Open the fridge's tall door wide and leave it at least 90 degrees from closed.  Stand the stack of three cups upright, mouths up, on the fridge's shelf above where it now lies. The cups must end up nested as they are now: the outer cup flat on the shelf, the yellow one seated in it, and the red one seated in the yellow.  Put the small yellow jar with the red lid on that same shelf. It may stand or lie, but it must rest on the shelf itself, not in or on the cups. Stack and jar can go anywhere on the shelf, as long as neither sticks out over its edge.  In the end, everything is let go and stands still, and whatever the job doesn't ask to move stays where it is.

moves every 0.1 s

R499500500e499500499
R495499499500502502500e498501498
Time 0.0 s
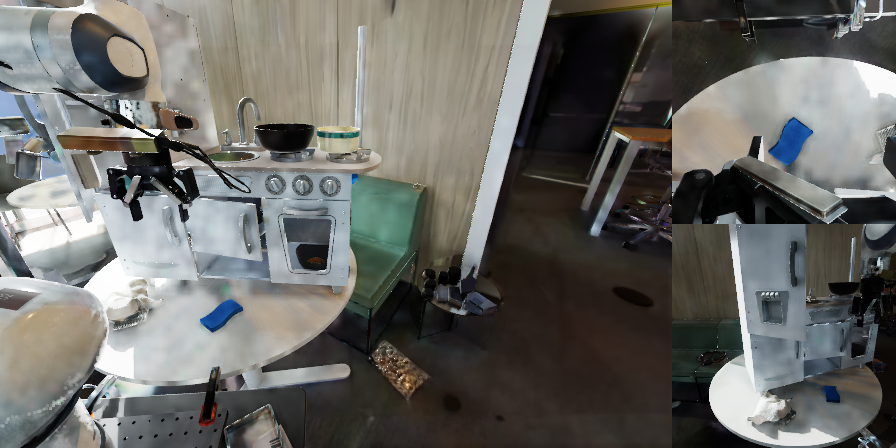C526 R414563373499600493400499498088e420472260

R490497498501504505500e496502495
R482495498502506509500e492504491
R477492497503508512500e488506486
R473489497504511514500e483508482
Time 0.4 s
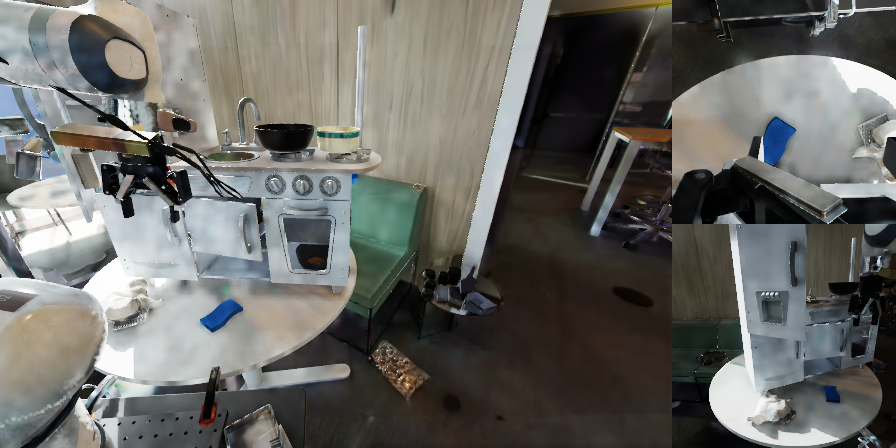C526 R408562373489599494401489504088e419472259

R470486497505512516500e479511477
R467483498506513517500e475513475
R465480501507515519500e472515473
R464477503509516520500e468517472
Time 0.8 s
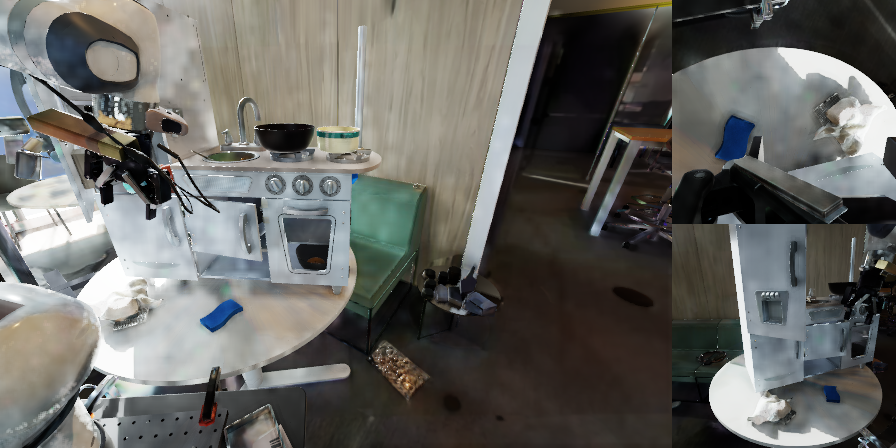C526 R397556374469595501406469517088e413474254

R464474507510516521500e464519472
R466472510511517522500e461521473
R469470514512518522500e458523476
R473469518512518522500e455525479
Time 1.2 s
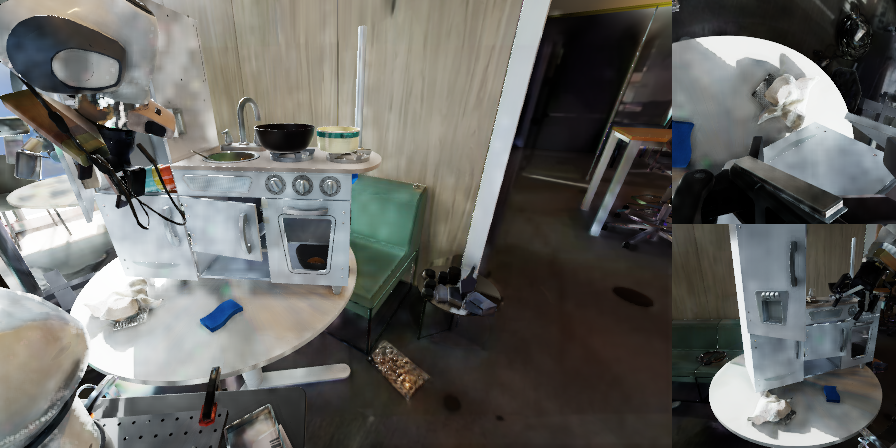C526 R384547378448584516421445528088e404479248

R478468521513519521500e453526482
R483467524514519520500e451528485
R488467526514519519500e450529488
R494467527515519518500e450530491
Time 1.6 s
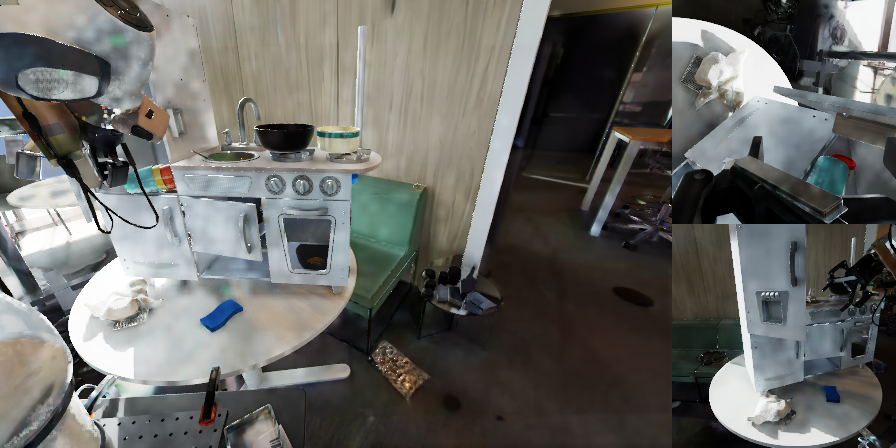C526 R377536386434566536443425534088e392485245

R500467528515519517500e451531495
R506468527515518516500e452531498
R510470526515518515500e454530501
R513472524514517513500e457530503
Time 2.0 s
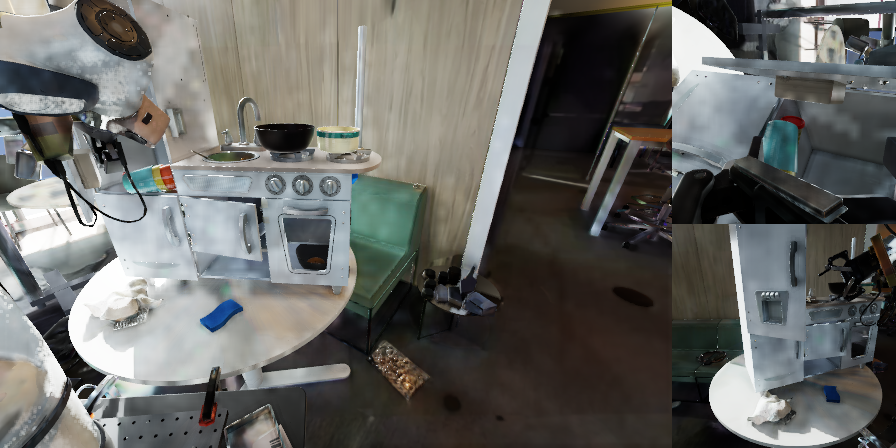C526 R377526394431546556466411531088e381491245

R515475521513515511500e460529505
R517477519512514509500e464527506
R517480516511512508500e468524507
R516483513510510506500e472522507
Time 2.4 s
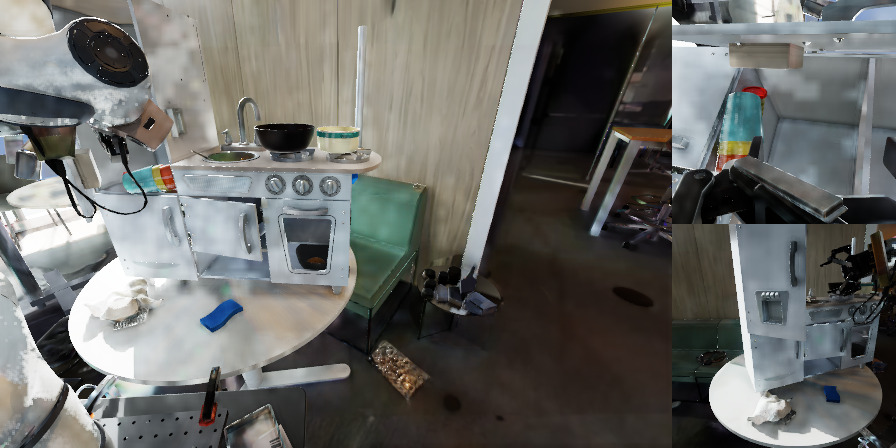C526 R381519400435531569480405524088e372497246

R514487509508508504500e477519506
R510491506506506502500e482515504
R506494503504504501500e487512502
R504497502502502500500
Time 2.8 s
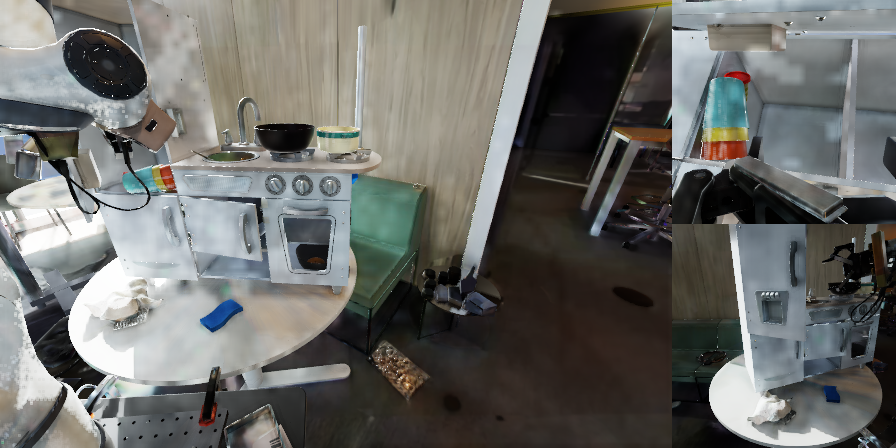C526 R383517401437526573485403521088e369499247

R503498501
R503499502
R503499501
R502499501
R502499501
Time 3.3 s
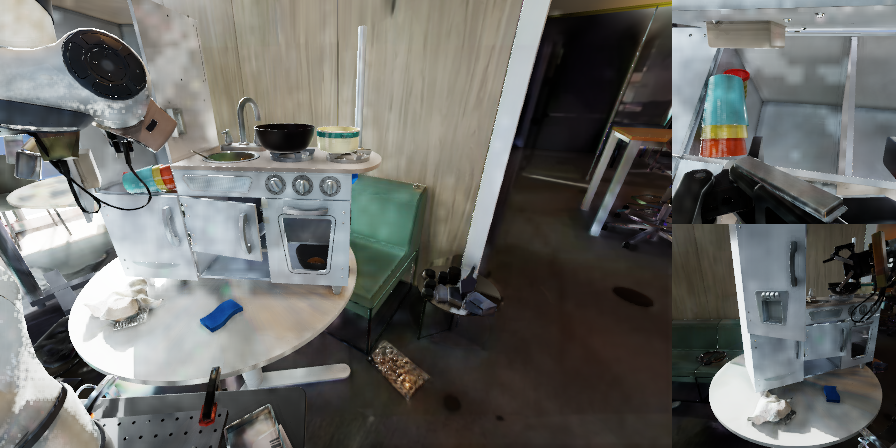C526 R384516402438525574485403520088e368500248

hold
hold
hold
hold
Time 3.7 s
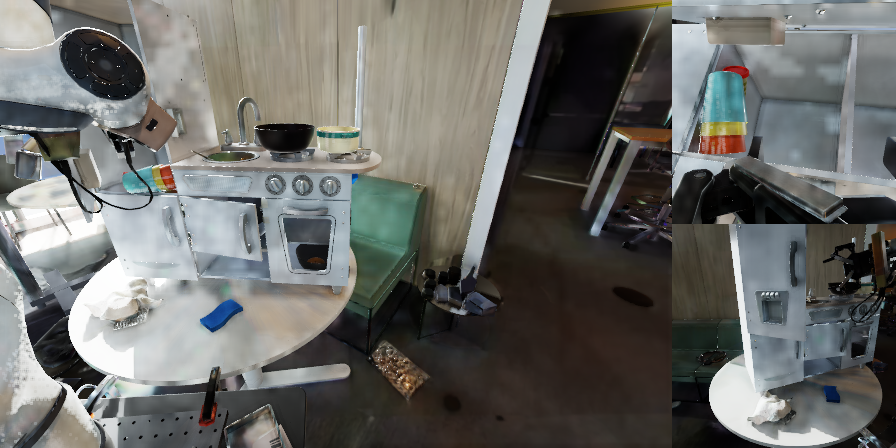C526 R384516402438525575484403520088e367501248

hold
hold
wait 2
R493503504500496500500
R487506508500492499500
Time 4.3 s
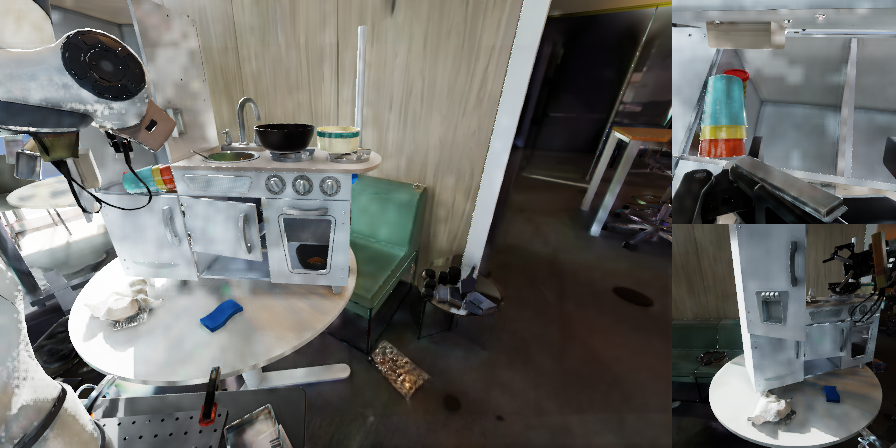C526 R383517401437525573484403519088e367500249

R473516519499482498500
R461523530498474497500
R453527536496469496500
R450527539495467496500
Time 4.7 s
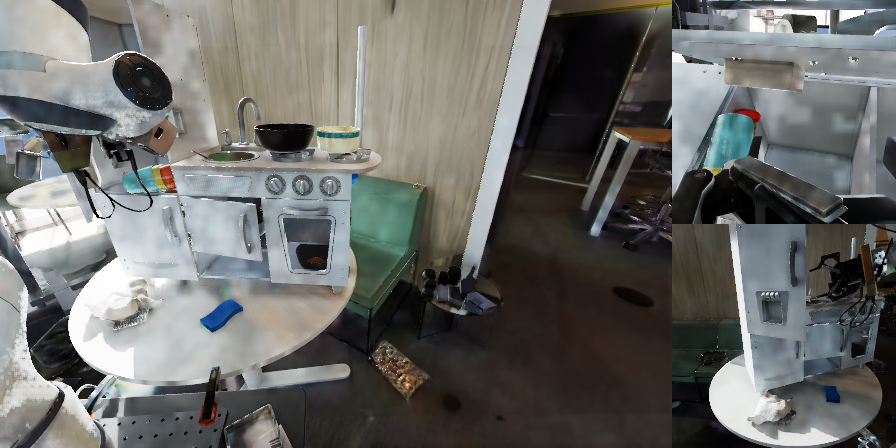C526 R371525405423530557475405517088e369491259

R450520527495474496500
R450512513495482496500
R449504492495493494500
R446501476495501490500
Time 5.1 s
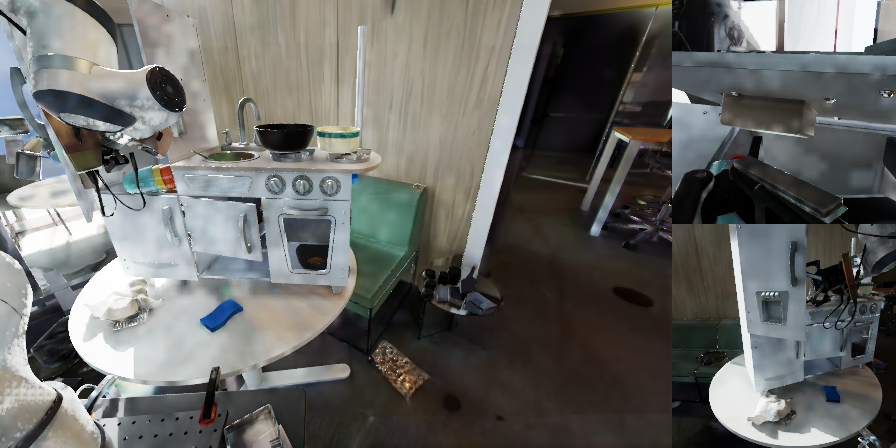C526 R356529408415534541470406517088e376482269

R443500469494508487500
R440499467494512485500
R439498470495514486500
R440498476496515487500
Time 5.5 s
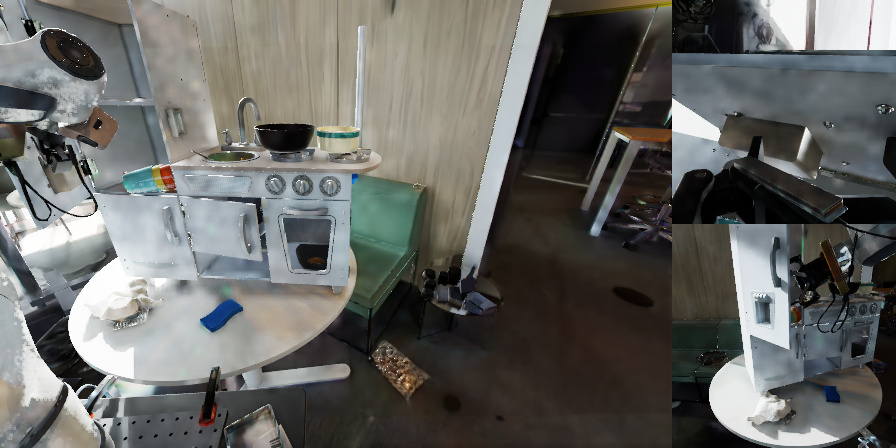C526 R337530399423547543461412526088e371493253

R442497487496516488500
R442494497495516489500
R441492508495516489500
R441491516494515489500
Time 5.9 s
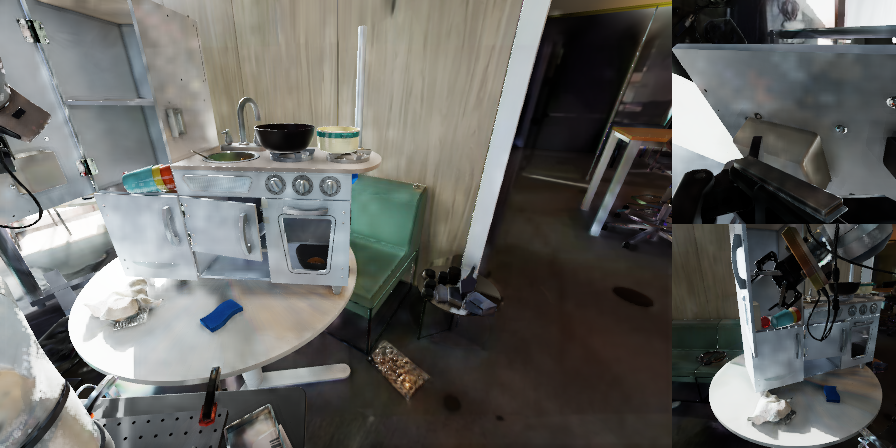C526 R319531396435558549456419538088e365506245

R447489522495514490500
R453488526495512492500
R466487524497510494500
R475486520499508496500
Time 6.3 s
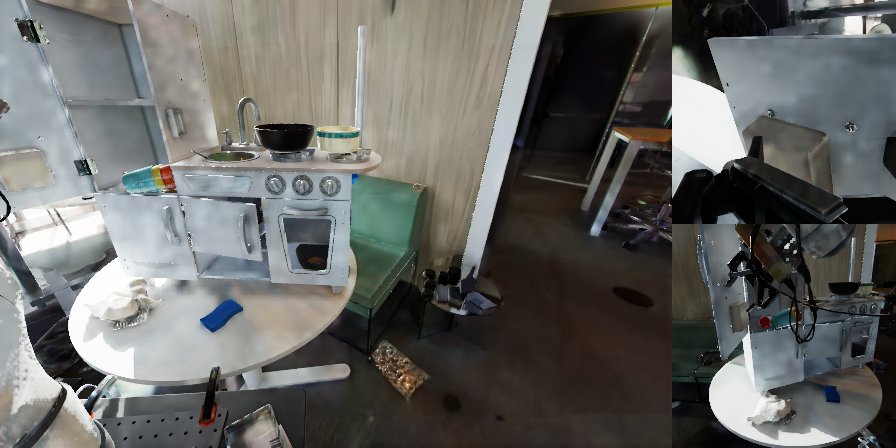C526 R306532401445566551454425548088e359510250

R485485514501505497500
R490485508502503498500
R494486504502502499500
R495487502502502499500
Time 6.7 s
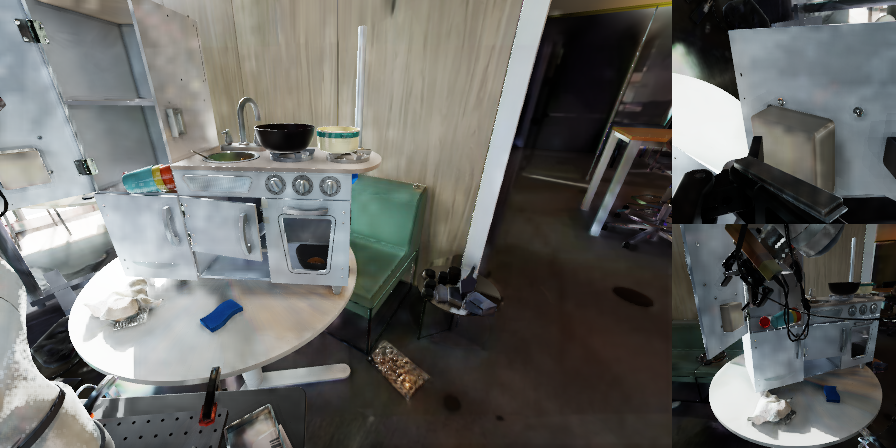C526 R304531403448568552454426550088e357510253

R495487501503501499500
R495488501
R496492500
R499495499
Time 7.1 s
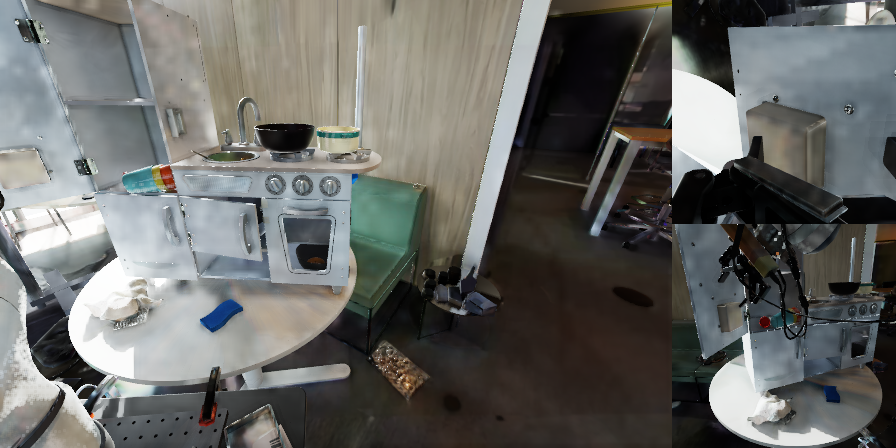C526 R303528404449567554454425548088e357510253

R500498499
hold
hold
R501499498
R500500498
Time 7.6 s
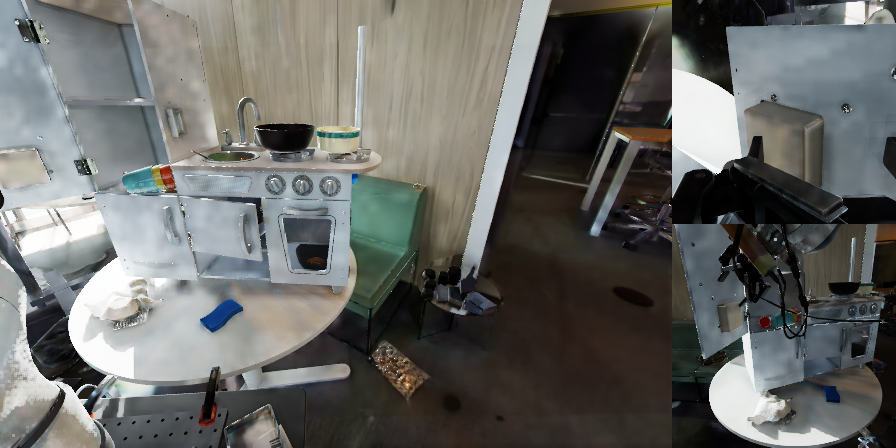C526 R303528404449567554454425548088e357510253

hold
hold
hold
hold
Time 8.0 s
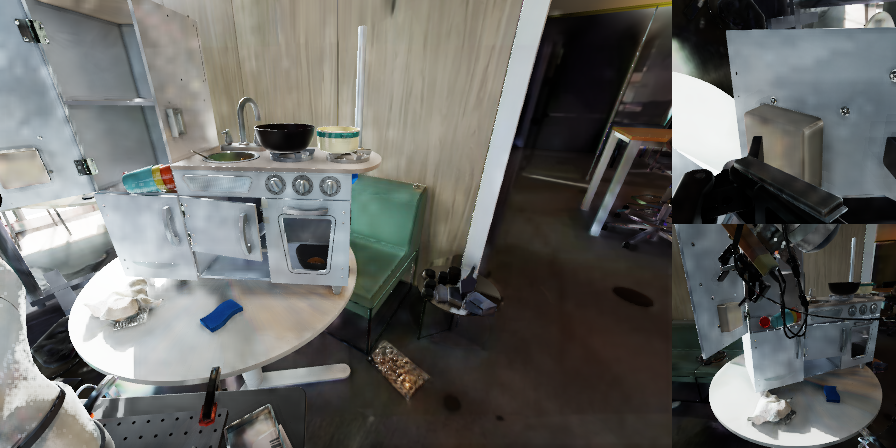C526 R302528403448567554454425548088e357509253

hold
R502501500
R510504504499502499500
R518506507498503499500
R540513517495506498500
R557518525492509498500
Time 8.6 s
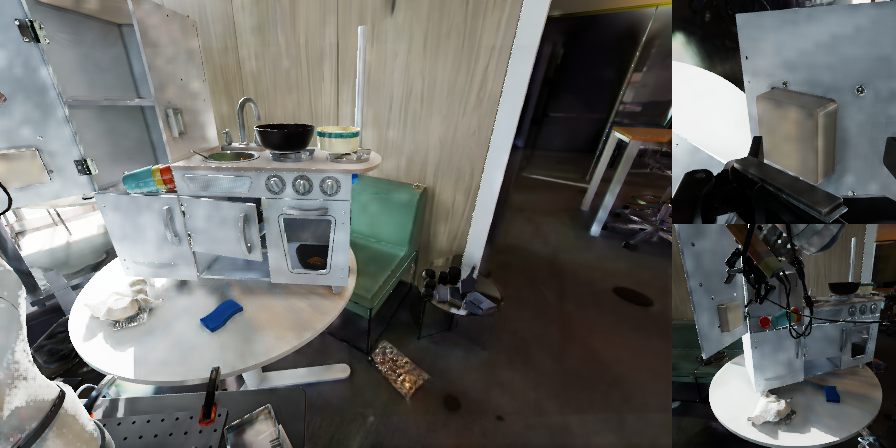C526 R309530406452569555455427552088e357509254

R572523533489511498500
R579526536487512499500
R579527539487512499500
R578526540487511499500
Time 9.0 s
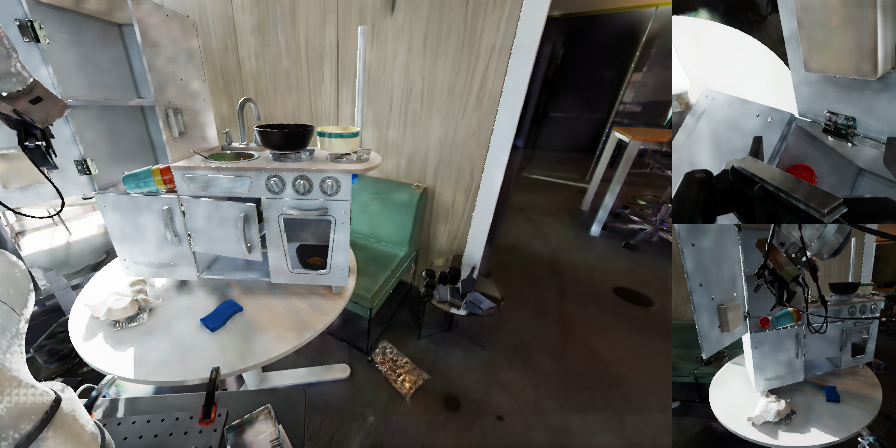C526 R334538417461575553461435565088e356505263

R574526542487510499500
R571526545488510498500
R560523543489508499500
R550519542490507499500
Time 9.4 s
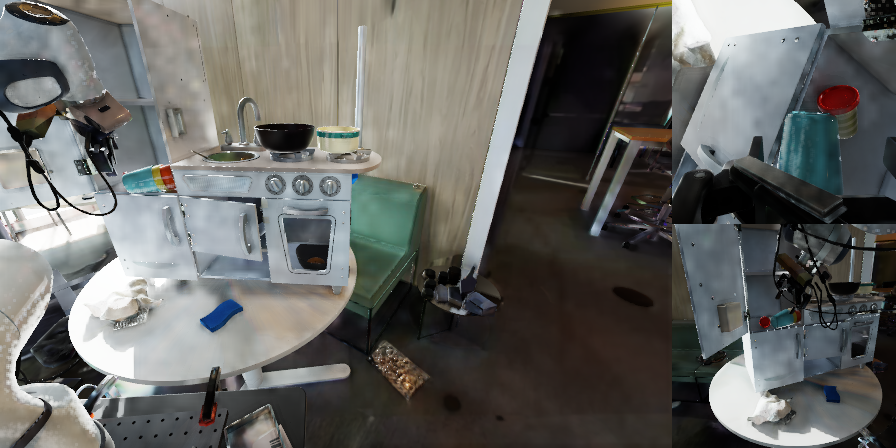C526 R358546429470582549469443576088e355500278

R533513532492504499500
R520509524494502500500
R506504515496500500500
R498502508
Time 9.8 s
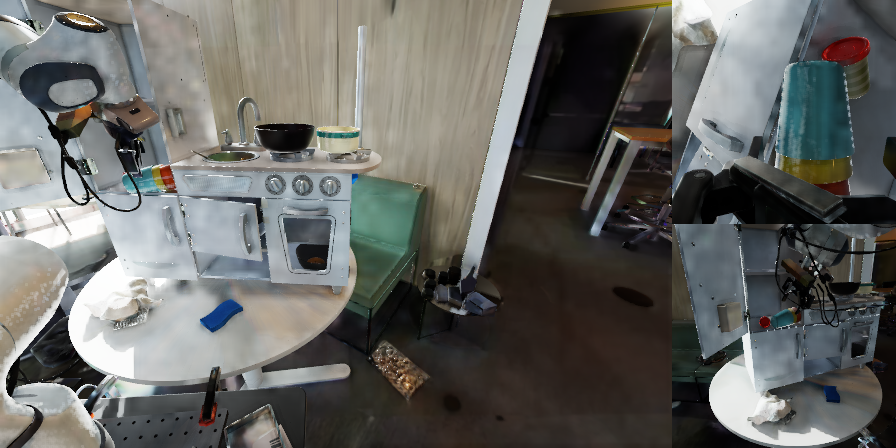C526 R366549436472584546472447580088e355498288

R495501504
R495502503
R496502503
R497502503
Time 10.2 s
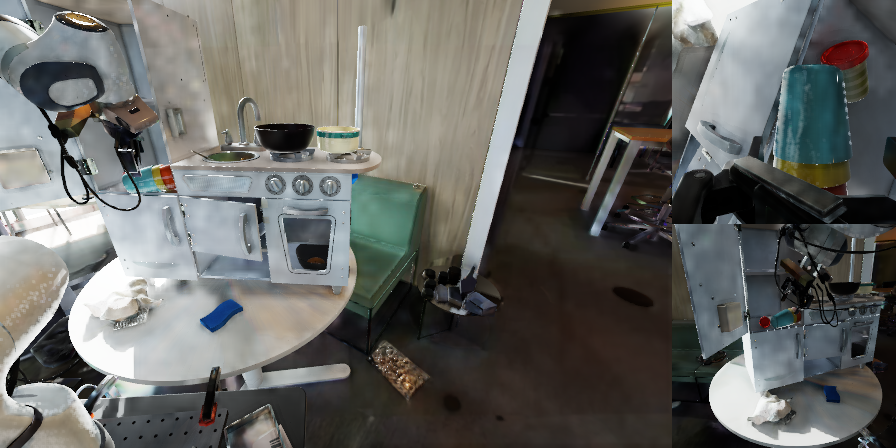C526 R365549436471584546471447580088e355498289

R499502503
R500501503
R501501502
hold
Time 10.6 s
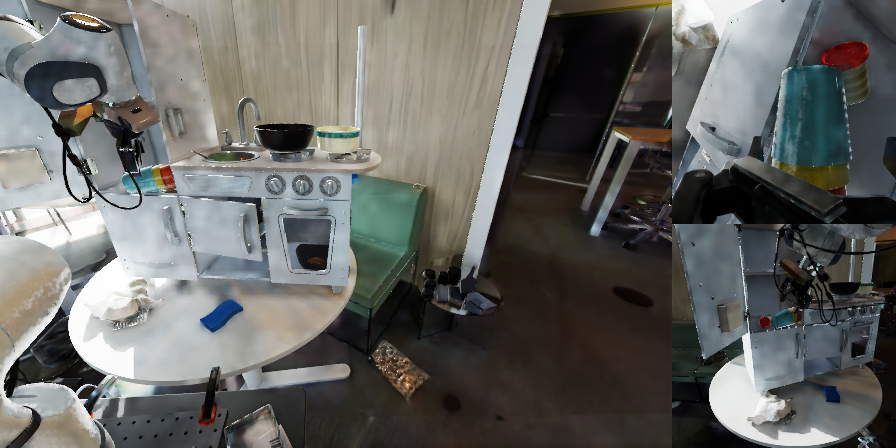C526 R365549437471585544471448580088e355498291

hold
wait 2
R498505502
R497510504500502500500
R494520510
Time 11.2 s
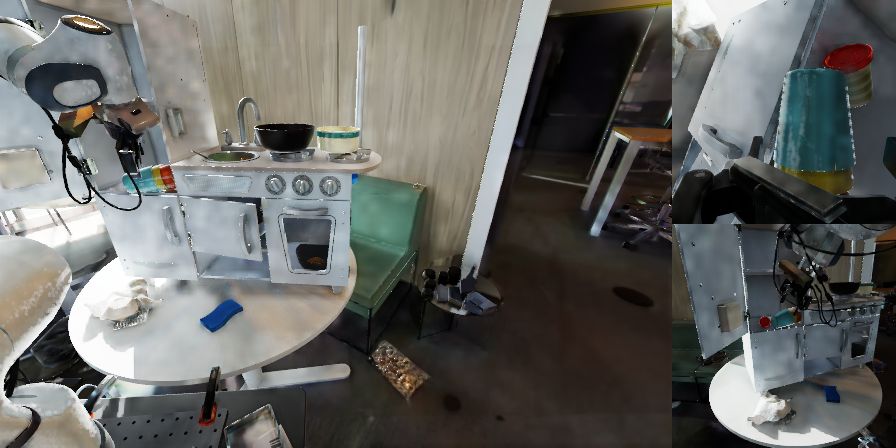C526 R364551437471585543471449581088e355498291

R492527516501503500500
R492528520502503500500
R492526521503503500500
R494520519503503501500
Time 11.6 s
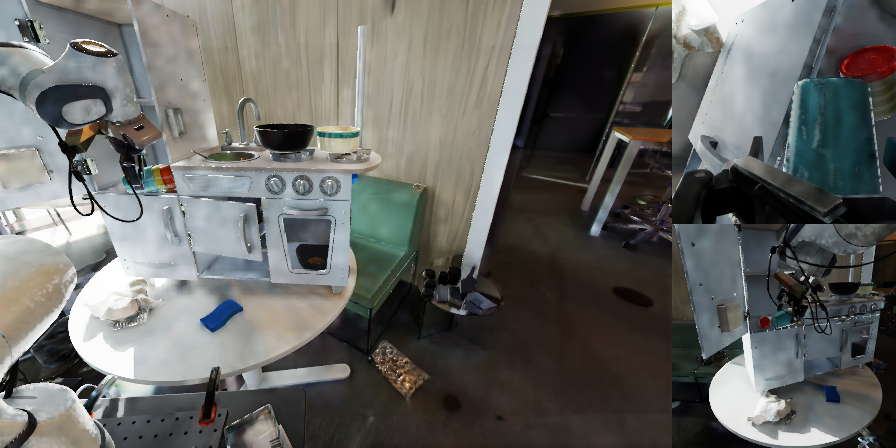C526 R362560440472586542471451582088e353501295

R495515518504502501500
R496508514504502501500
R497502512504501501500
R498498509504501501500
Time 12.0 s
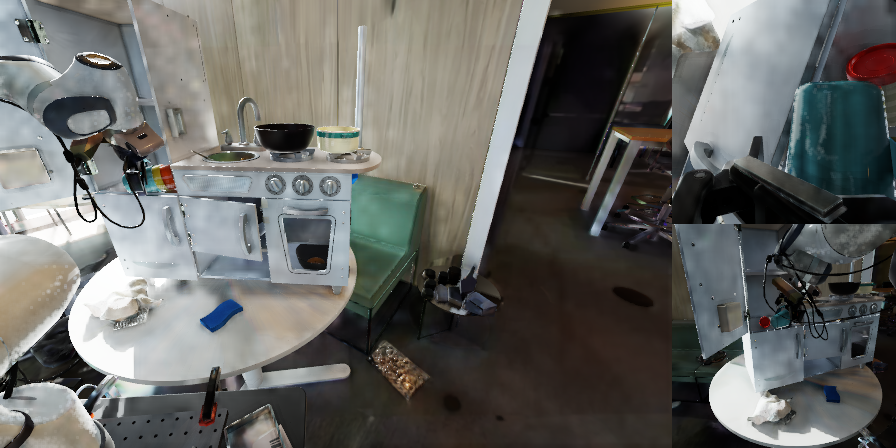C526 R361564443472586542472451583088e352503298

R499496508504501501500
R499496507504501501500
R499497507504501501500
R499497506504501501500
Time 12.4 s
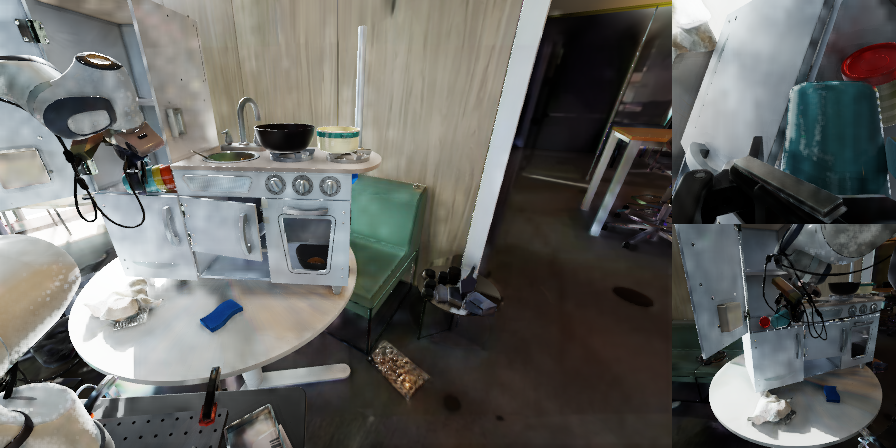C526 R360564444472586543473450582088e352503298

R500498505503501500500
R500499503502500500460
R500500501501500500460
R500501500501499500460
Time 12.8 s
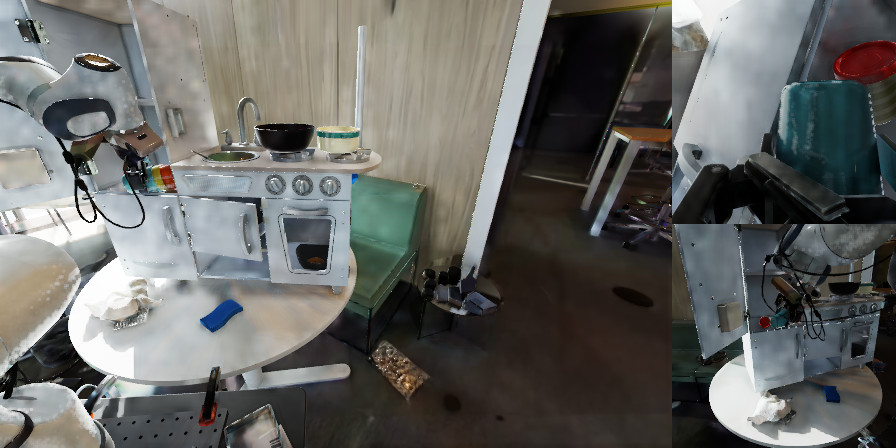C526 R360563445472585545474448581072e352503298

R500501500500499500460
R500497497500499500460
R499493494500500500460
R496484488500500500460
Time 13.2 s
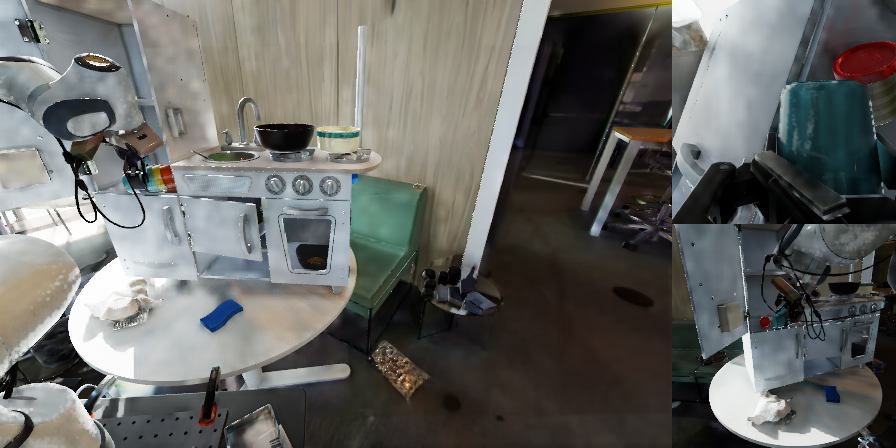C526 R360563445472585545473448581068e352503297

R494475482
R493474480
R495478478
R498488481497501500490
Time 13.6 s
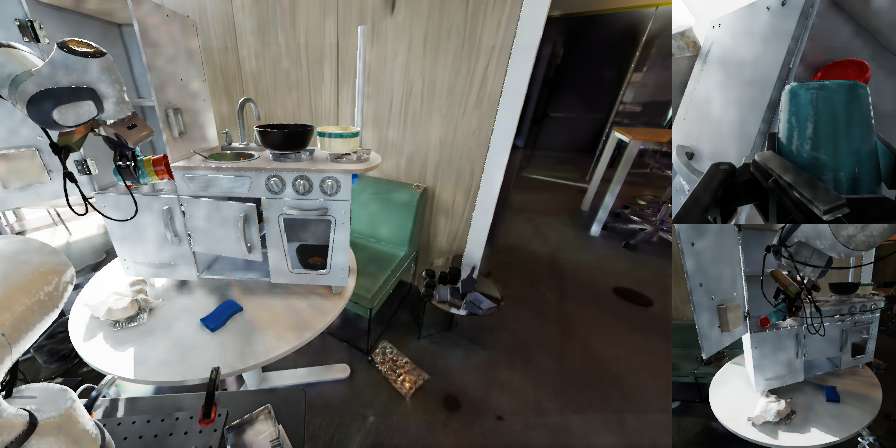C526 R357556443471583548472445579068e352502293

R502495485496501500490
R504499488496501499490
R505500489496502499490
R504499490496502500490
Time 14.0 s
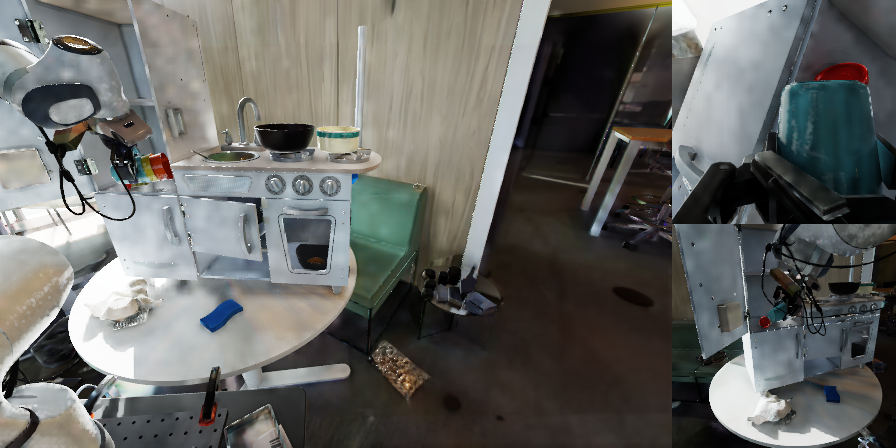C526 R357556442471583547472445579068e352502292

R504499490496502500490
R503498491497501500490
R501499493
R500500496
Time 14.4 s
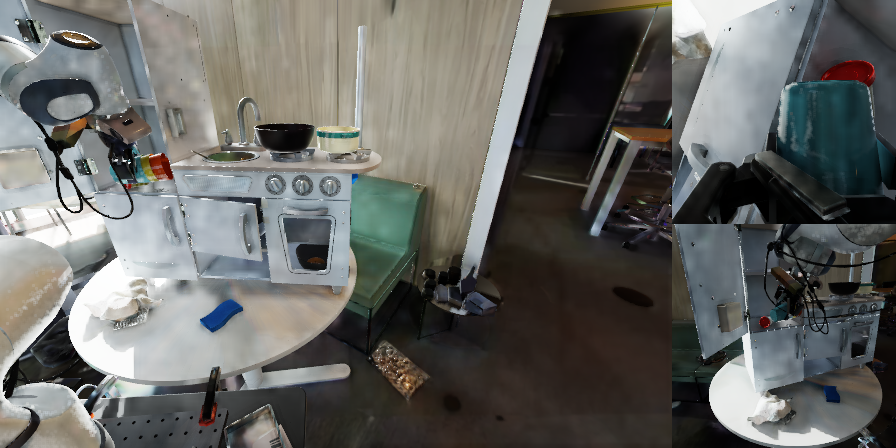C526 R358555440472585545473448581068e352502291

R499501498
hold
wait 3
R500496498502498497490
R499492495504497495490
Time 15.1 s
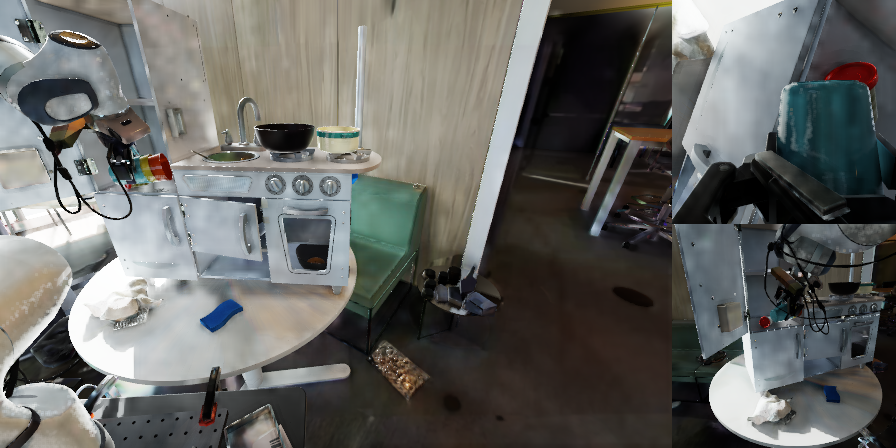C526 R358555439473585545473448581068e352502290

R496483487510492488490
R494475480515488481490
R493469475520485476490
R493467472523484473490
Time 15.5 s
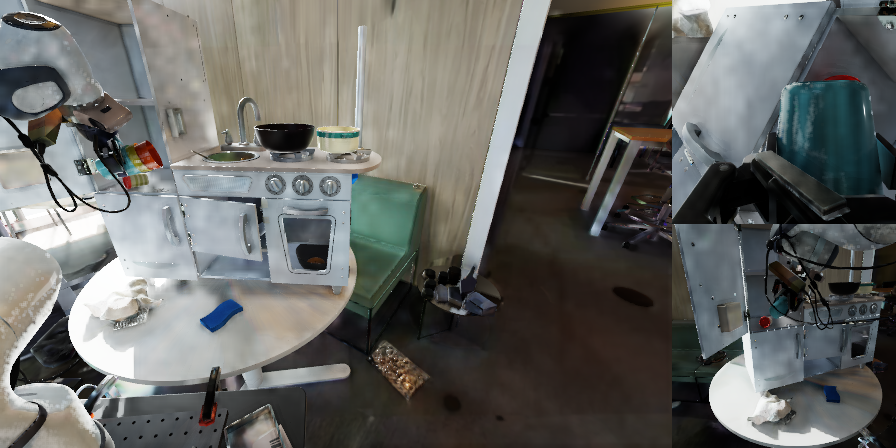C526 R355547433479582553455444570068e351506280

R495466470524483471490
R499466471524484470490
R502461476524484469490
R503457481525485469490
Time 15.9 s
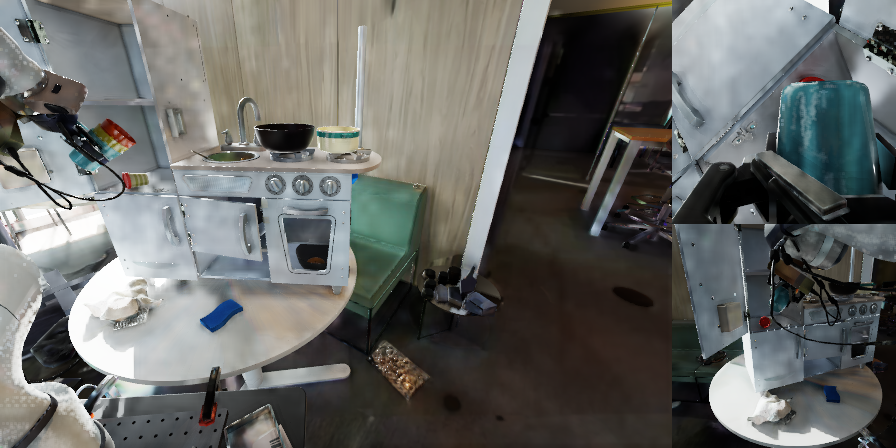C526 R350536424489572568430446547068e349515264

R504448490525486469490
R504441497524487469490
R504434504524487468490
R503429509524488468490
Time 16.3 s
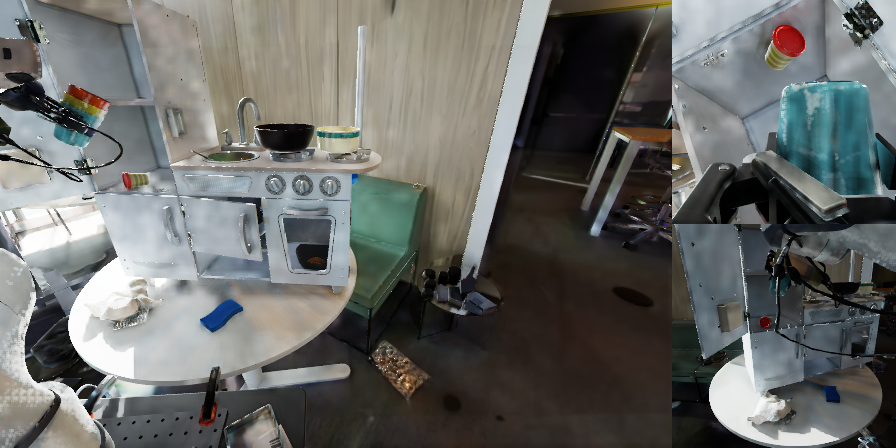C526 R349519421497556583411460523068e348524257

R500426513524488468490
R498425516523488468490e496496512
R498432525521489471490e495488521
R498439533518490475490
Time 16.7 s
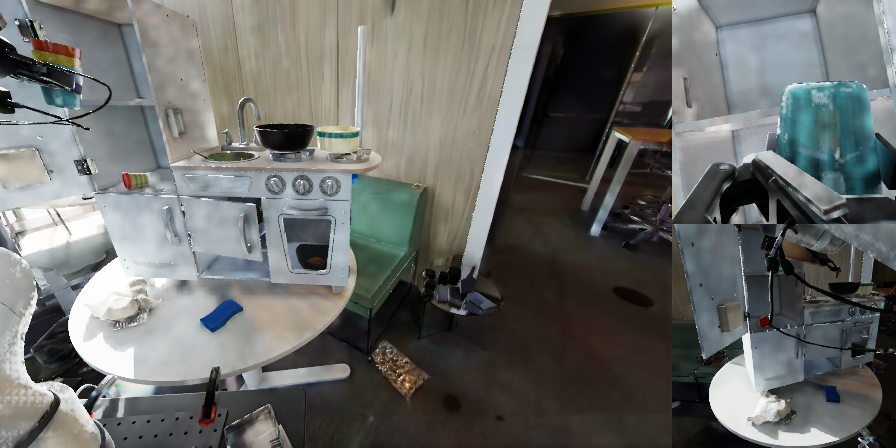C526 R348499423500536593401485506068e347526258

R500456549513492482490
R502469563510494488490
R503483577506496493490
R503492585504497496490
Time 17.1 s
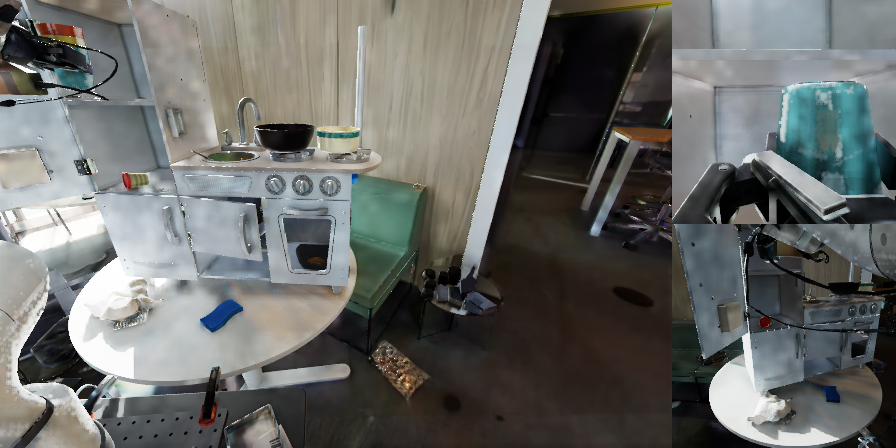C526 R348492437500528596400498501068e345522271

R502495587503498498490
R501495587503498500490
R499495580503497501490
R497495573503497501490
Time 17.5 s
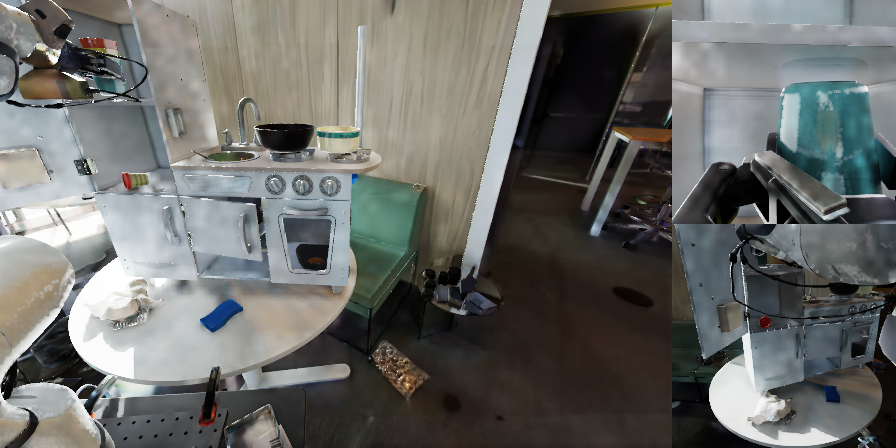C526 R349495460502529596400500502068e343519292

R496495559503497501490
R494496547504497501490
R494497533504497502490
R494499524504497502490
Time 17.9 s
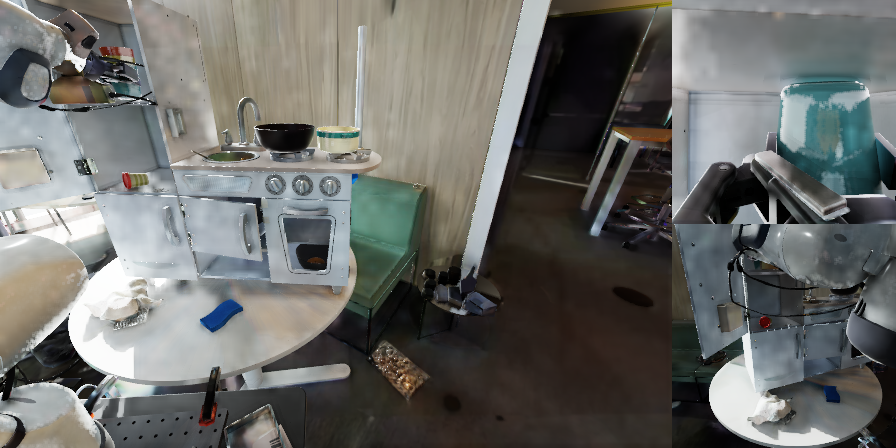C526 R349497473502528596400501502068e345520304

R495498516503497502490
R497500511503497502490
R498500509502497502490
R499500508502497502490
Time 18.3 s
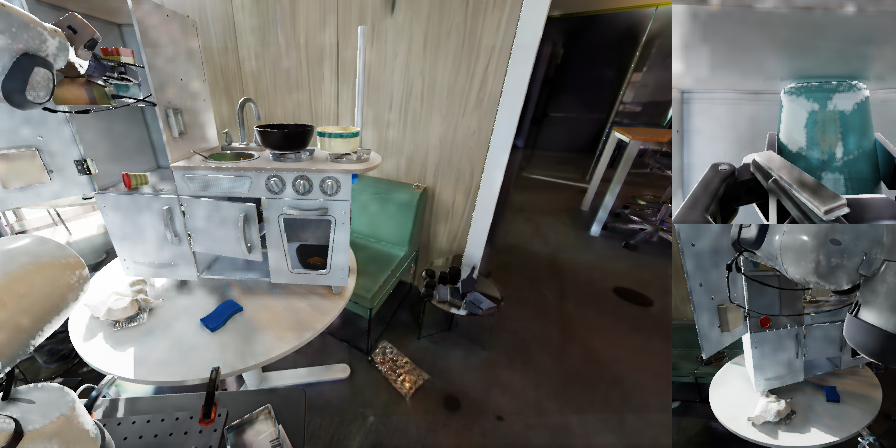C526 R348498474501527596400500501068e345520306

R499500508501498501490e503495506
R499500508e503495506
R499500507
R499500507
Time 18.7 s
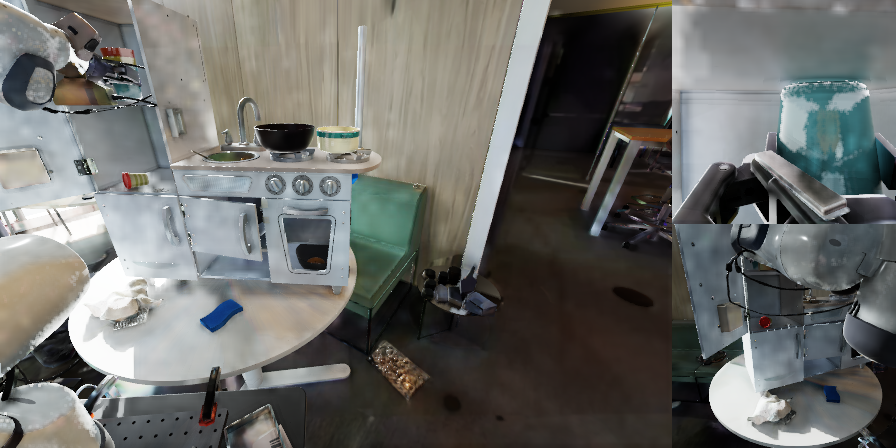C526 R348498475500527596400499501068e345520306

R500500507
R501500505
R501500503
hold
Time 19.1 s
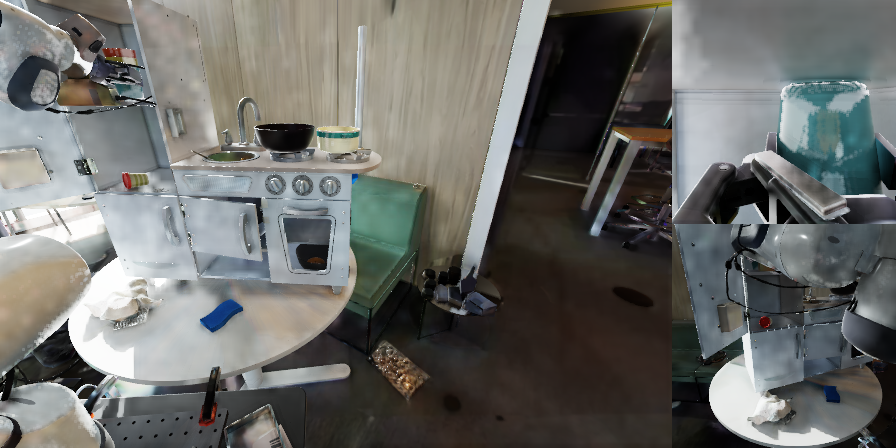C526 R348498476499526596400499499068e346519308

hold
hold
hold
hold
hold
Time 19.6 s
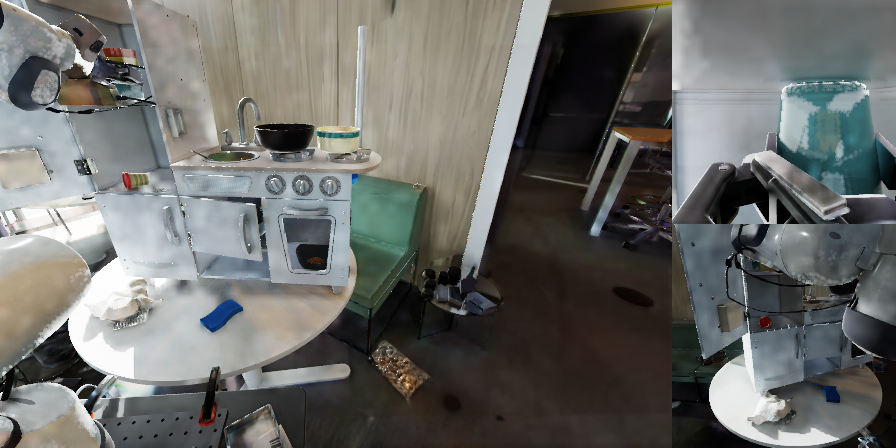C526 R348498476499526596400499499068e346519308

R500499498500500500520
R500499498500500500520
R500498493500500500520
R500496489501500500513
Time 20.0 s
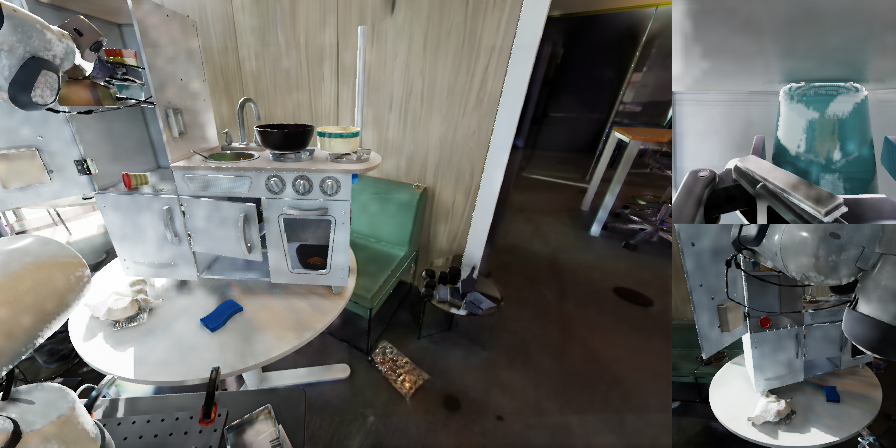C526 R348498476499527596400499499087e346519307

R501493474
R502490459
R502490441500499501500
R503491428500498501500
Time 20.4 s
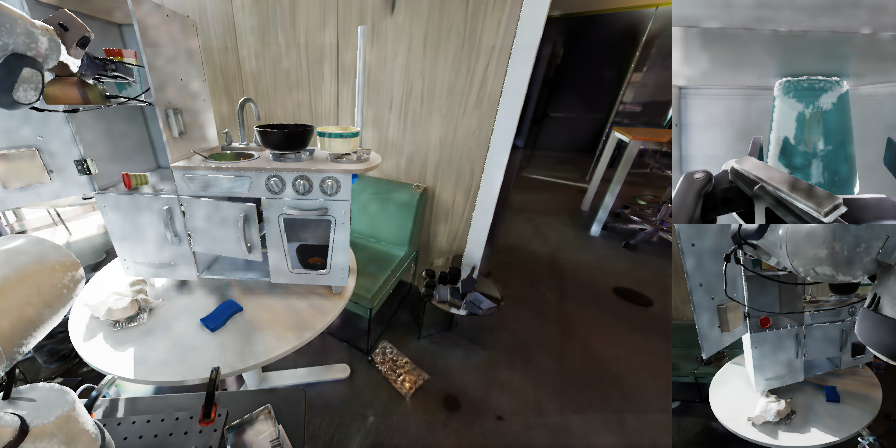C526 R347496467498525597400500498088e345518298

R504497417500496502500
R506502411499496502500
R507514415497496502500
R507523421496497501500
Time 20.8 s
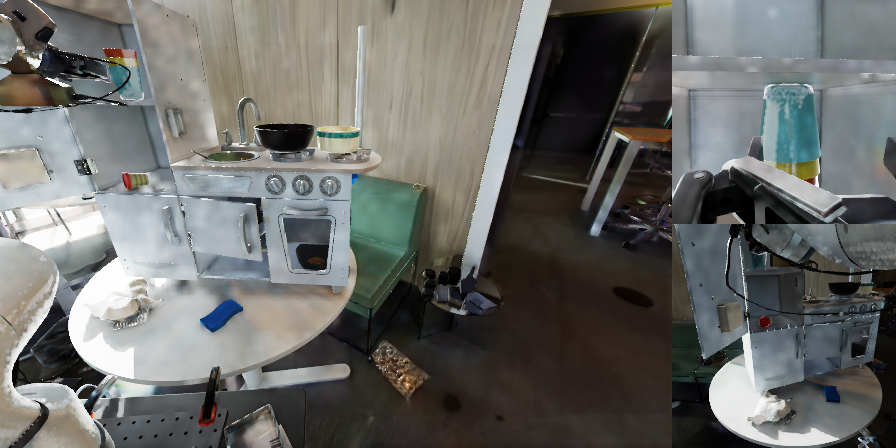C526 R345497443493526596400499493088e346516275

R506542438492499500500e508520437
R505555452490500499500e504526452
R506566469488502498500
R507573481487504497500
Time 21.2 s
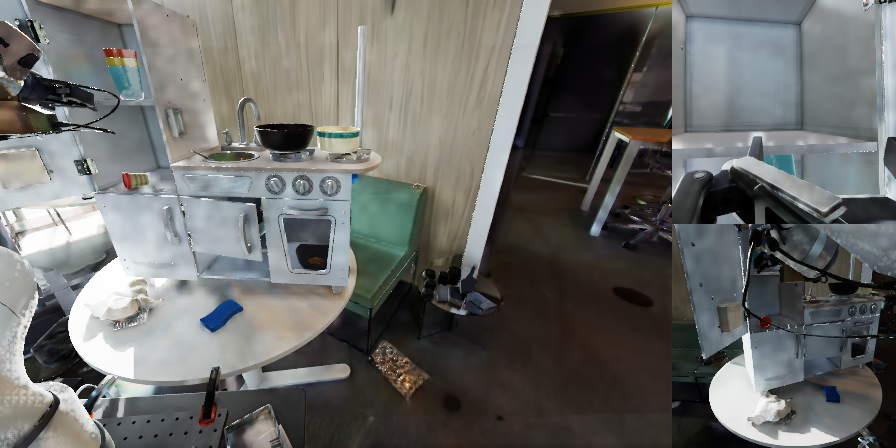C526 R343515430489537592401498489088e349518261

R508577495488504498500
R509577504488504498500
R510575515490502499500
R511572524491501500500
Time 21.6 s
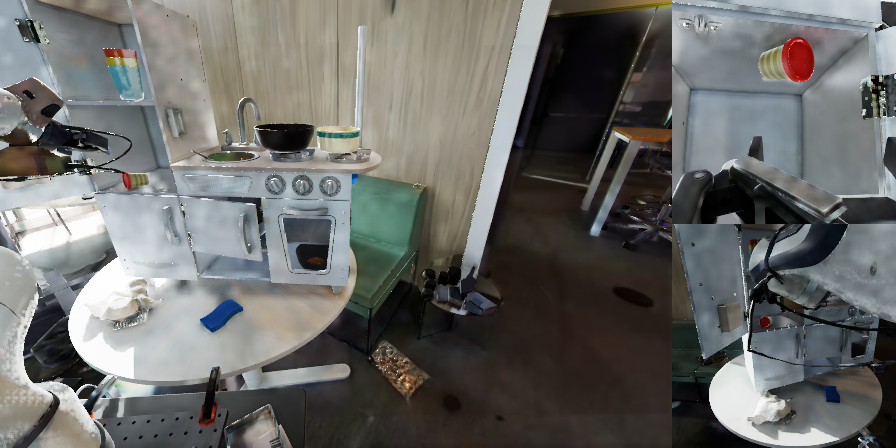C526 R343542430491549586401500489088e347522262

R511562528493501500500
R509552530494500500500e484521536
R505534525496500501500
R503520520
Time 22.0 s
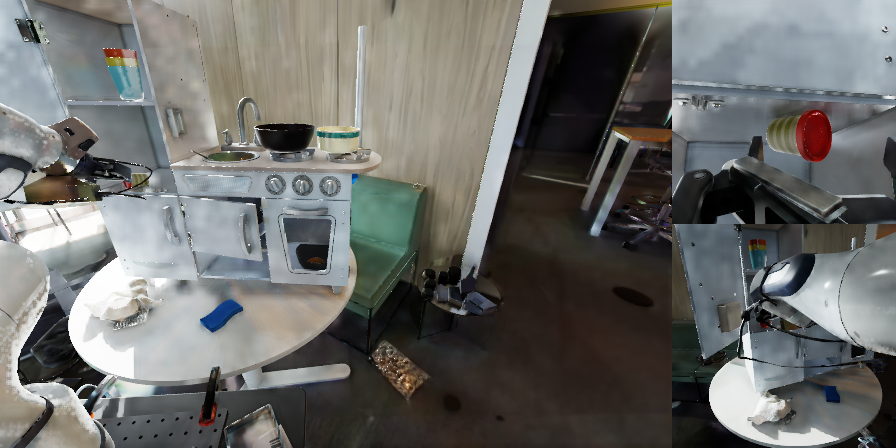C526 R345560437491556582401499489088e344525270

R501506513
R501498508
R501494505
R502493505
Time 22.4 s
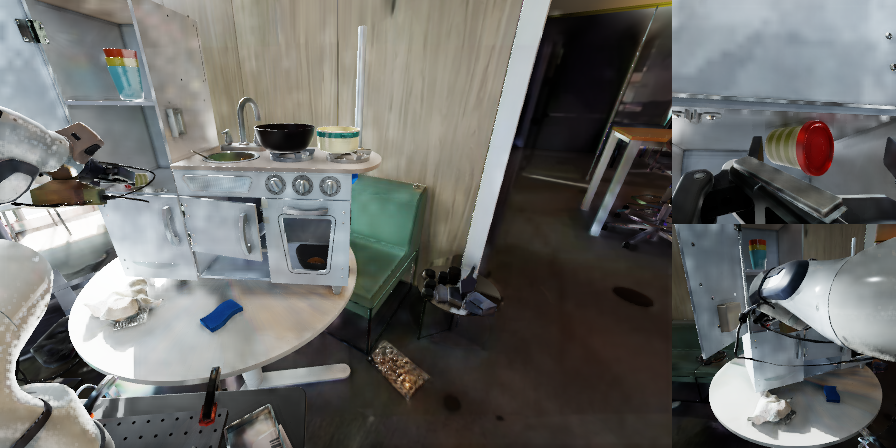C526 R345563438490557582401499489088e343526273

R503493505
R504494505
R504494504
R503494504
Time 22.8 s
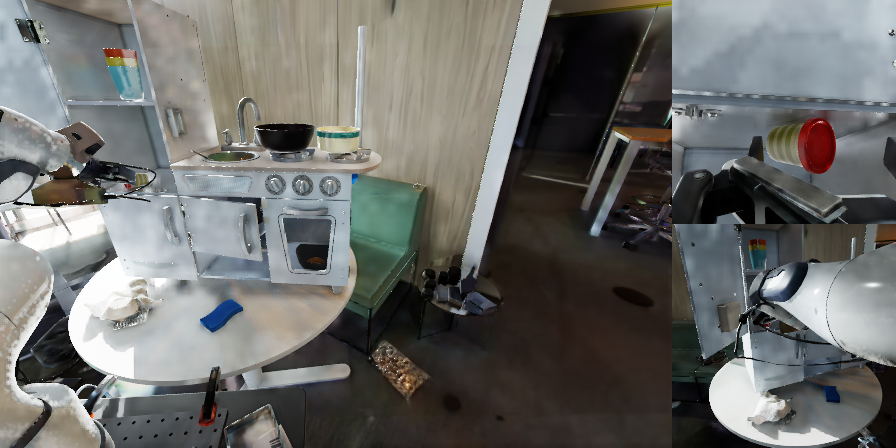C526 R345562439490556582401499489088e342527273

R502495502
R500497501
hold
hold
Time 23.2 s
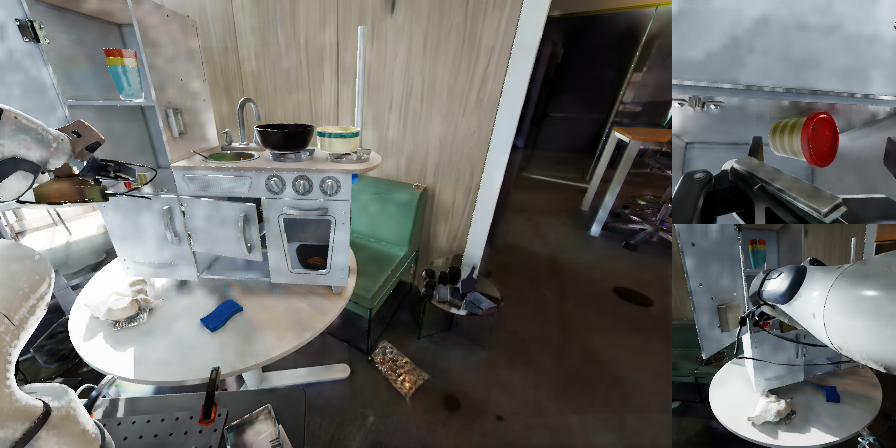C526 R345561440491555583401500489088e342529273

hold
hold
hold
hold
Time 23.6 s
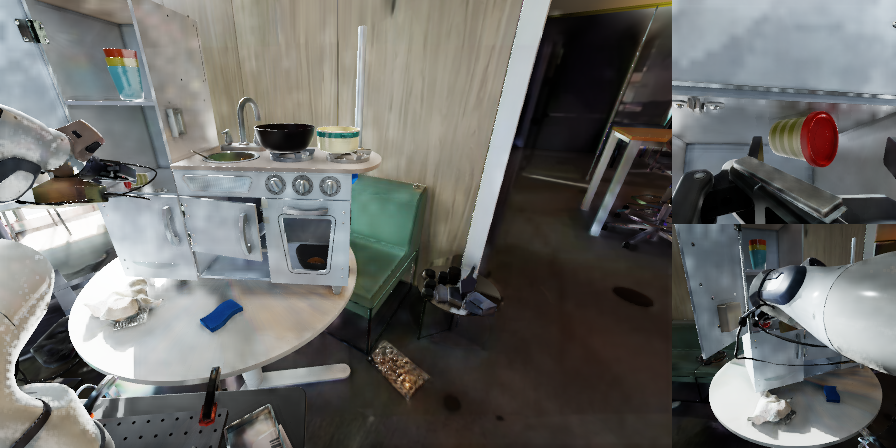C526 R345561440491555583401499490088e342529274

R501500506
R501500512
R502501526499500499500
R503502537
R502507541499501499500
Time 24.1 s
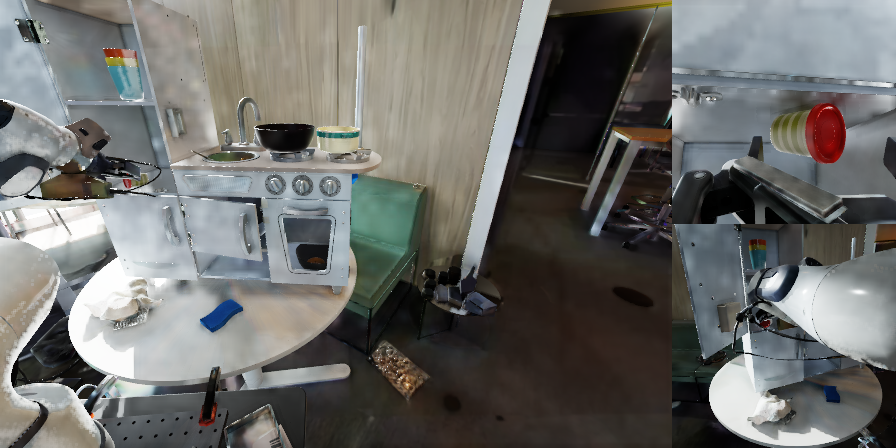C526 R346560446490556582401498490088e341529279

R501513539
R498516532
R496515525
R495511516
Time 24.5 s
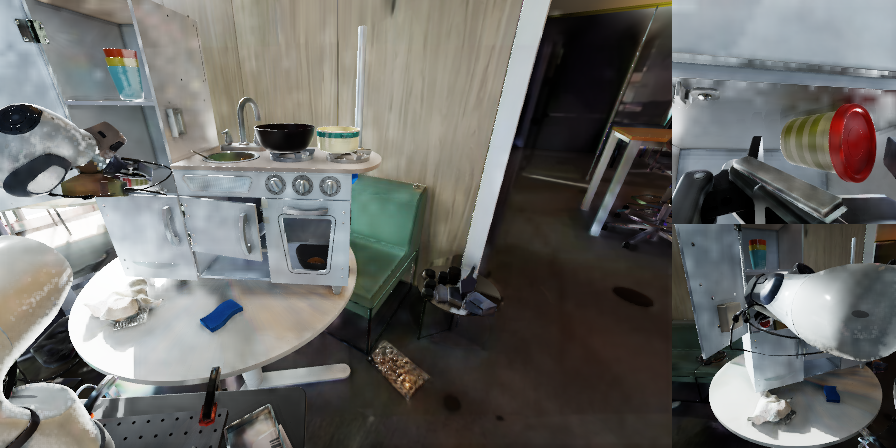C526 R346564455492557582400499491088e340531289

R495507510
R496504505
R496502503
R497501502
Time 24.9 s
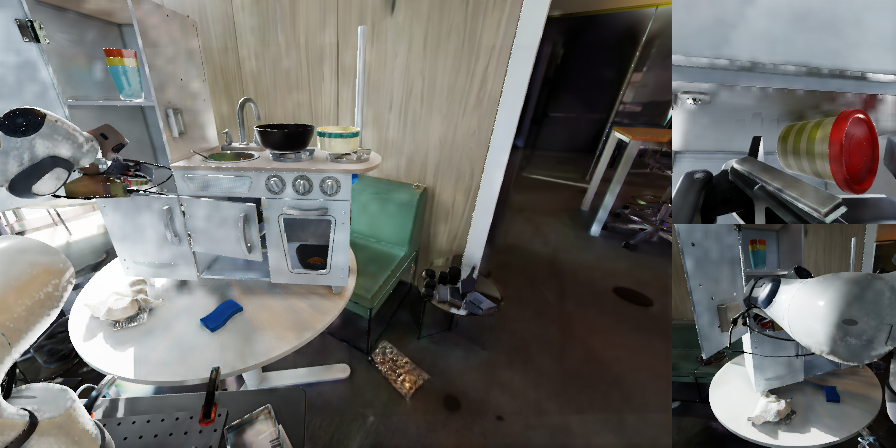C526 R346565457492557582400499490088e340532290

R498501502
R499501502
R499501502
R499501502501501500460
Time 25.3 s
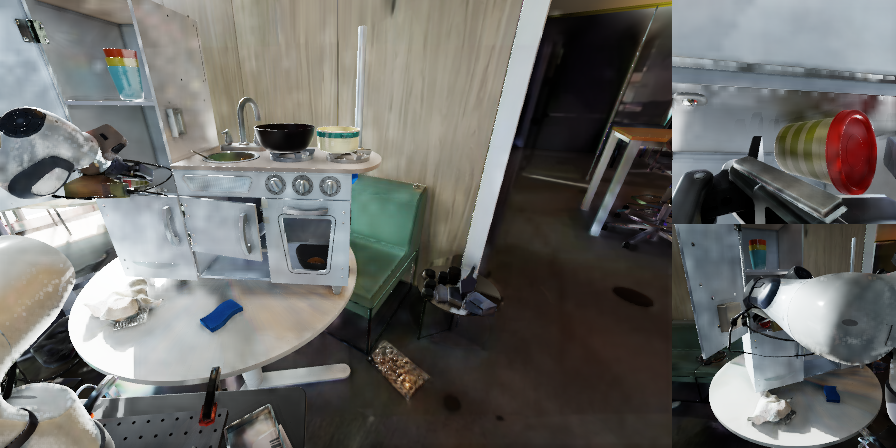C526 R345566457491557582401499490087e340532291

R500501502501501499460
R501500502502501499460
R501500501501500499460
R500498498501500500460
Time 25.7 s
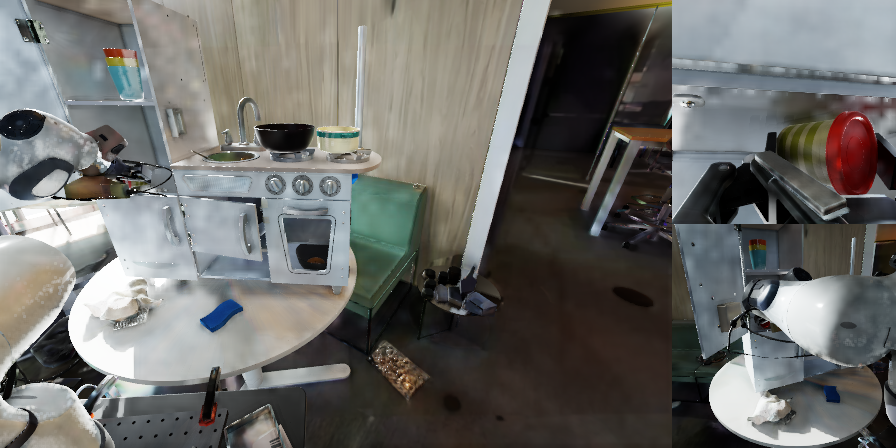C526 R345566457492556582400499491069e340532291

R500496495500500500460
R500492489500500500460
R499488482
R499484476
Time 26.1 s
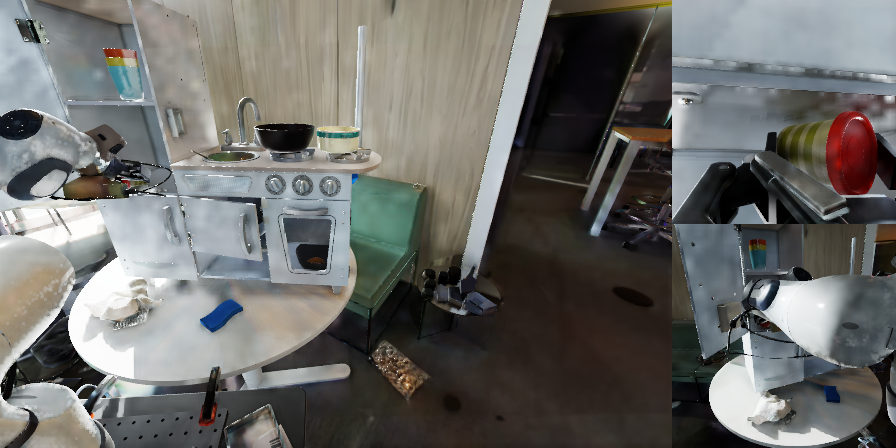C526 R345565456492556583400499491069e340532290

R500482471
R502484473
R504487476
R505492482
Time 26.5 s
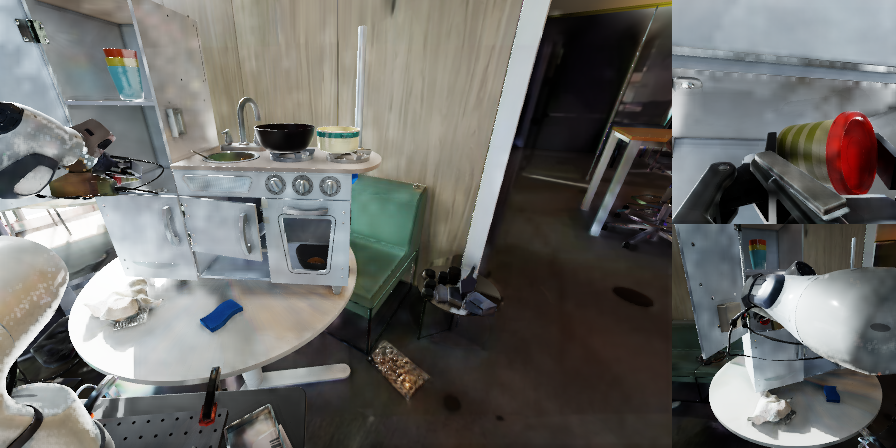C526 R343561451492554583400500490069e340532284

R506495487
R506497490
R506497491
R505497491
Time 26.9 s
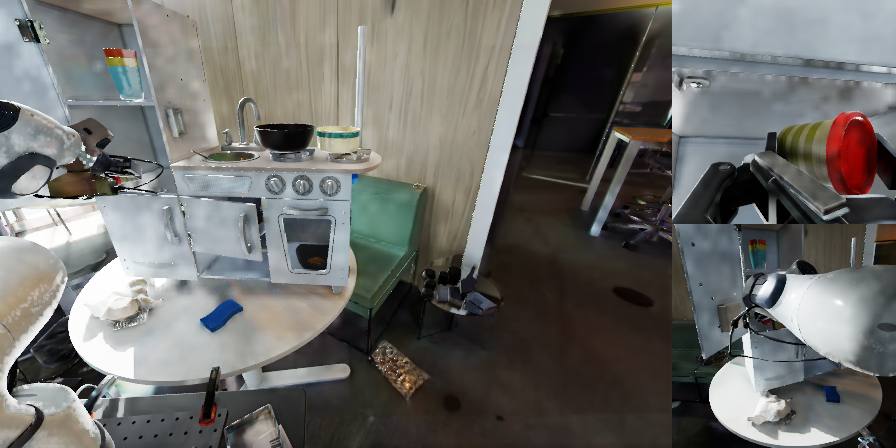C526 R344560450493555583400500491069e340531283

R503497492
R500499493
R499500496
R499501498
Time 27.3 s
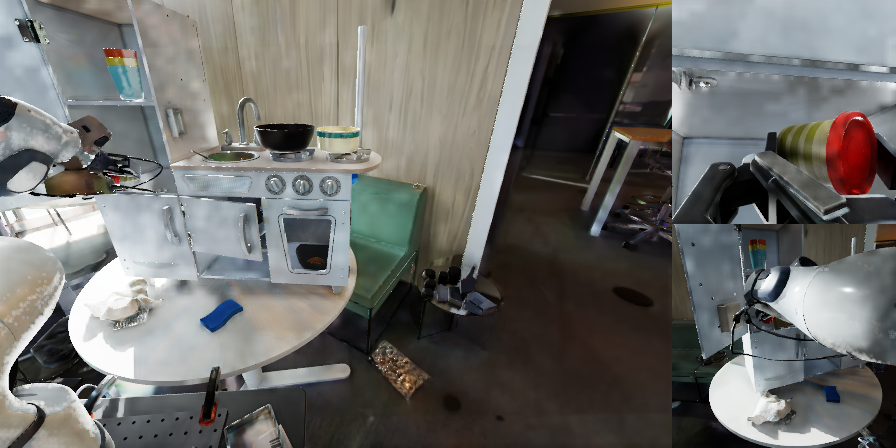C526 R345559448492556583400499491069e341529281

hold
hold
hold
hold
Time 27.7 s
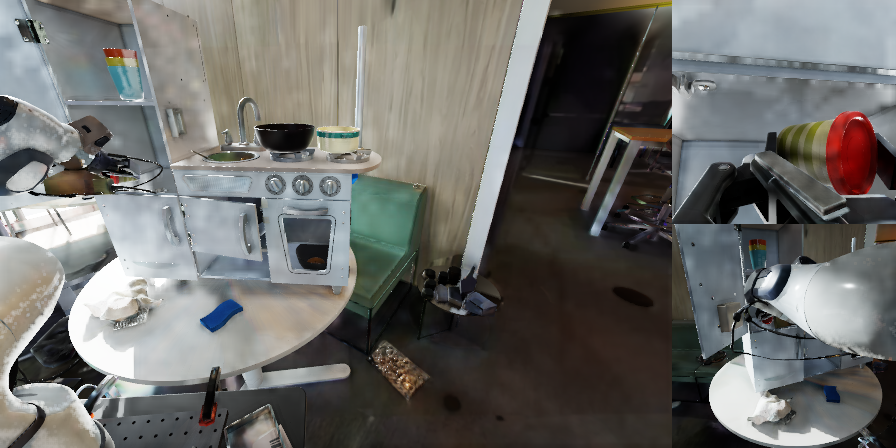C526 R345560448492556582400499491069e341528281

hold
hold
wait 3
R502493496501501499490
R504486491
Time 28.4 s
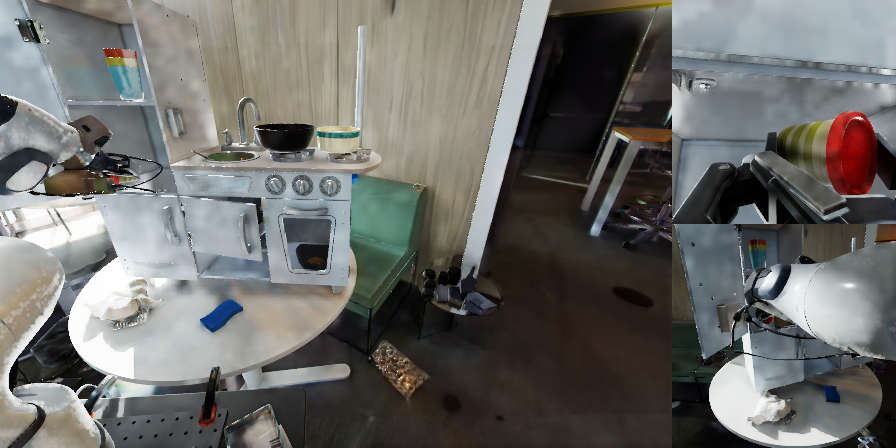C526 R345559448492556582400500491069e341528280

R508469476501505500490
R512455461500507501490
R513444450500509502490
R514440444499509503490
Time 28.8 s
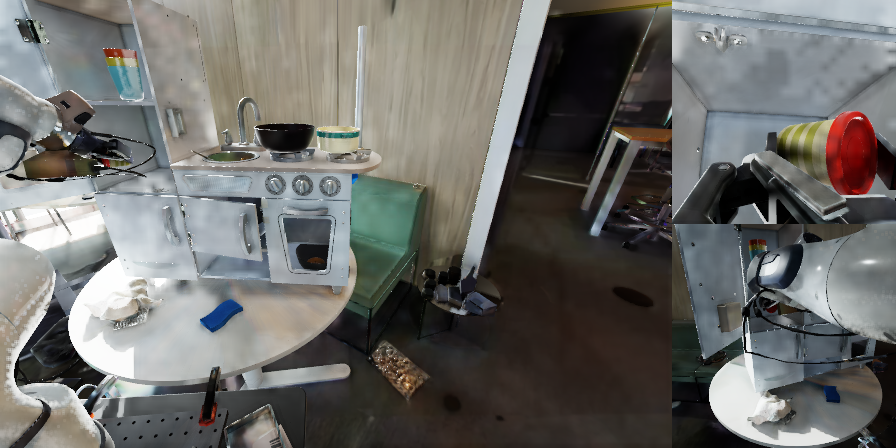C526 R349544439498555583400502496069e343525273

R516437451499509503490
R518435460499509503490
R520431476500508503490
R521428489500507502490
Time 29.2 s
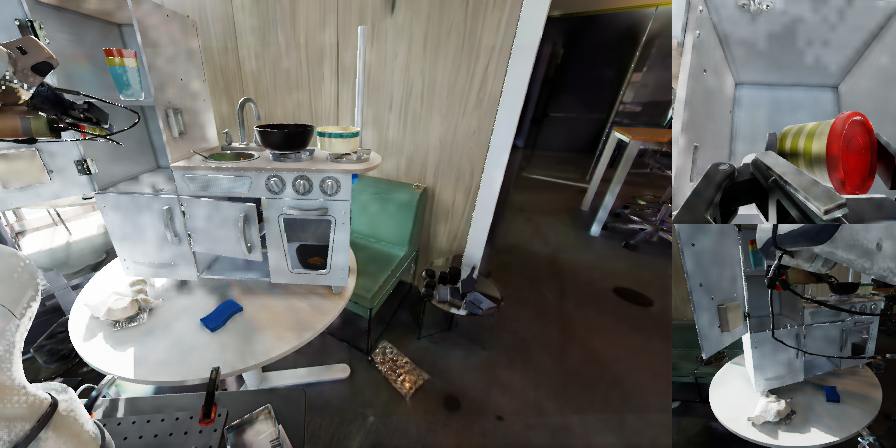C526 R354522428503556583400501503069e347520263

R520428501500506502490
R516429510500505502490
R512442526500504502490
R509455539499503502490
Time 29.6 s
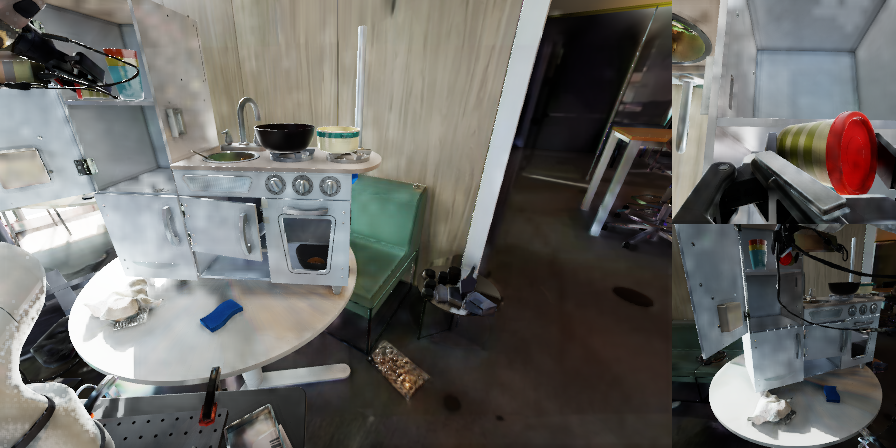C526 R361502429507555583400502507069e348516268

R506476555499502502490
R503491566
R499502569
R496507569
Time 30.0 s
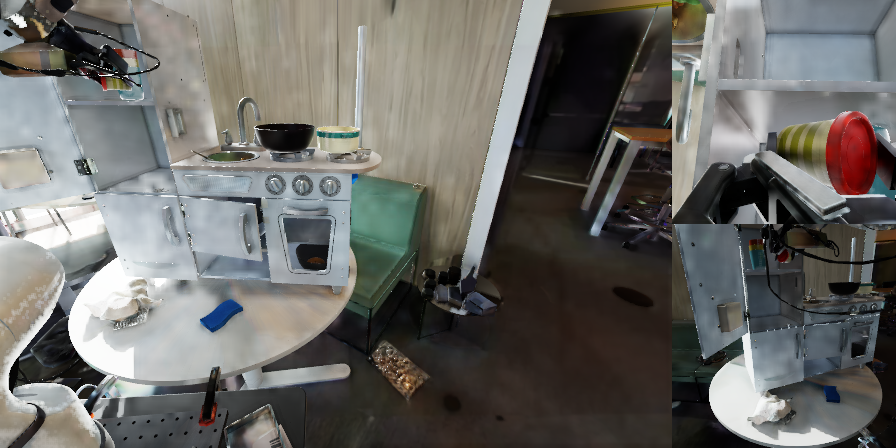C526 R365500445510557582401503510069e347511283

R492507558501499503490
R489506548502498504490
R487505534503498504490
R486505525503497505490
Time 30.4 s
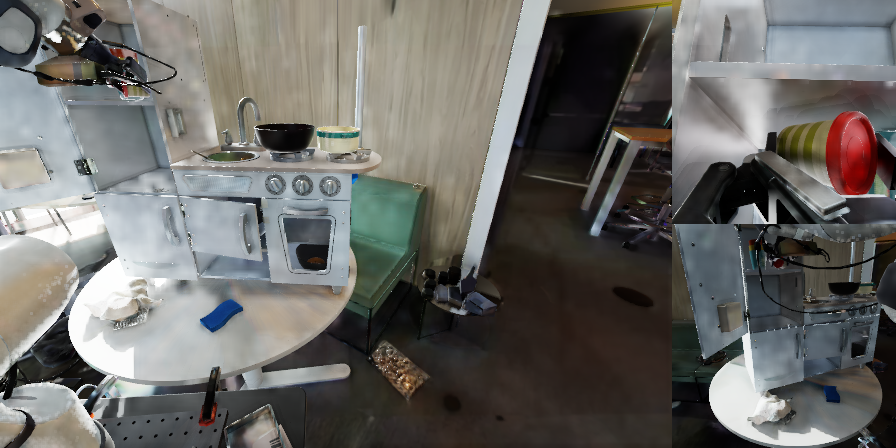C526 R366504457511558581401504511069e348510294

R487504517503498504490
R488502512503498504490e501499507
R489499510503498504490
R490498509503498504490
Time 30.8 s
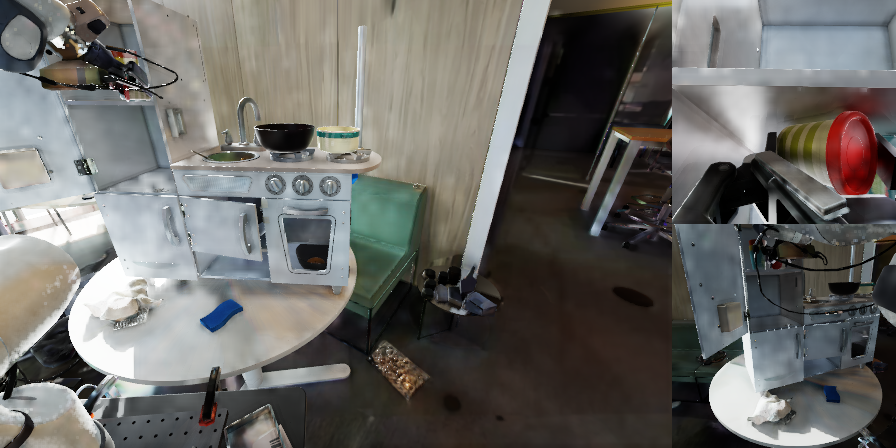C526 R365505458510558581401502510069e348510296

R491498509503498503490
R491498509502498503490
R491498509502498502490
R493498508502498502490
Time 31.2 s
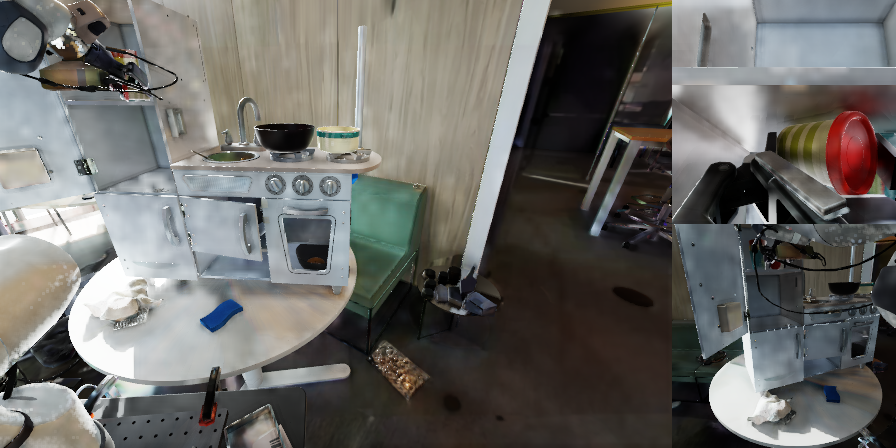C526 R364505460508557582400501510069e348510296

R495498505
R497499503
R499499500
hold
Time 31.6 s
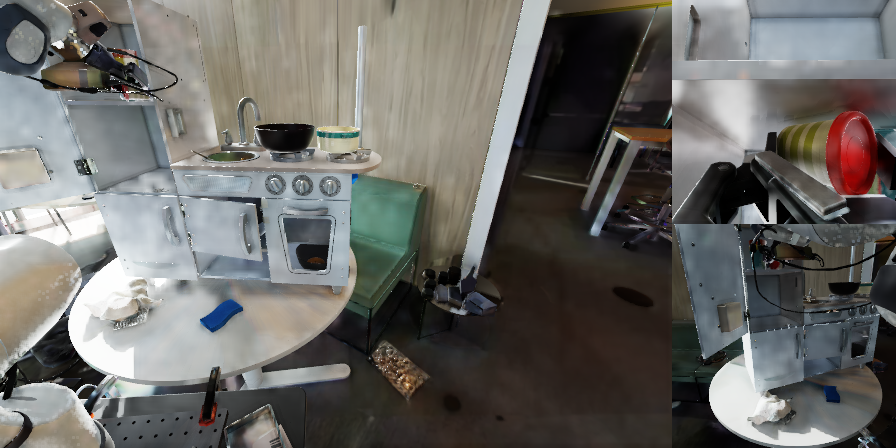C526 R363505461507556583400500509069e348509297

hold
hold
hold
R499501499
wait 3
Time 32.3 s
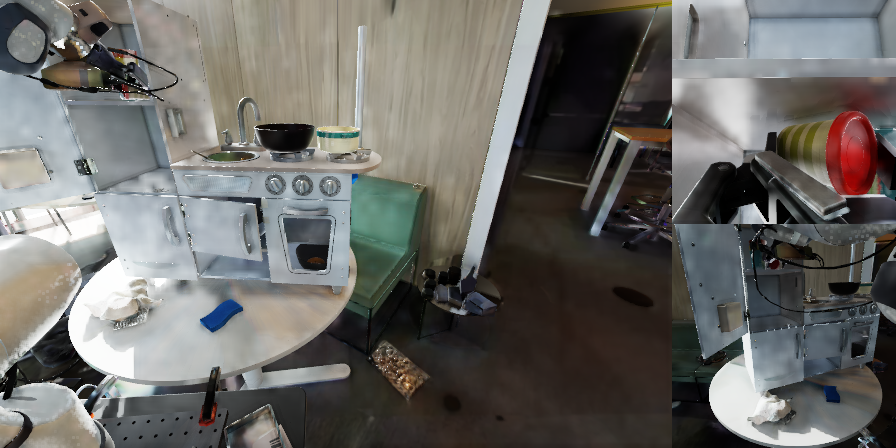C526 R363505461506556583400499508069e348509297

R500500498500501500520
R500500498500501500520
R501497495500501500520
R501496492500501500512
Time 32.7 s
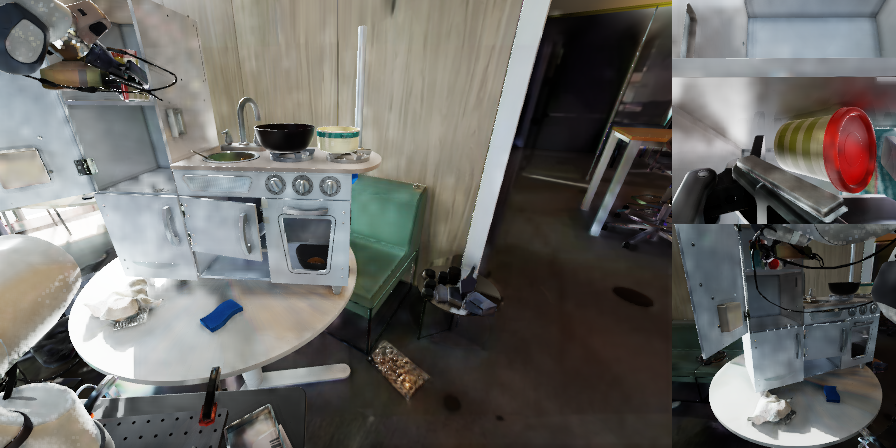C526 R362504461506556583400499508087e348509296

R500490480
R500486469
R500484452
R500486439
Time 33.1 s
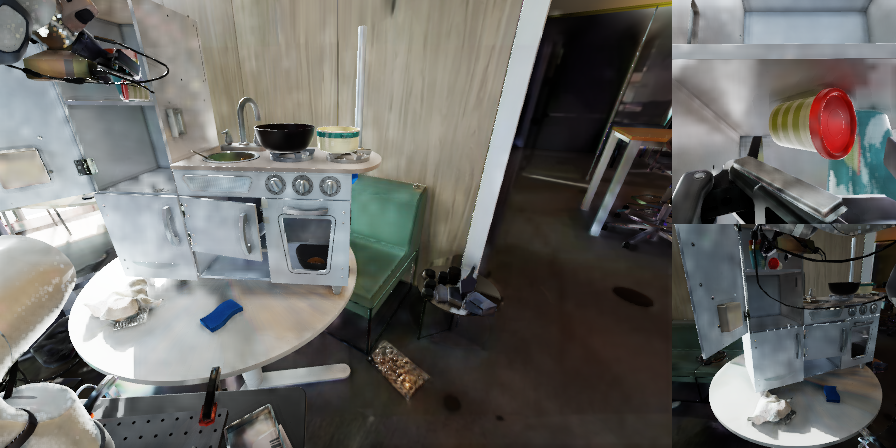C526 R360498454505554584400498506088e349508290

R501490427497502499500
R501493419497503499500
R503496422498504499500
R505498428499505499500
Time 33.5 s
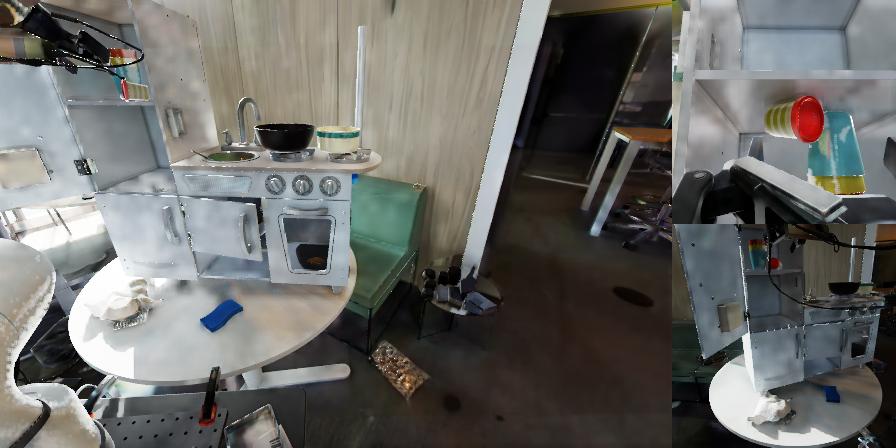C526 R358494434502555583400498504088e350509273

R508501444499506498500
R510503459499506498500
R512505474499506498500
R512505485498506499500
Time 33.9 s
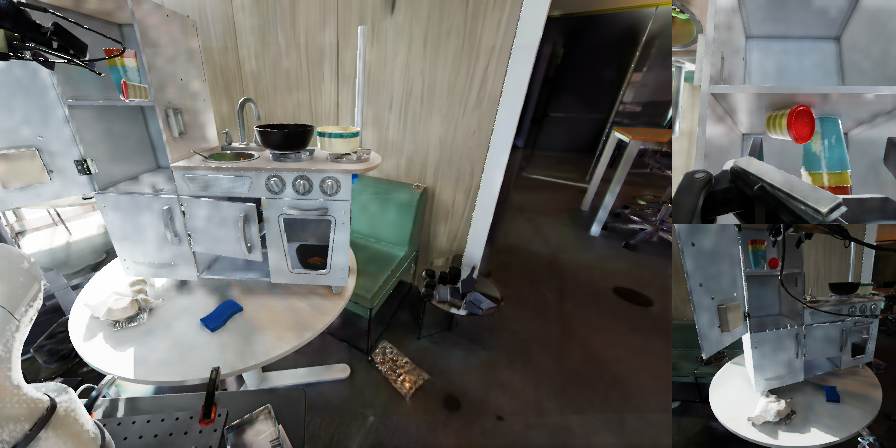C526 R357493423503555584400499504088e350513264

R512505490498506499500
R510503491498505499500
R510502492498505499500
R509502492498505499500
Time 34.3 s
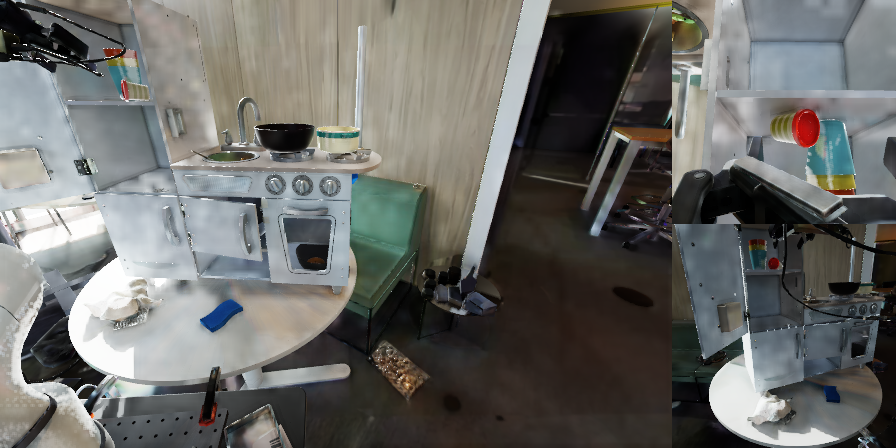C526 R359494422504556583400499506088e350514263

R507501493499504500500
R505501496
R503501498
R502501500
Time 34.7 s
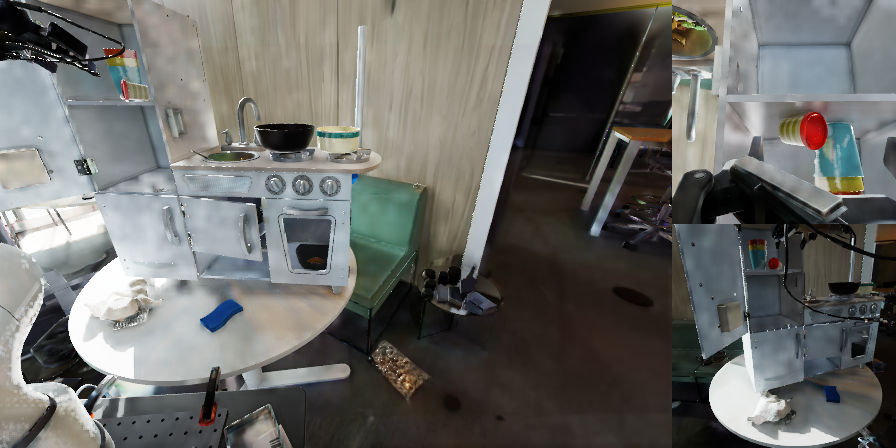C526 R360494421507556583400499509088e349516263

hold
hold
hold
hold
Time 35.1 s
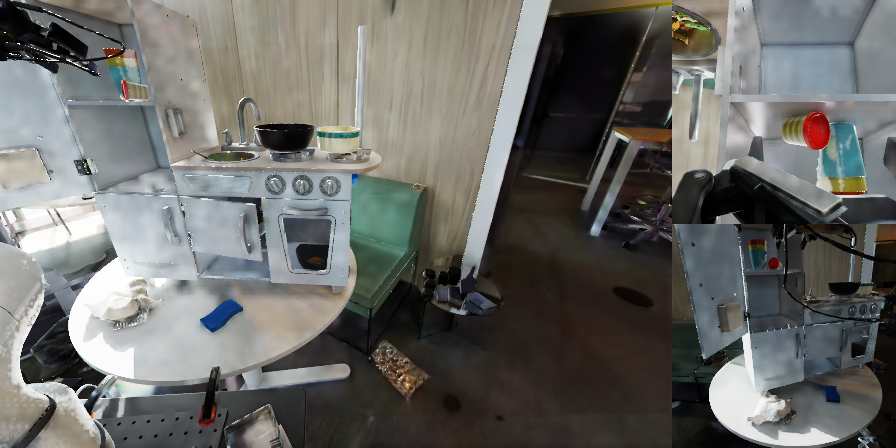C526 R361494421508556583400500510088e349517263

hold
hold
hold
hold
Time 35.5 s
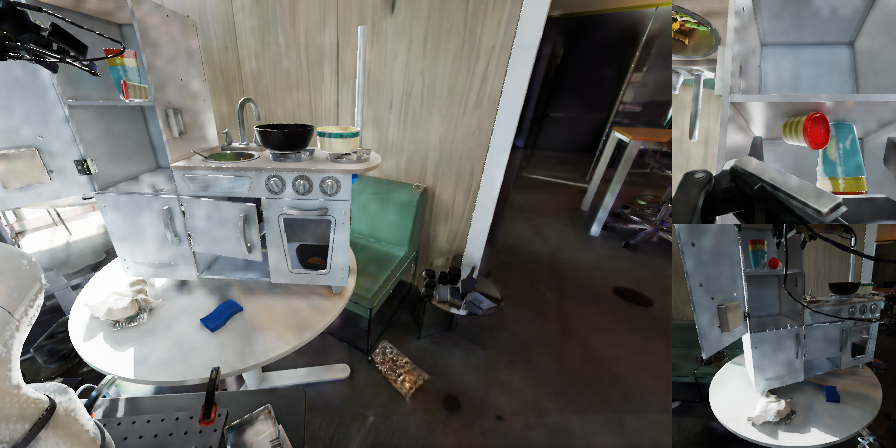C526 R361494421508556583400500510088e349517263

hold
hold
hold
hold
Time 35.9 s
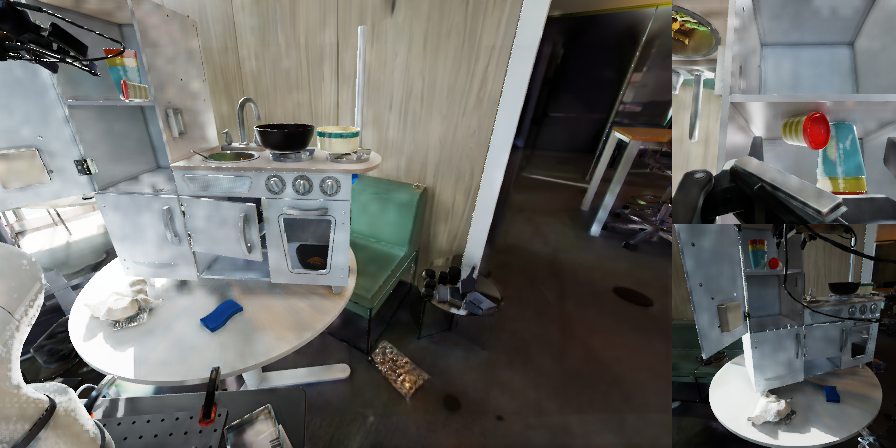C526 R361494421508556583400500510088e349517263

hold
hold
hold
hold
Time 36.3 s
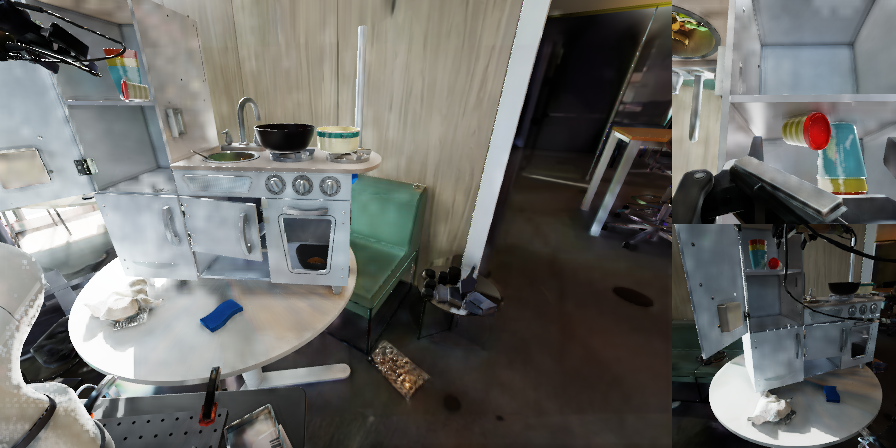C526 R361494421508556583400500510088e349517263

done
